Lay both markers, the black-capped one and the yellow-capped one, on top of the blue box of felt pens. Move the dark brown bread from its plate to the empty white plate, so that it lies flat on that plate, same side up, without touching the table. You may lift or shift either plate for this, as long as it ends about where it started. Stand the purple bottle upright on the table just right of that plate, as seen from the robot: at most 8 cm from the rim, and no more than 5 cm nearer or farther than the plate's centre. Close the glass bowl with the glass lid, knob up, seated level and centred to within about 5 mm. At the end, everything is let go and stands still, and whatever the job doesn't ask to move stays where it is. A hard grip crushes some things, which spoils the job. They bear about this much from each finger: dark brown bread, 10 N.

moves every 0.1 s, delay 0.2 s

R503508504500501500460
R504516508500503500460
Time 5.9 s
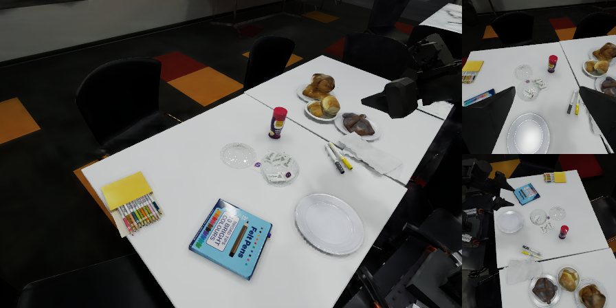C545 R580566361454562564582501558086

R510534518495507497463
R514547524489510494484
R518555528485512493505
R518557529484512493500
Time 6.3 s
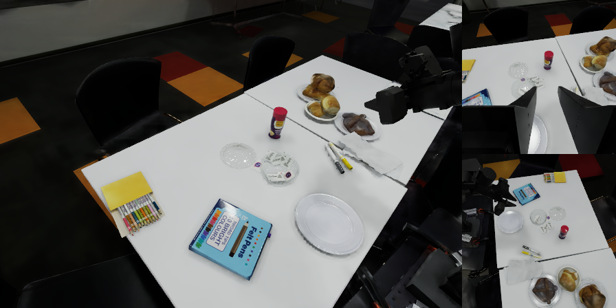C545 R584578368463568563587501550034

R518558530483512492500
R517558529483511492500
R517556529483511493500
R517557529483511493500
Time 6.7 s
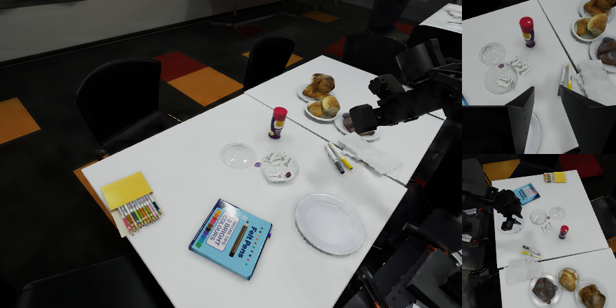C545 R591599377478583551593502536034

R516555528484510493500
R515555527484510494500
R511545523489508496500
R508538518494505498500
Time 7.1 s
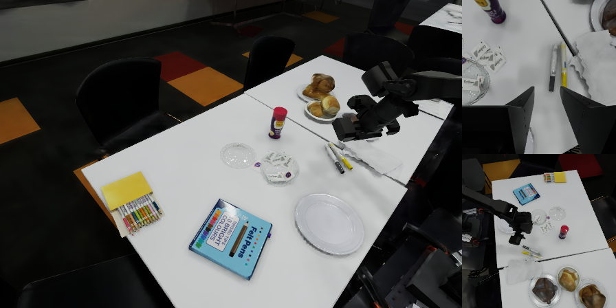C545 R599625389494595530598500520034

R504524512
R502516507
R499505503
R500501501
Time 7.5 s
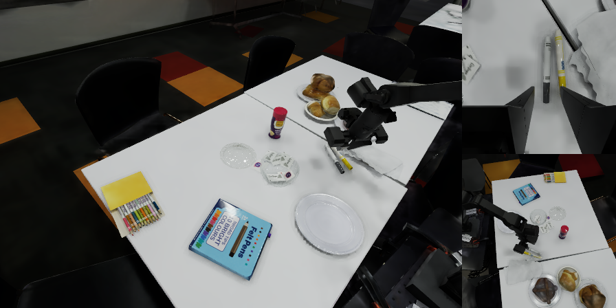C545 R602636394497597525599499515034

hold
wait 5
R500505501500501500493
R500511502500501500493
R501523504501502500500
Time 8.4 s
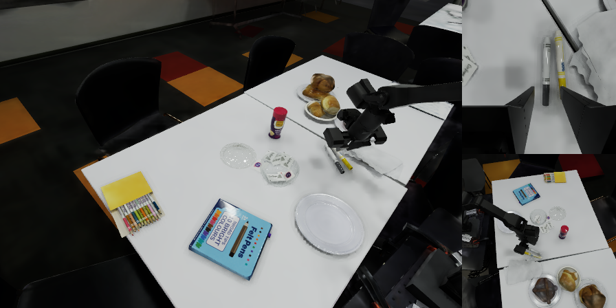C545 R602637394497597525599499515031

R501532505
R501531505500502501500
R501526504
R501518502
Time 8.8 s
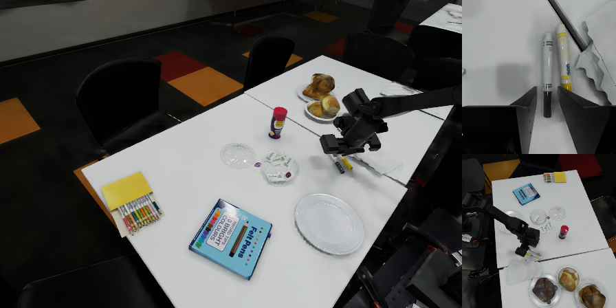C545 R602648396497597526599499513027

R500511501
R500505501
R500502500
hold
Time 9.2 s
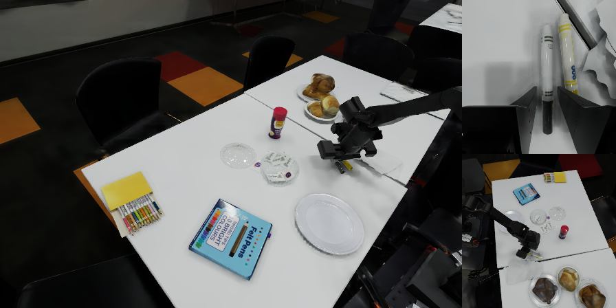C545 R602652397497597526599500512027

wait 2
R500500500500501500482
R500500500500501500482
R500500500500500500494
R500500500
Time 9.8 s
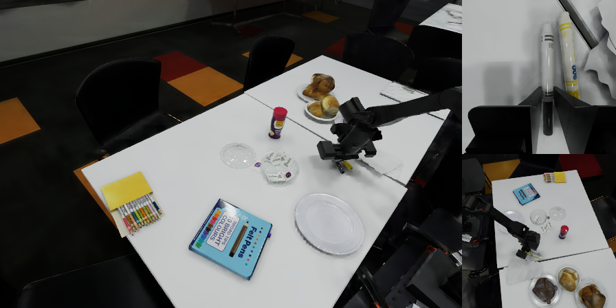C545 R602653397497597526599500512012

hold
hold
R500500500500500500505
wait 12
R498491498
R495481496500499500500
R481469482500494500500
R468462470500490500500
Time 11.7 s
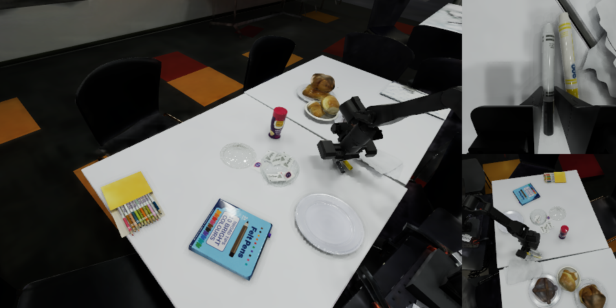C545 R602651396497597525599500512012

R457467459500486500500
R452474455500484500500
R450482452500483500500
R449484452500483500500
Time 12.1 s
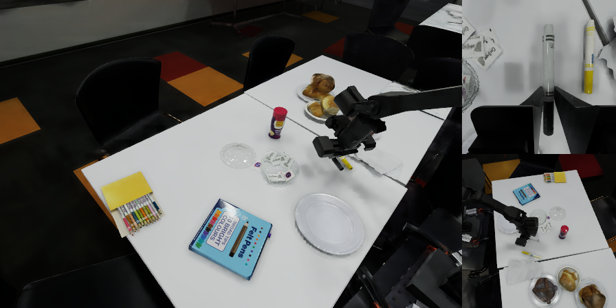C545 R588637384493597525596500527012

R449488451500482499500
R448490451500481500500
R448493451500481500500
R447495451500482500500
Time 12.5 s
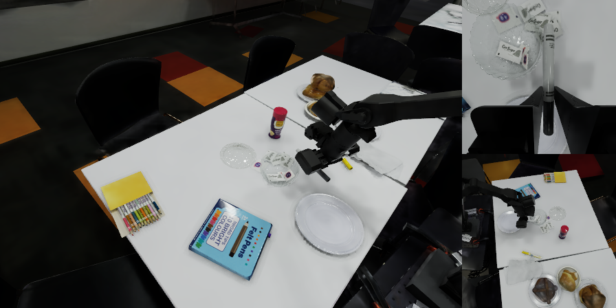C545 R564631363487597522585499553012

R447498451500482500500
R447500450500482500500
R448503451500483500500
R448506451500484500500
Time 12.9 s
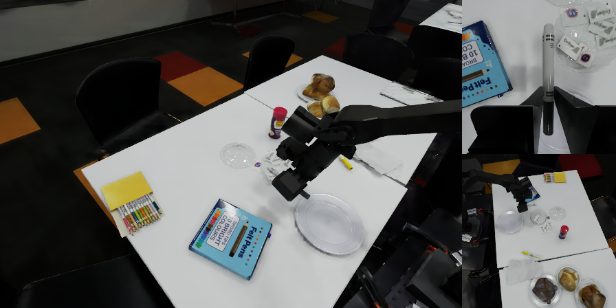C545 R545630347482597518570500571012

R448510451500485500500
R448513452500486501500
R455519459500489501500
R461523463500490500500
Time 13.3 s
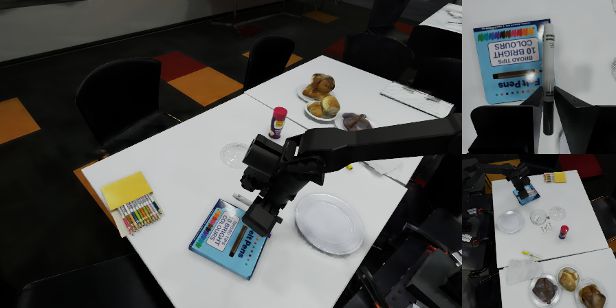C545 R521634325478597513551500586012

R473526476500494500500
R482527484500496500500
R491520493
R495514497
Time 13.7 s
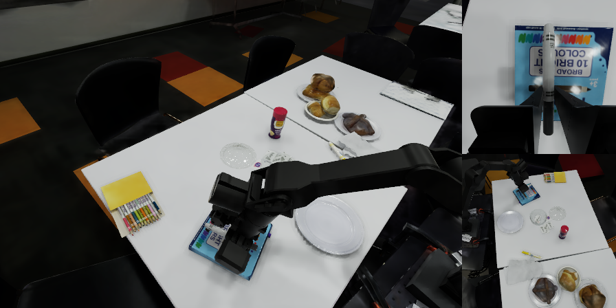C545 R509643315477597511542500591012

R498506499
R499502499
hold
hold
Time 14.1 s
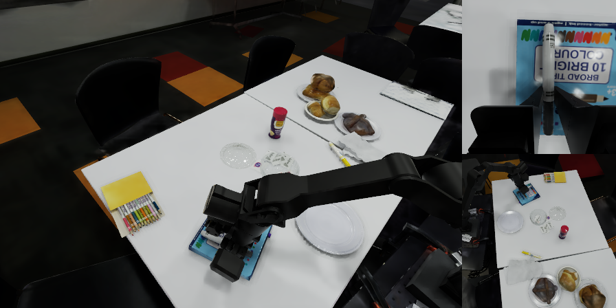C545 R508648314477597511541500591012

hold
R500500501500500500522
R500500500500500500522
R500500500500500500514
hold
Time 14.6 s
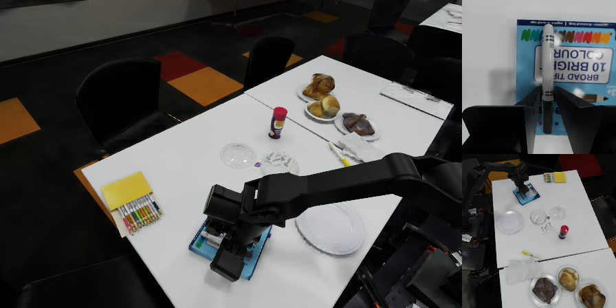C545 R508648314477597511541500591028

hold
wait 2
R500490500
R500480501
R514471513500503500500
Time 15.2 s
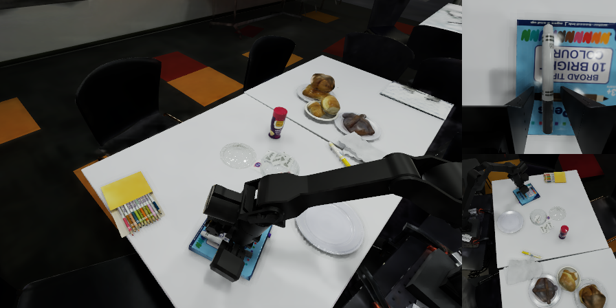C545 R508647314477597511541500591035

R529467525500506500500
R544476539500508500500
R550486543500508500500
R552493545500509499500
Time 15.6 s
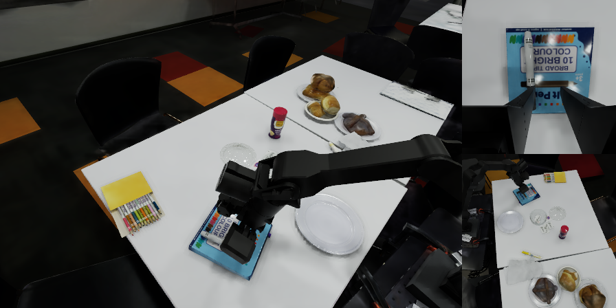C545 R516636321478597512547500588035

R552494545500510500500
R553496546500511500500
R553498546500512500500
R552498547500513500500
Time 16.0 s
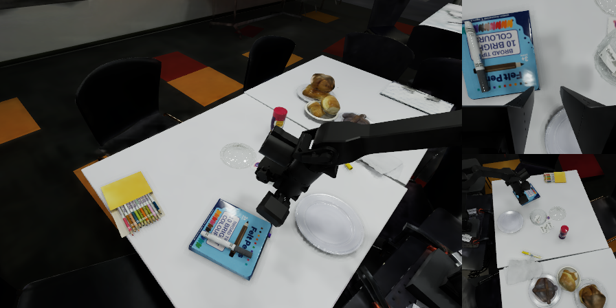C545 R537632338480597515558499581035

R552500546500513499500
R552500546500514500500
R553501546500514500500
R553502546500514500500
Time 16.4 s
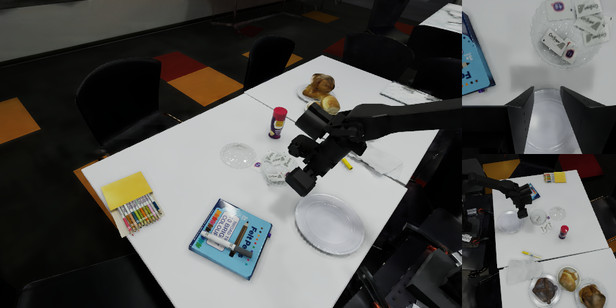C545 R559631356483597519572499569035

R552502546500514500500
R552502547500514500500
R552503548501514500500
R550505546501513500500
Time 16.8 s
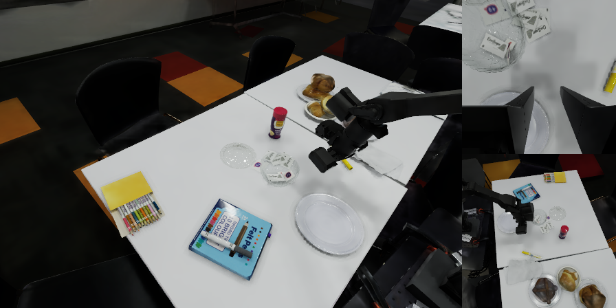C545 R581632374487597522585499553035

R549506545500512500500
R539507538500511500500
R531507532500509500500
R519508520500506500500
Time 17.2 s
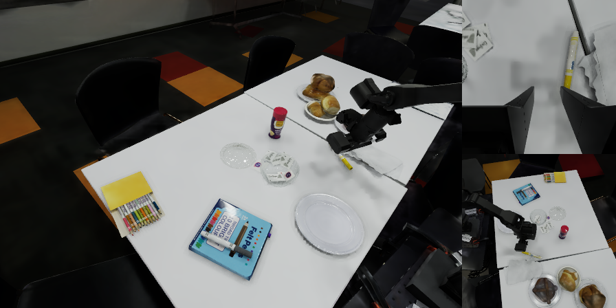C545 R601634391492597524593499537035

R511507513500504501500
R503505504
hold
hold
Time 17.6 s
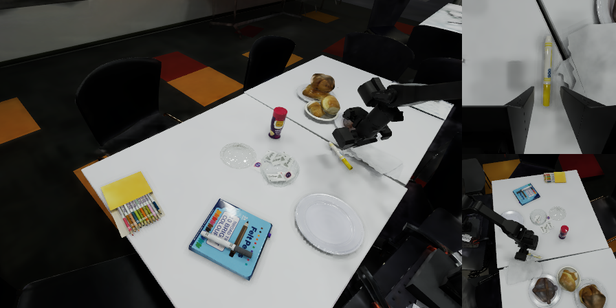C545 R609638399493597524596499529035

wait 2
R501506501500500500493
R501510501500500500493
R500520502
R500528502500501500500
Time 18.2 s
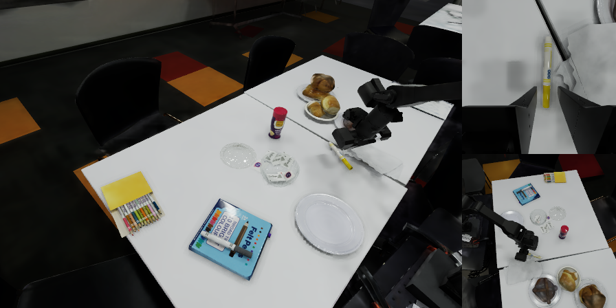C545 R609639399493597525596499529027

R500528503
R500524502500501500500
R500515502
R501510501
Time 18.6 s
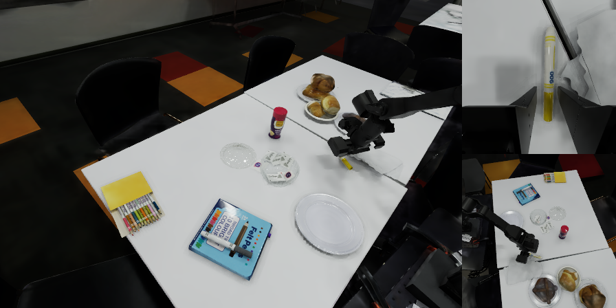C545 R609649399493597524596500528027

R500504501
hold
hold
hold
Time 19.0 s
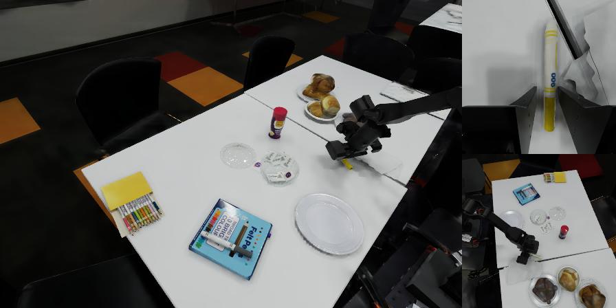C545 R609653400493597524596500528027

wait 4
R500500500500500500481
R500500500500500500481
R500500500500500500494
hold
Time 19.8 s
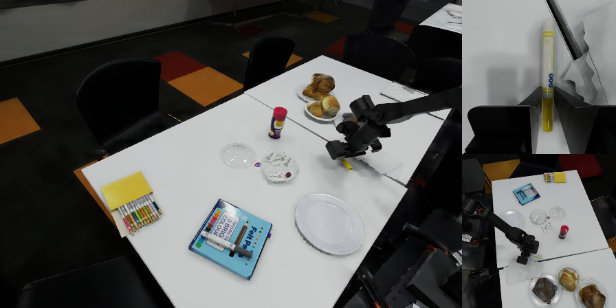C545 R609652400493597525596500528014

hold
hold
R501500499500500500505
hold
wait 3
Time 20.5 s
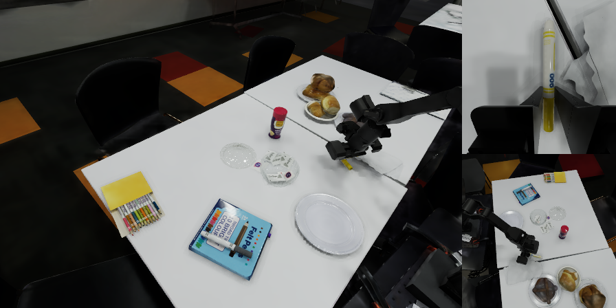C545 R609653400493597525596500528012

R497491498
R495481496500499500500
R481470483500495500500
R469462473500492500500
R456466462500489500500
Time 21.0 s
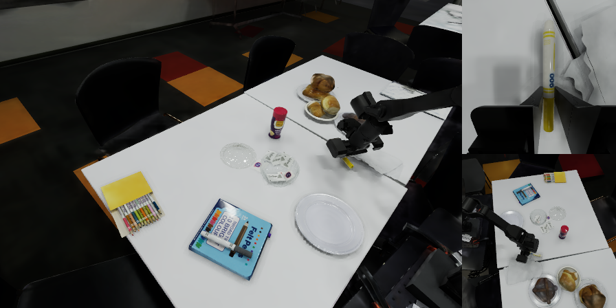C545 R607648398493597525596499529012

R453473458500488500500
R449482455500486500500
R449485454500485500500
R449489454500485500500
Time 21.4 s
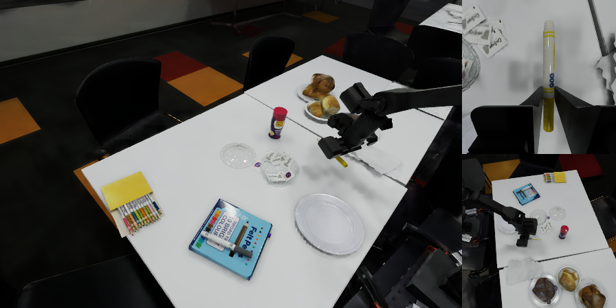C545 R589635384489597523590499544012

R447489454500485500500
R447493454500485500500
R447495453500484500500
R447498454500484500500
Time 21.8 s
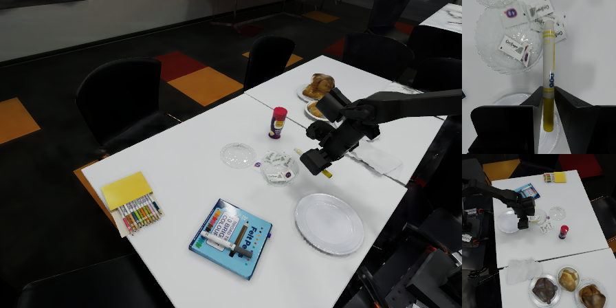C545 R565630364484597520577499564012

R446500454500485500500
R448504455500486500500
R447506454500486500500
R447510455500487500500
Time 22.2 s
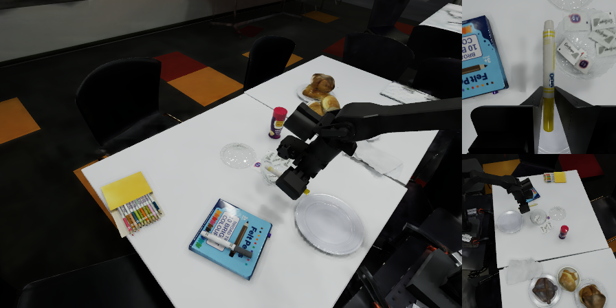C545 R545630349480597517563499577012

R448514456500488500500
R455520462500490500500
R461524466500492500500
R473526478500494500500
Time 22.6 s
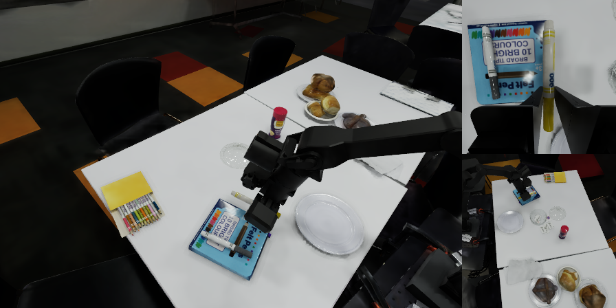C545 R522636330478597512546499589012

R482526486500496501500
R492520494
R496513497
R499506499
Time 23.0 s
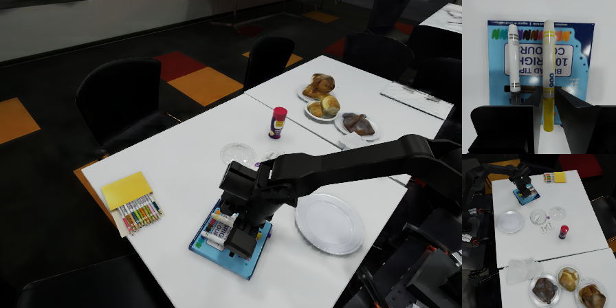C545 R514645324477597511542499591012

R500502500
hold
hold
hold
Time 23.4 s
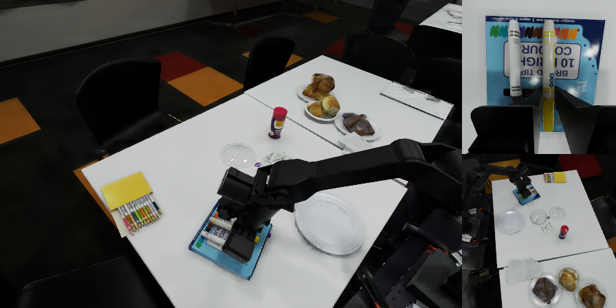C545 R514648323477597511541499591012

R499500500500500500521
R499500500500499500521
R499499500500500500513
hold
hold
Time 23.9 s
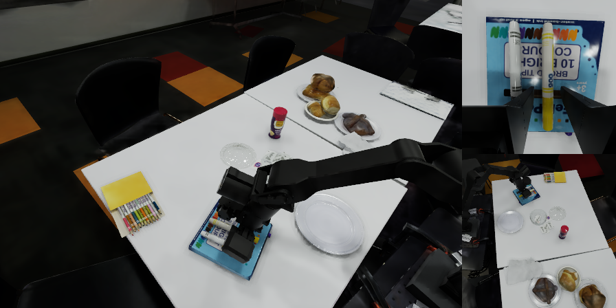C545 R513647323476597511541499591034

hold
hold
R500491500
R501481501
R516473511500503500500
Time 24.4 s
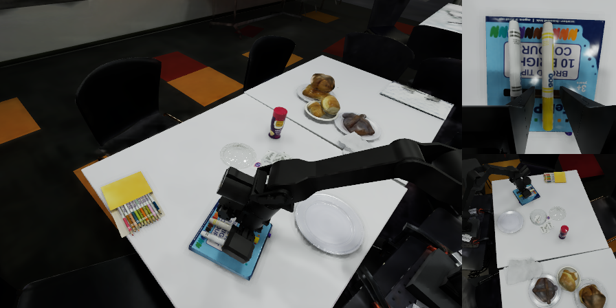C545 R513647323477597511541499591033

R531469521500507500500
R546478532498515502500
R552488536496522504500
R554495539494527506500
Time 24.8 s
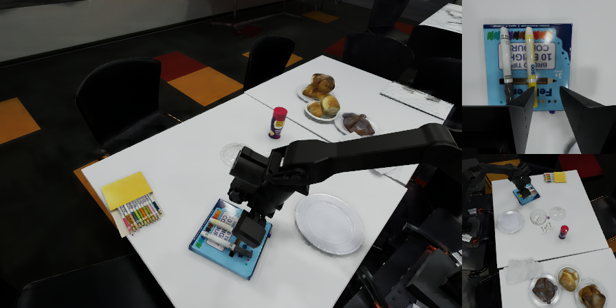C545 R522637329477597513548500588033

R554496539494528507500
R555497539494529507500
R555499539494530508500
R554499538495531508500
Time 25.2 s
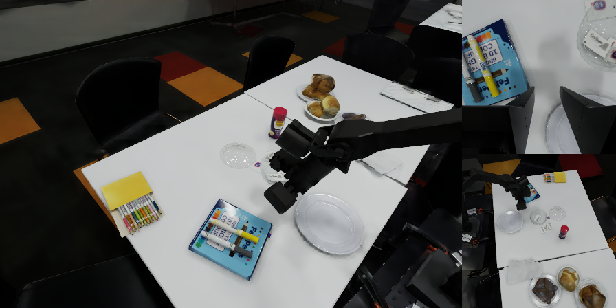C545 R544634344474595515576510564033

R554500539495532508500
R554500539495532509500
R555501539496532509500
R554501539497532509500
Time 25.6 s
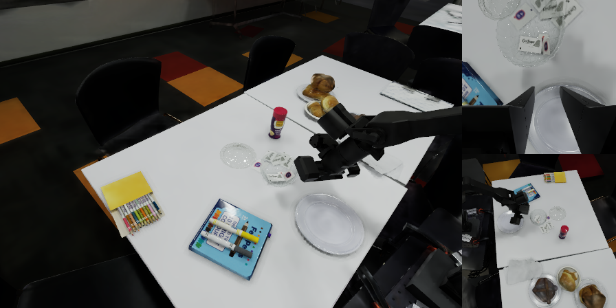C545 R566633359471593521594523525033

R554501539497532509500
R554501539497532510500
R554501540497531510500
R554503539498530510500
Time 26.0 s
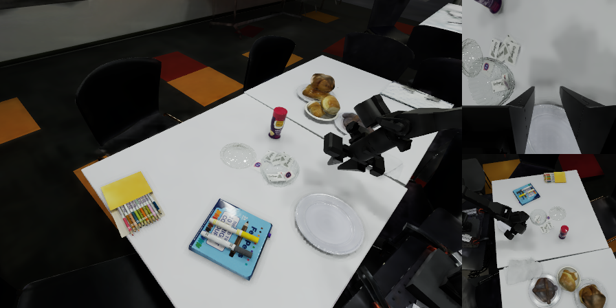C545 R588633374471590531591536480033

R553503540499529510500
R553503541500528511500
R553503541500527511500
R553503541500526511500
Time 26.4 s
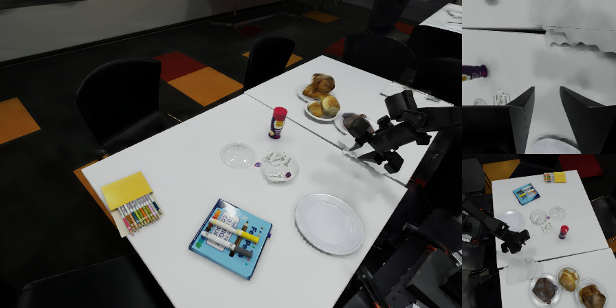C545 R610634389474587542569547445033

R553503542501524510500
R551505541501520508500
R550506540501517506500
R540507534500511504500
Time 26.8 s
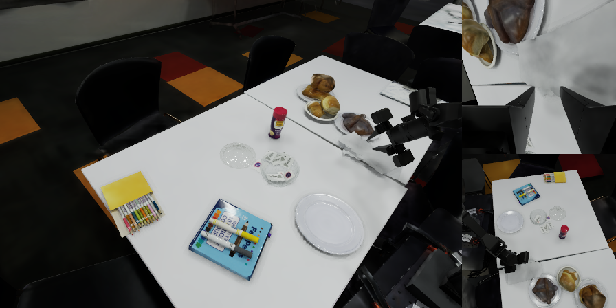C545 R632636405479583551539555426033

R531507529500507501500
R518507519500503500500
R510507512
R504504505
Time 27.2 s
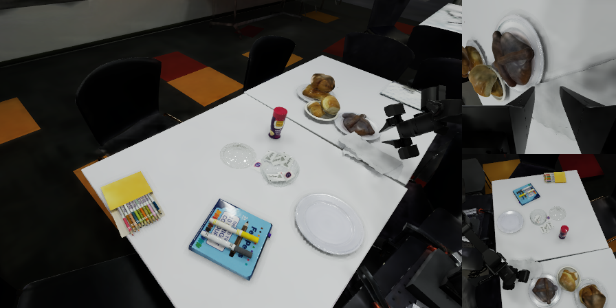C545 R648639418483582555525557422033

R500502502
hold
hold
hold
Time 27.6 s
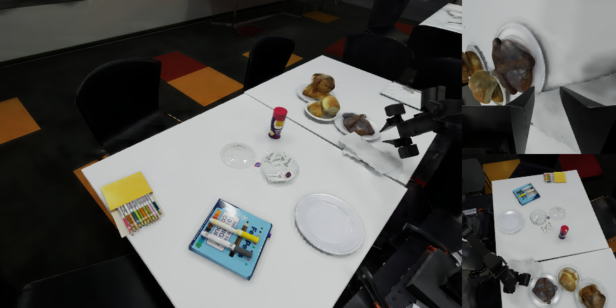C545 R649641420483582555525557422033

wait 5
R500503502500501500483
R500508505500501500483
R500513509
R499517513500500500506
R499517513
R499516513
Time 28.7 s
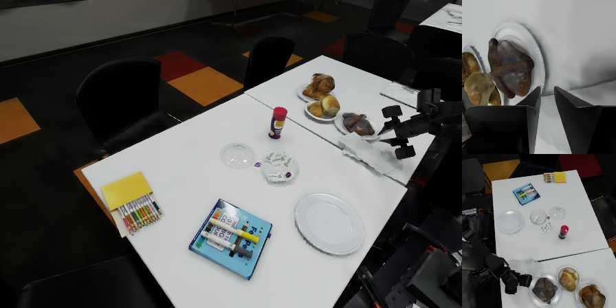C545 R649645422484582555524557422017

R498511514
R496507515
R497502513
R497501509
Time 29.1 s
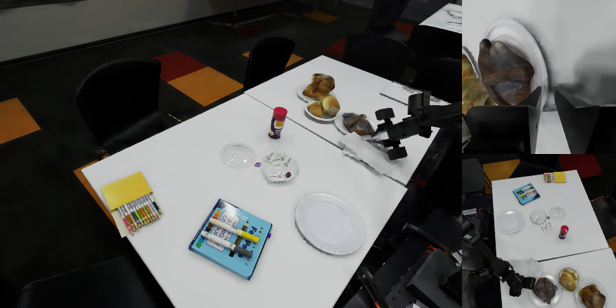C545 R648651428484582555525557422016

R498503504
R500505502
R500504500
hold
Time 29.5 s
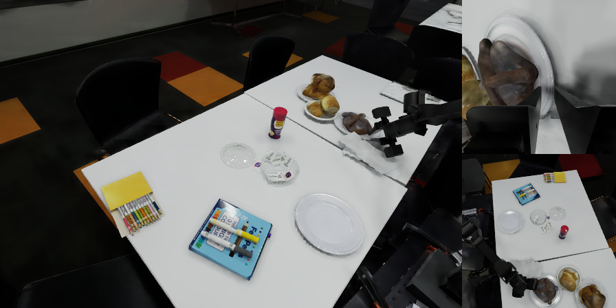C545 R648652431484582555525557422016

hold
hold
R501502498500501500484
R501503497500501500484
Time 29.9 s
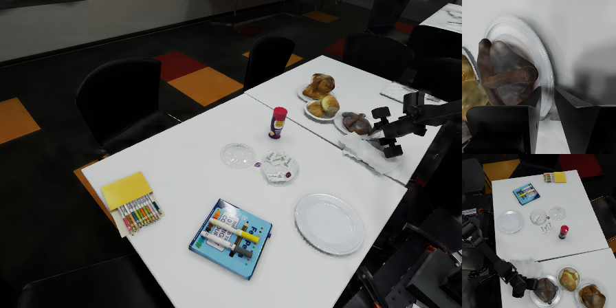C545 R648652431484582555525557422016

R500501498500500500492
R500502498499500500492
R500501499499500500492
hold
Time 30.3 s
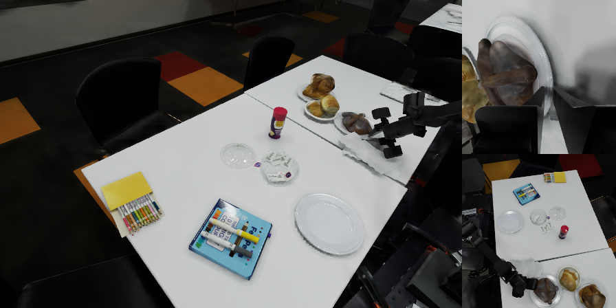C545 R648652431484581556524558422008

hold
hold
hold
R505498500502501501492
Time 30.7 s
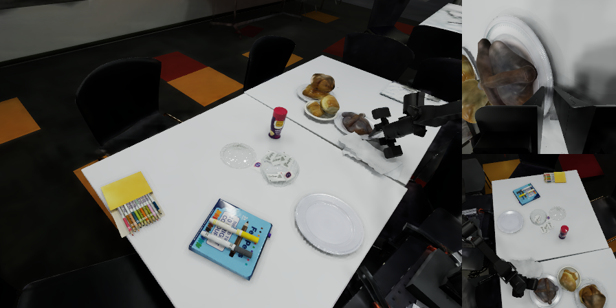C545 R648652430484582555524558422008

R510496501504501501492
R514491501509501503492
R514485502513502504493
R509481502516503504493
R504480502516504504494
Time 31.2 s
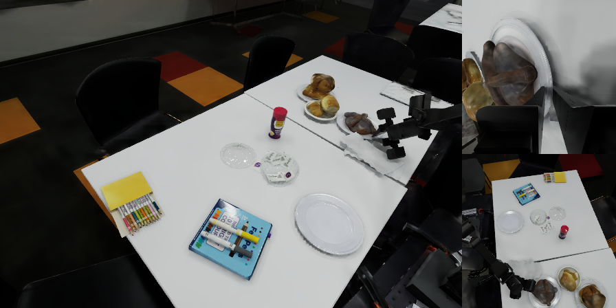C545 R651650430482577562521564426007

R500481500516505505500
R498479500517505505500
R497477498517507504500
R495473498518508504498
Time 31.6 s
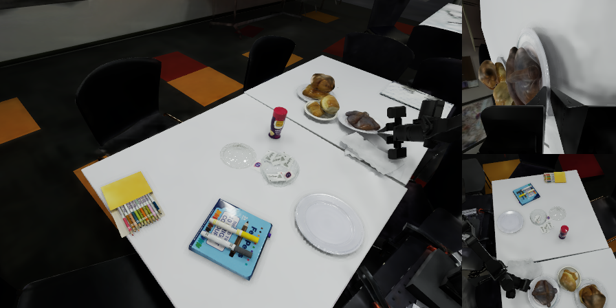C545 R653643431483561578513580441003

R490470495517508503499
R485467492516508503500
R473464485511506502500
R464465478507503501500
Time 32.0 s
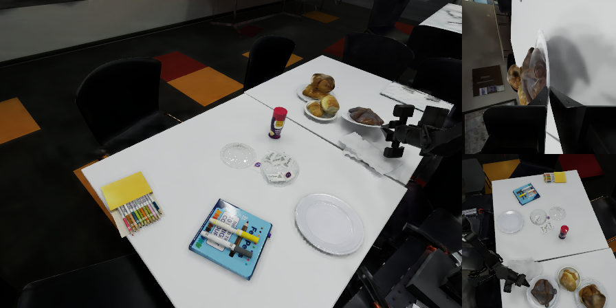C545 R649632429492539592504592462001

R459465473505502500500
R459468470505502500500
R462473464503499501500
R464476460503496501500
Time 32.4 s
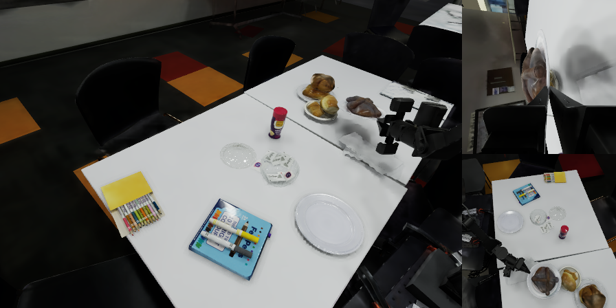C545 R635621421495533594502595468001

R467484455502492500500
R469490452501490500500
R472492450501489500500
R471492449501489500500
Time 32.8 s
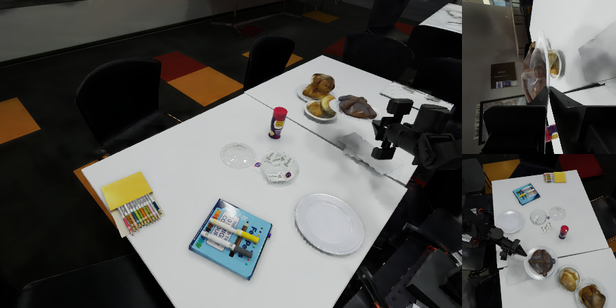C545 R621613404489530595503595470001

R471493447500489500500
R473494448501489500500
R477496447500488499500
R480499445498487498500
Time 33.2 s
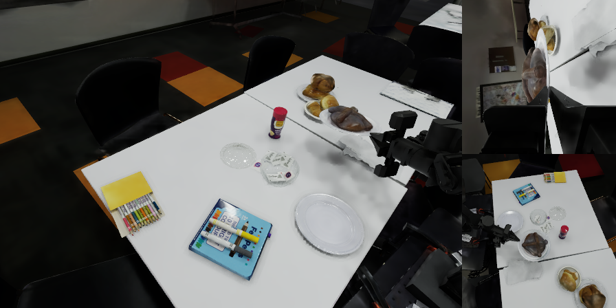C545 R608611384474531592508595471001

R484501443496486498500
R486502442496485498500
R489504442496486497500
R491506442496487497500
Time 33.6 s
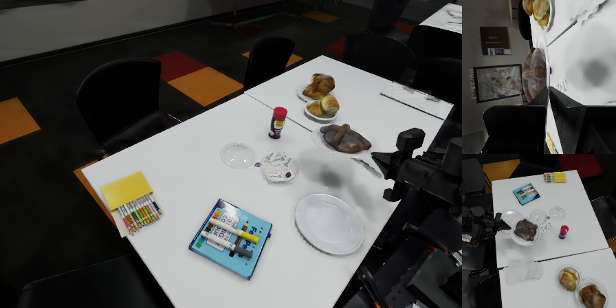C545 R600611361459535584515594469001

R495508447497486495500
R499508452498485493499
R502507463500485491499
R503506472501487491499
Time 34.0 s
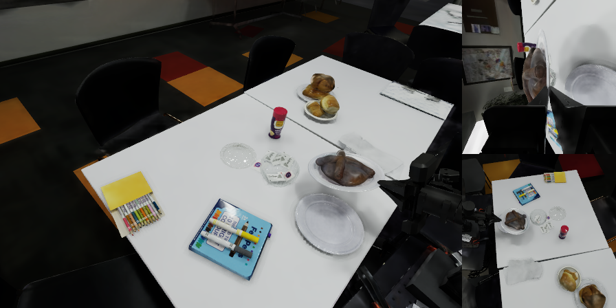C545 R597614339446543573527590467001

R503503483502491494500
R501502488502494496500
R500498495502498499500
R500497499
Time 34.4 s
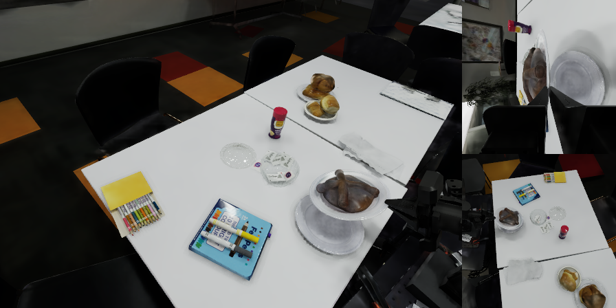C545 R598617328440549563542586473001

R500497501
R500497500
R499497500
R500497501
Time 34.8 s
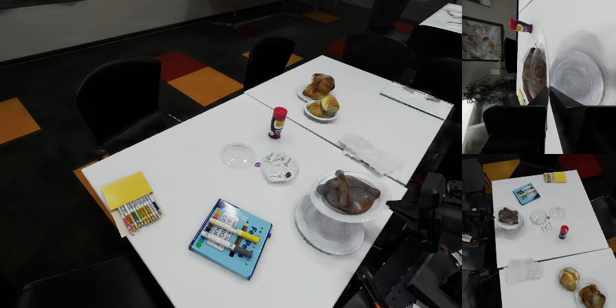C545 R598617328439548563542587474001

hold
hold
hold
hold
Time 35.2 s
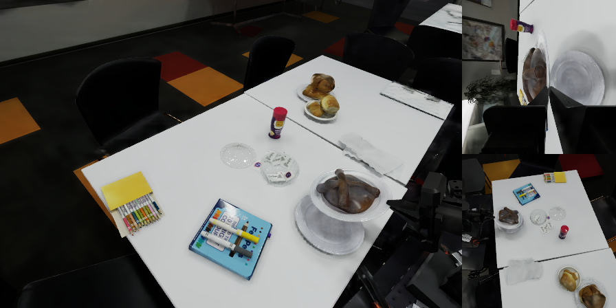C545 R598616328439548564542587475001

hold
R503506495496499497500
R507514491492498495500
R510516491493496491500
R511516493495494488499
R512513496499492486500
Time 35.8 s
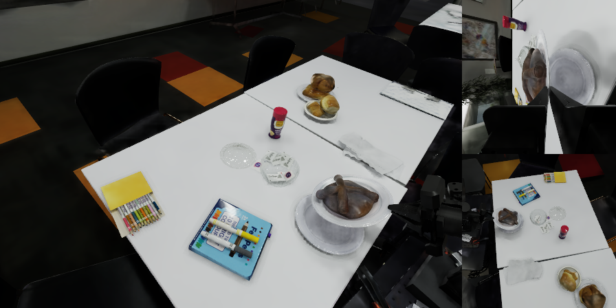C545 R600620326441554559546583470001

R512510498502492485500
R511505498504492486499
R510503498505493488499
R506501501504494492499
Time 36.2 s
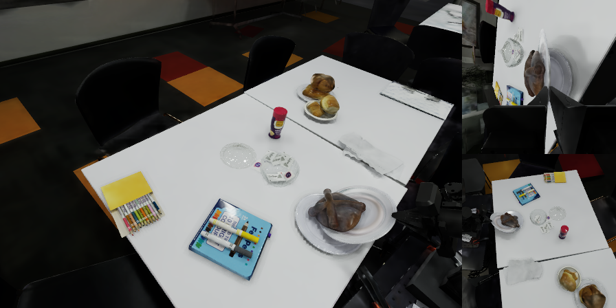C545 R605624324448567553567571476001

R501500503503495495499
R499500503502497498499
hold
hold
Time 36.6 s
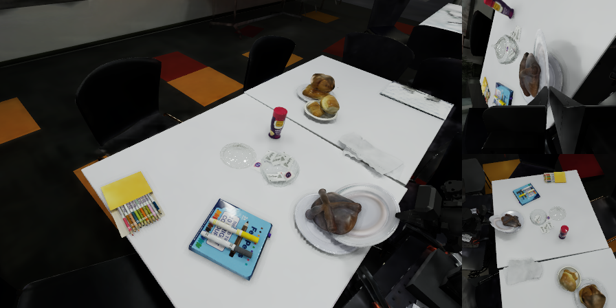C545 R606624325450569552574566485001

hold
hold
R502497501500498497499
R503492503501496494499
R508487502502497492499
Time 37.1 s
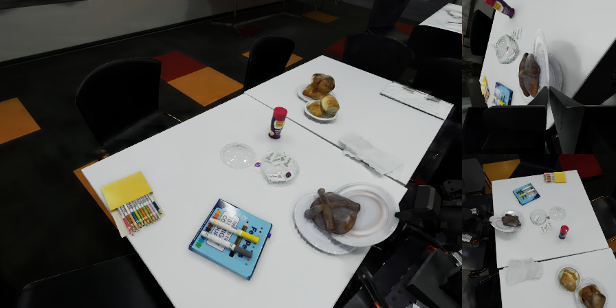C545 R606624325450570552575565485001

R513488498501498492499
R519486497499500490499
R521484498497499488500
R524483498492504489500
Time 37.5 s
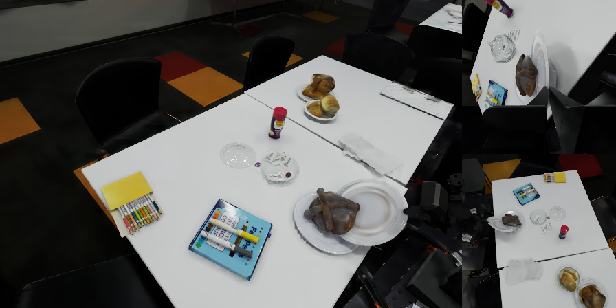C545 R610620325456574551581557488001

R526482497489509491500
R524485507493516496500
R521490518498520499500
R522492530500527500500
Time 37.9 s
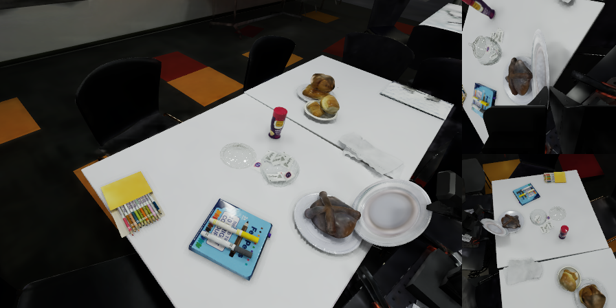C545 R620613324470584545587544476001

R525491538501532500500
R525494550503534508500
R523496558506532515500
R520499563508531518500
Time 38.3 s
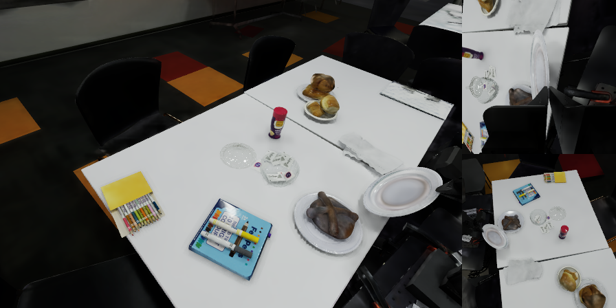C545 R630610336488584553570545445001

R518501564508531519500
R516503565509532519500
R515506564509532519500
R513508565509520513500
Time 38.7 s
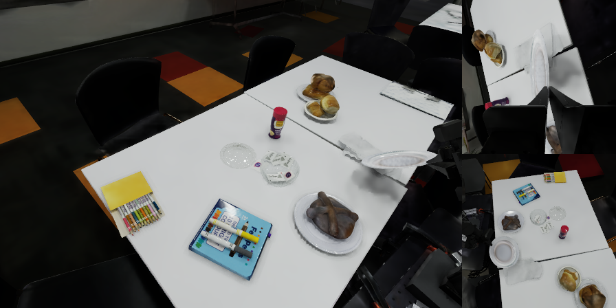C545 R639611364495575566522566428001

R512512565508508508500
R509515565508497503500
R508518565509494501500
R507520565509494501500
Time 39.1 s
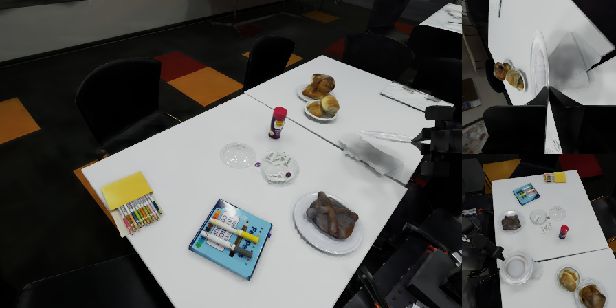C545 R644615387499567574500574433001

R506520564509494500500
R506521562509494501500
R505524561508493500500
R503528544503495500500
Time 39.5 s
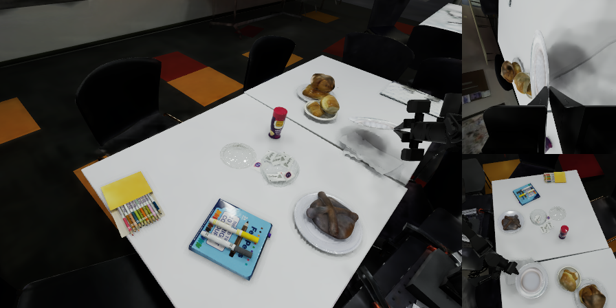C545 R647624412492558581504582442001

R501533528498498499500
R499532513492500498500
R500527506487500497500
R500522502484500497500
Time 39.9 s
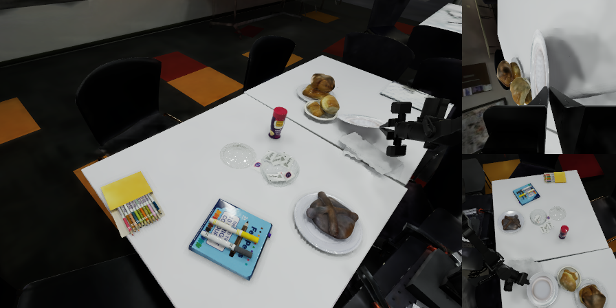C545 R649637428487556582508583444001

R501522500483500497499
R500522499483500497498
R501522499484500497498
R501516499489500498497
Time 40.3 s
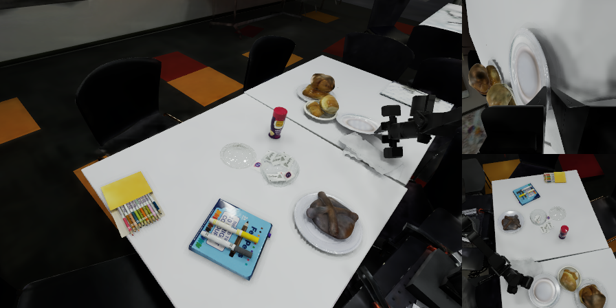C545 R649647429490575566511567426003

R501511498492501499497
R500505499497501499496
R501503499
R500503498
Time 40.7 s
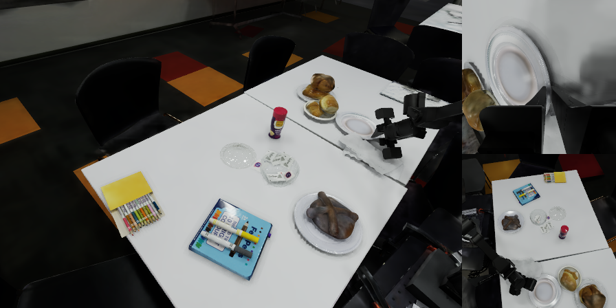C545 R649651428491582557512557419004

hold
hold
R501495492499500500540
R502489486499500500540
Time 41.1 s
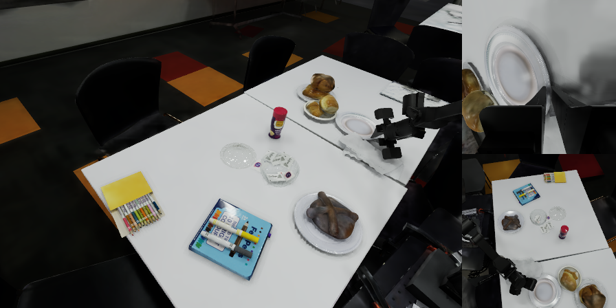C545 R649651428492582557512558419004

R487474484500496500540
R469462486501493500540
R454462489503484494534
R450470490505476487522
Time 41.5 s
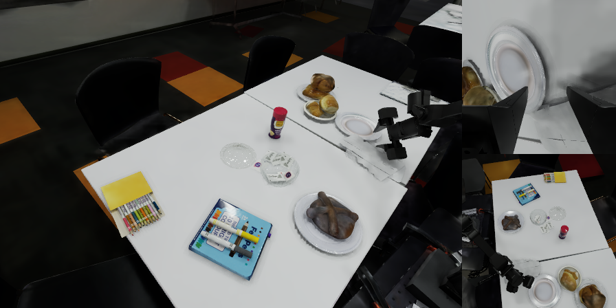C545 R646645423490583555514556418057

R448477491506471483500
R450479492508470482500
R450481492509469482500
R450483491509469482500
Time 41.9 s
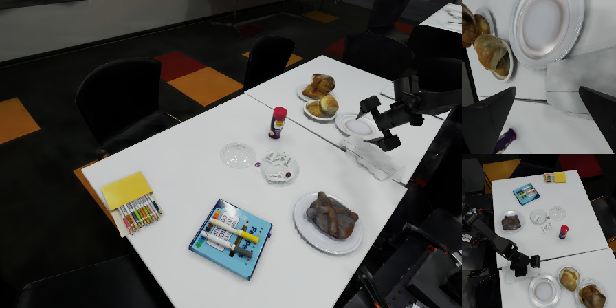C545 R625633420485582556549555433085

R449483493509470482500
R448483493510470482500
R448484494511470482500
R447485494511470482500
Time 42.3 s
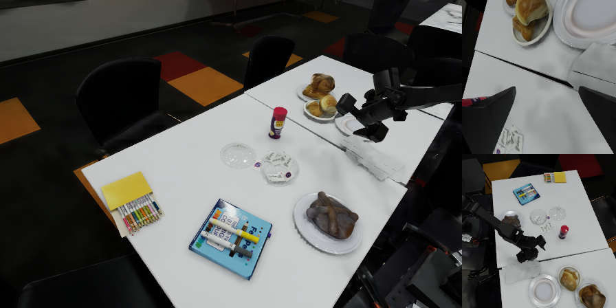C545 R605627417480580557584544468085

R447485494512470482500
R446485495512471482500
R446487495513471483500
R447488496513472484500
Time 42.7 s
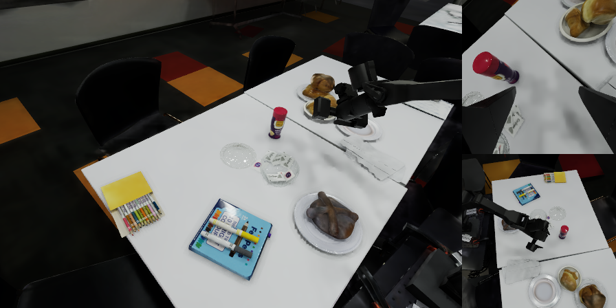C545 R584622415475577558597522512085

R454492499509479489500
R459494500505487494500
R473499502502494498500
R484502503501497500500
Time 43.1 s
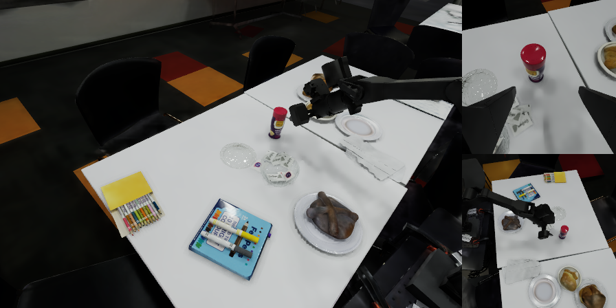C545 R562619415469575558588500548085

R494501504
R497499502
R500498501
R500497501
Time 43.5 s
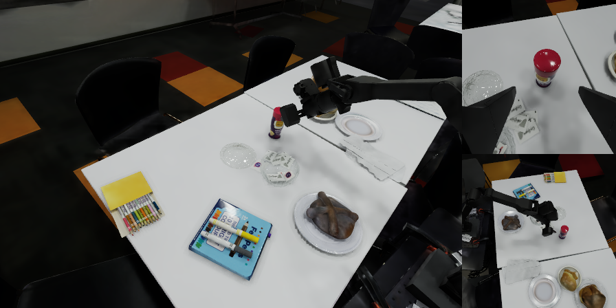C545 R558620416468575558587499550085

hold
R499498501
hold
hold
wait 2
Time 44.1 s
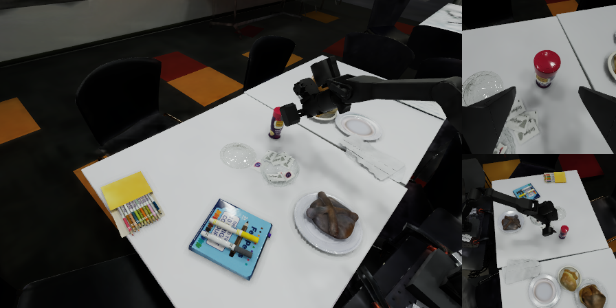C545 R558619416468575558587499550085

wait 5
R498504503
R496507506
R492515513
R489521519501500500500
R487524523
R487524523501500501500
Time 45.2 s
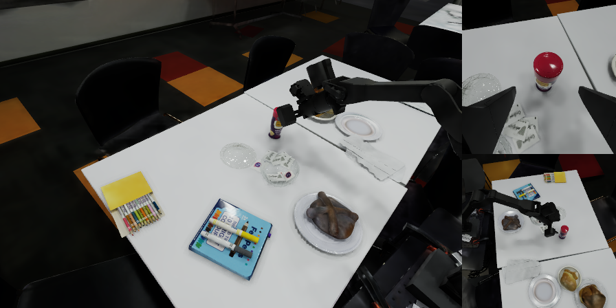C545 R556623420467575558587499550085

R490520520
R492517516
R495511510
R497507506
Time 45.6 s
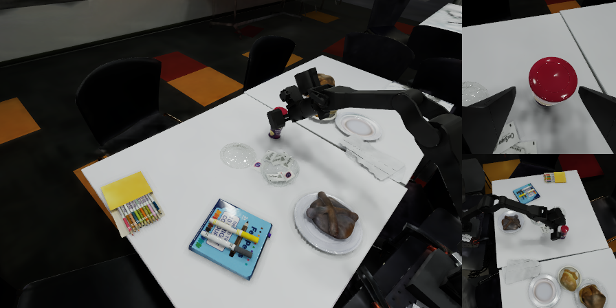C545 R552633428467574559587499550085

R499503503
hold
hold
hold
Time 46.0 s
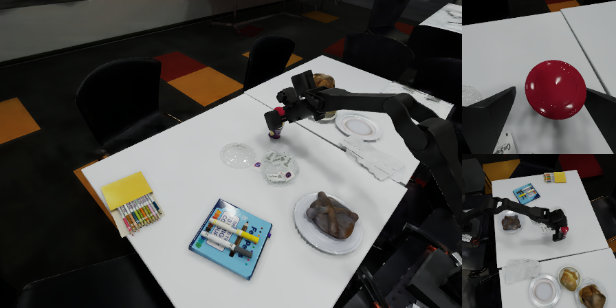C545 R550635430467574559587499550085

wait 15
R499500500501500500460
R499500500501500500460
R500500500500500500471
R500501499500500500492
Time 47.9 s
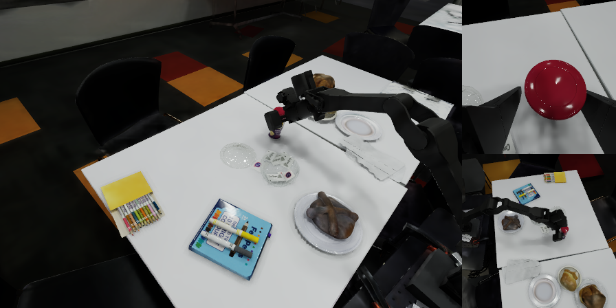C545 R550636430467573559587499550049

R500500500500500500494
R500499500500500500494
R500499501500500501494
R500501500500500500504
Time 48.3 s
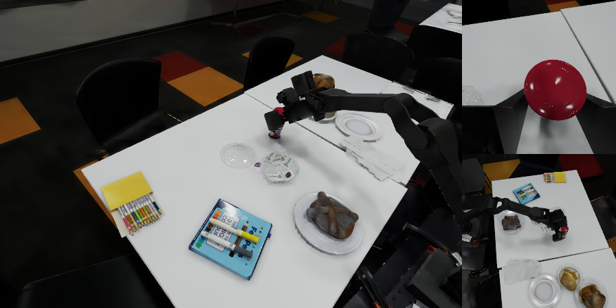C545 R551636430467574559587499550047

hold
hold
hold
R504492495
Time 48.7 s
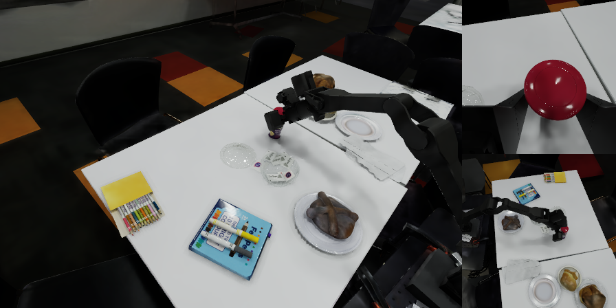C545 R550636430467573559587499550047

R508486490
R522484472
R535484458500501500500
R542491448500502500500
R543493446
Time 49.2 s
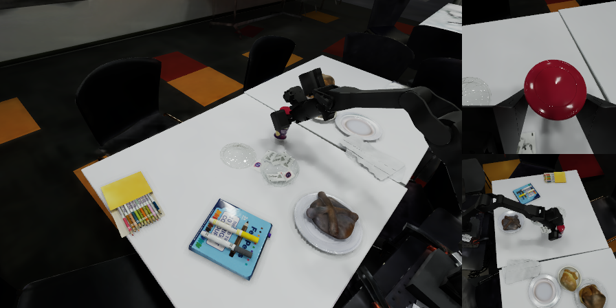C545 R556630422467574559587499550047

R545498446500503500500
R545501445
R545503445500503500500
R544505445500503500500
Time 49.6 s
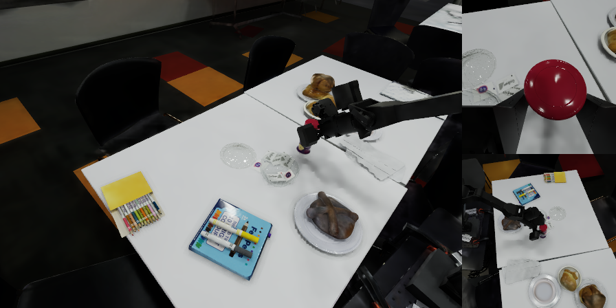C545 R575627397469574560588499547047

R543508446500504500500
R543510447499504500500
R538511453499504500500
R533513459500504500500
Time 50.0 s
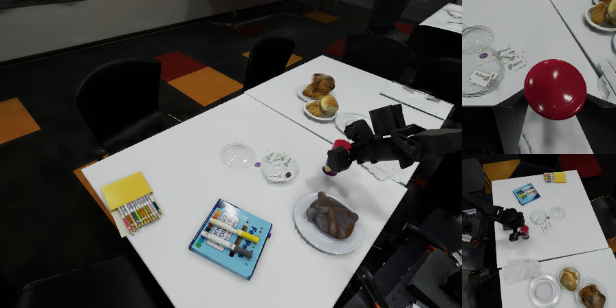C545 R592629375472574561591499542047

R524515469500503500500
R519516478500502500500
R510513488
R505510494
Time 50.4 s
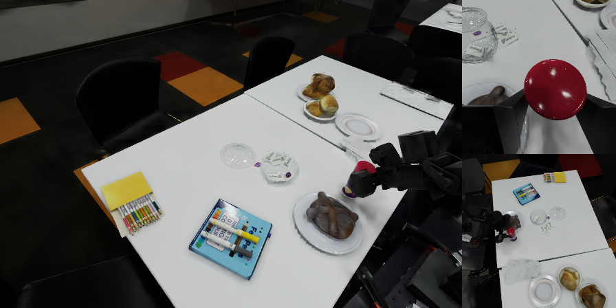C545 R602633362474574562592499539047

R501504498
R501503499
R501503498
R501503498
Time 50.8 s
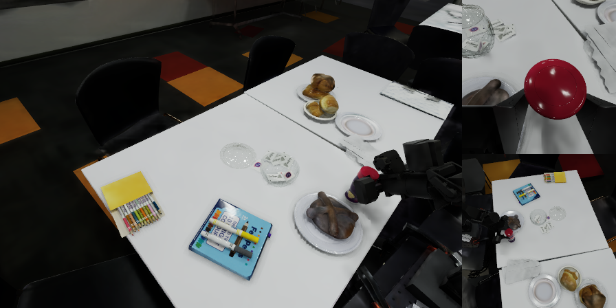C545 R603635360474573564593499538047

R501503498
R501503498
R501503498
R501503498
R501502499
R501502499499501500540
R501502498499501499540
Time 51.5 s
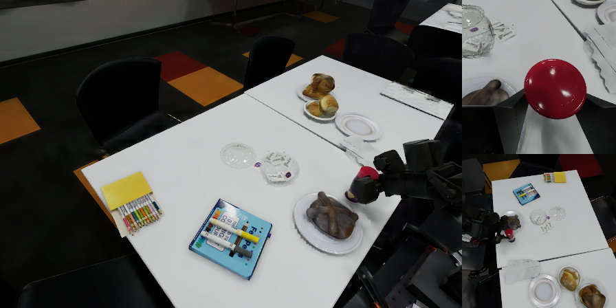C545 R603635360474572564593499538047

R501501499499500499528
R499498502501500500506
R500498502
hold
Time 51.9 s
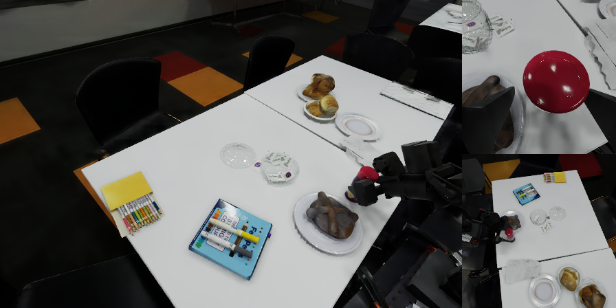C545 R604637359476574562593499537088

hold
hold
hold
R499490500
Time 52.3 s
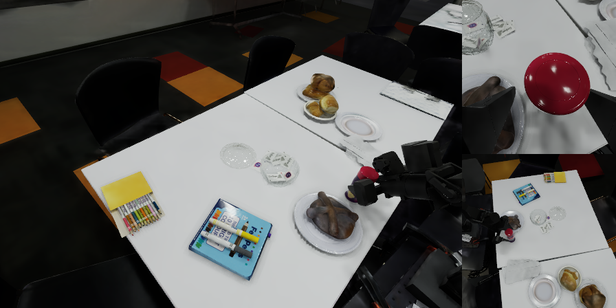C545 R604637359475574563593499538086

R500481500
R500461500
R499447499
R496437500500498500500
R494436500
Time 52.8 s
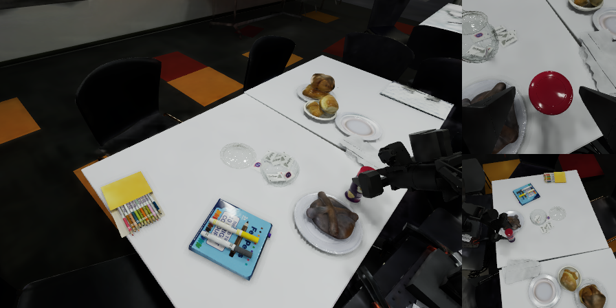C545 R603626360475574563593499538086

R490434502499497500500
R486435502499496500500
R481437502498494500500
R476439503498493499500
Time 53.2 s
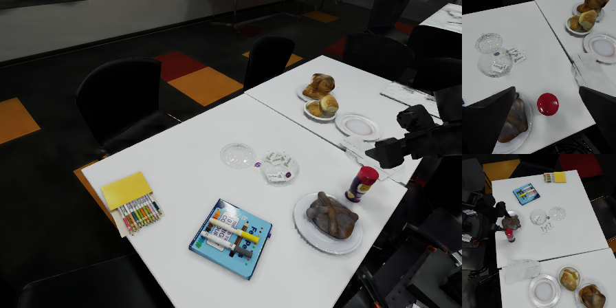C545 R600599361474574562591499540086

R468444505497492499500
R462449506497491498500
R451463509498489498500
R443475510498488499500
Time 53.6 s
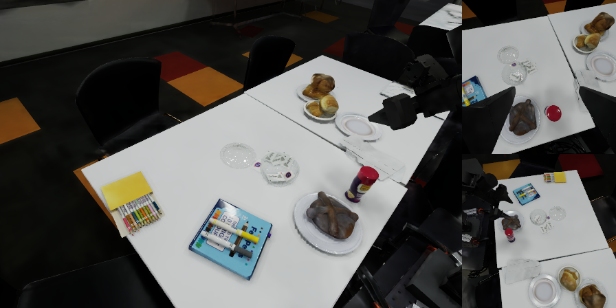C545 R587573364467577555586500551086

R441501511498489499500
R442520510498490499500
R450540509498492498500
R458549508498494498500
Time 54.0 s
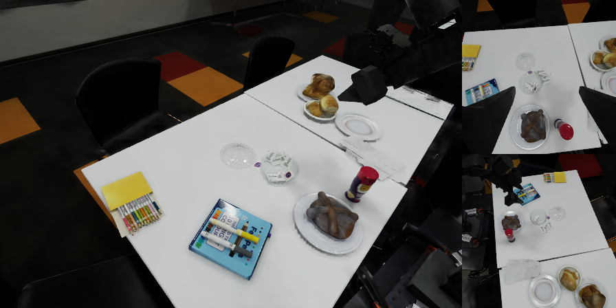C545 R567570368461578549578499563086

R470558506498496498500
R476562505498497498500
R484563504498498498500
R488562503
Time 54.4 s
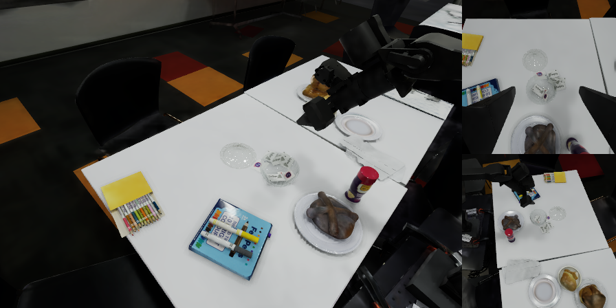C545 R550594371460581543572499569086

R493553501499499499500
R497545501
R498528500
R499518499
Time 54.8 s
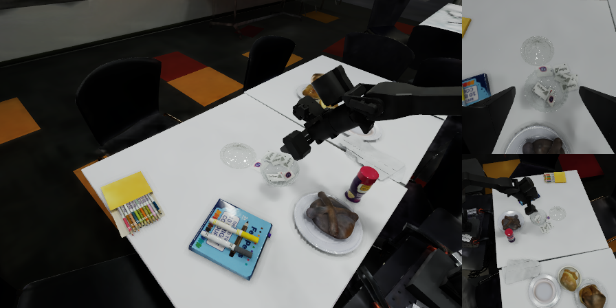C545 R548613372460582541571499570086

R499508500
R500505500
hold
hold
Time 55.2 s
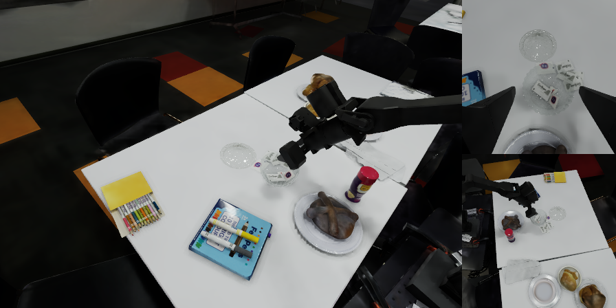C545 R547619372460582541571499570086

hold
R494504505499500499460
R486506509500500499460
R472512522501499502463
R461517529503498504484
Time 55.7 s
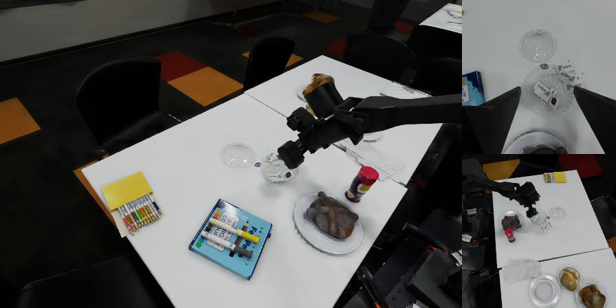C545 R546620373461582541571499570060

R455521536504499505505
R453523537504499504500
R456523533504499504500
R460522530503498504500
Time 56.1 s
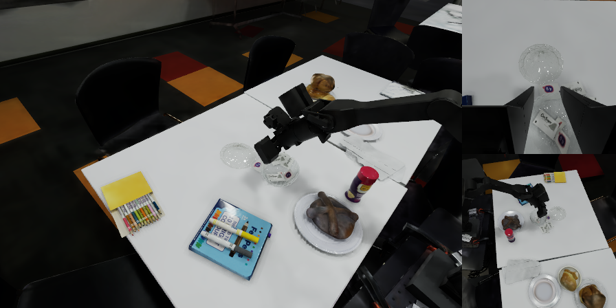C545 R531628386456579543570500571034

R470520525502499503500
R477518520
R486512512
R491508507
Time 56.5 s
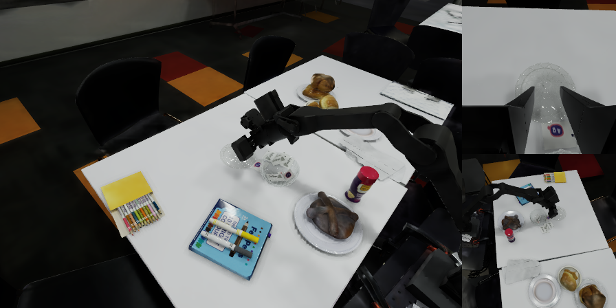C545 R516639398452575545569500572034

R497504504
hold
hold
hold
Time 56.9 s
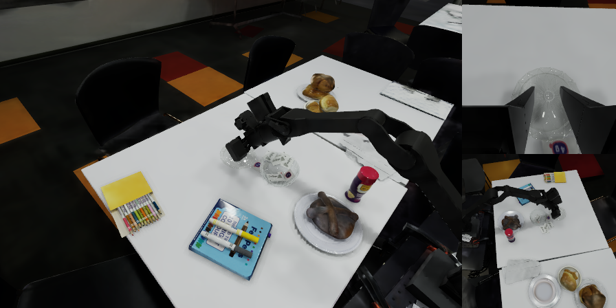C545 R514641400452575545569500572034

R500500500501500500474
R500499500501500500474
R499499499500500500489
hold
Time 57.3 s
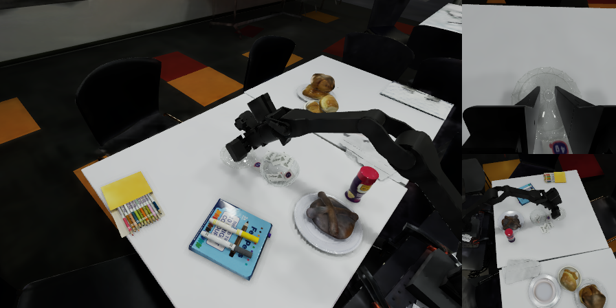C545 R514641400452575545569500572015

hold
hold
hold
hold
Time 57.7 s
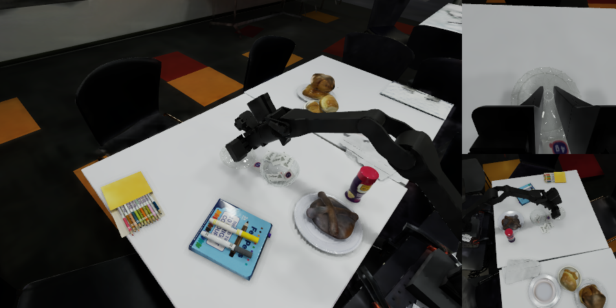C545 R514641400453576545569500572011

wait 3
R501491500
R502481500
R509462495
R515448490
R531454480
R543466472500502500500
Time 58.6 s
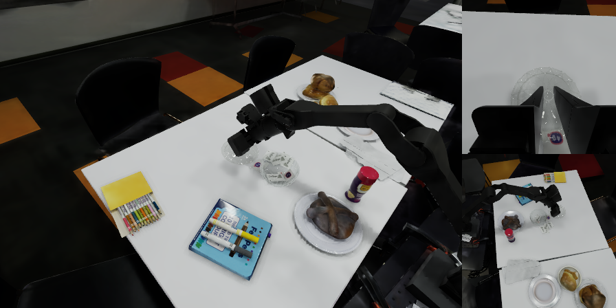C545 R516631398453576545569500572011

R550488467
R552501467500503500500
R544510471
R535513477
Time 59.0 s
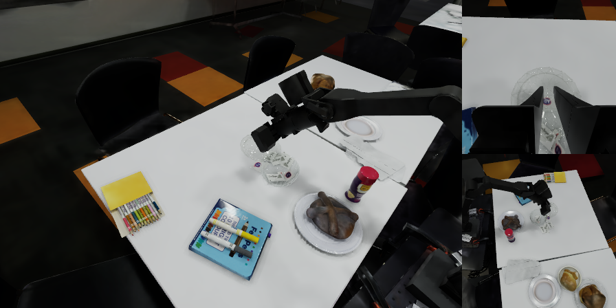C545 R534620385454575546570500571011

R521512486
R512509492500501500500
R505504498
R502501500
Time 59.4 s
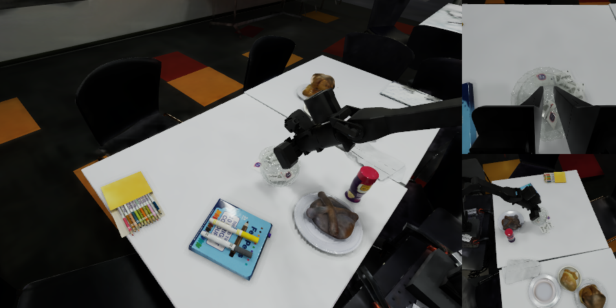C545 R544624378454575547572500570011

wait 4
R500502500
R499505499
R500510499
R500512500
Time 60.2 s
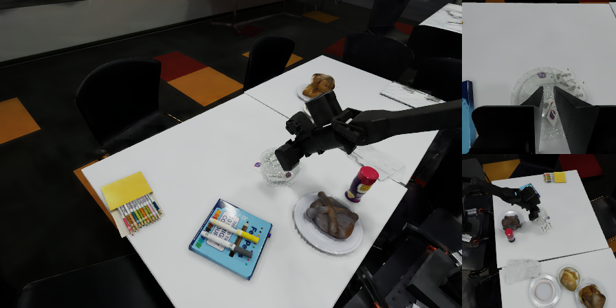C545 R545625378454575547572500570011

R500510500
R500508500
R499504501
R497502502
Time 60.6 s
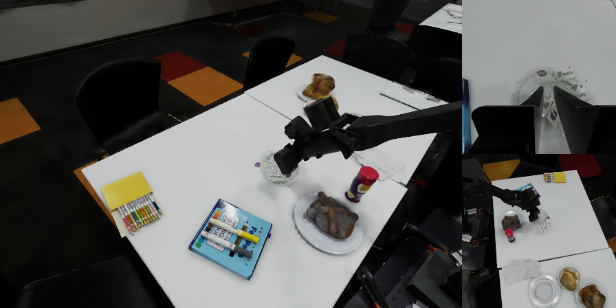C545 R545628378454575548572500570011

R497501500
R498501495
R502502495
R505502495
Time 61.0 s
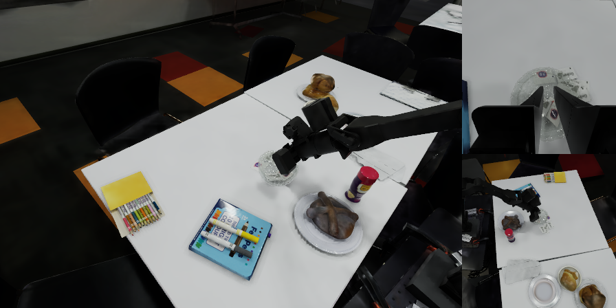C545 R544629378454575548572500570011

R506502500
R506502502
R502501505
R499502505
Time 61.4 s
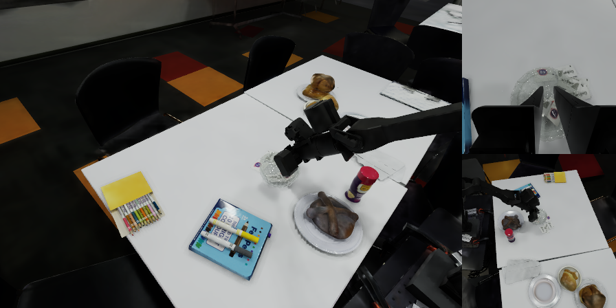C545 R545629377454575548572500569011

R498501502
R498501497
R499502497
R500502498
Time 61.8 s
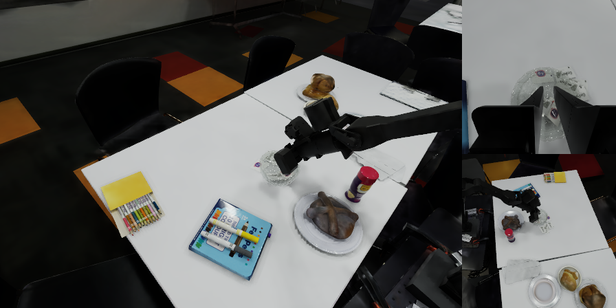C545 R545629378454575548572500569011

hold
hold
R501502499
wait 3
R500501500500500500529
R500501500500500500529
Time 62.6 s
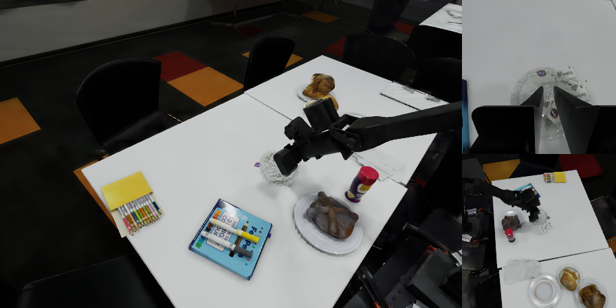C545 R545629378454575548572499569011

R500500500500500500518
R500500500
hold
hold
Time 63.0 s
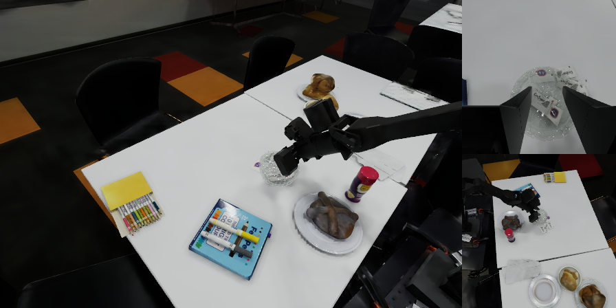C545 R545629378454575548572499569040

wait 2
R502496498
R505491496
R510480492
R513471487
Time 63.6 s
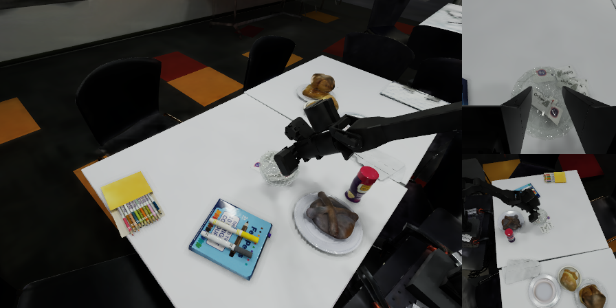C545 R546627377454575548572499569040

R514463486
R514459486
R511463489
R509469492
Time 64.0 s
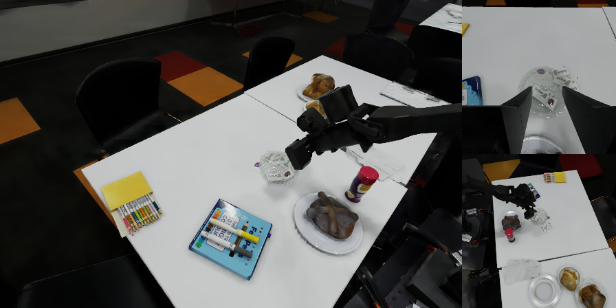C545 R550616372454575548572499569040

R505480495
R503487497
R502495499
R501498500
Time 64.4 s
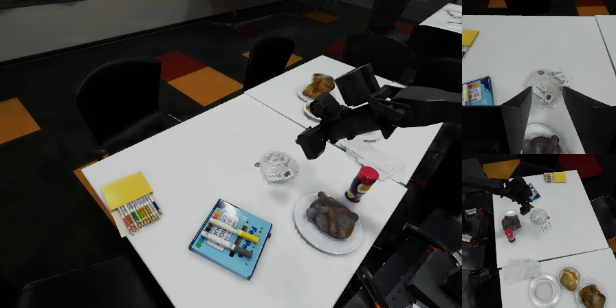C545 R553605370454575548572499570040

hold
hold
hold
hold
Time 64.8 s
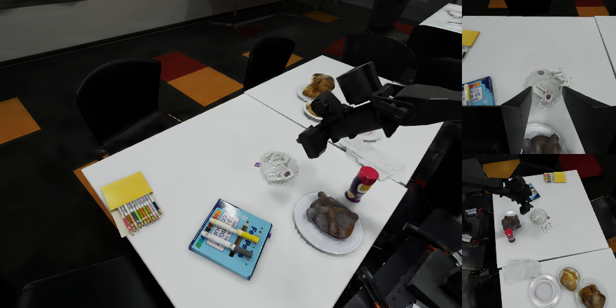C545 R553604369454575548572499570040

hold
hold
hold
hold
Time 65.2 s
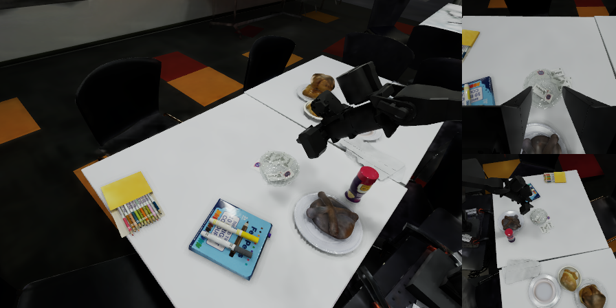C545 R553604369454575548572499570040

hold
hold
hold
hold
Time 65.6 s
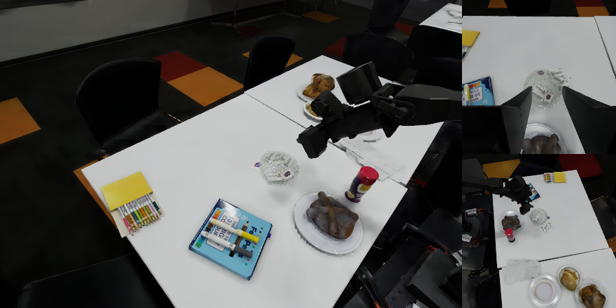C545 R553604369454575548572499570040

done
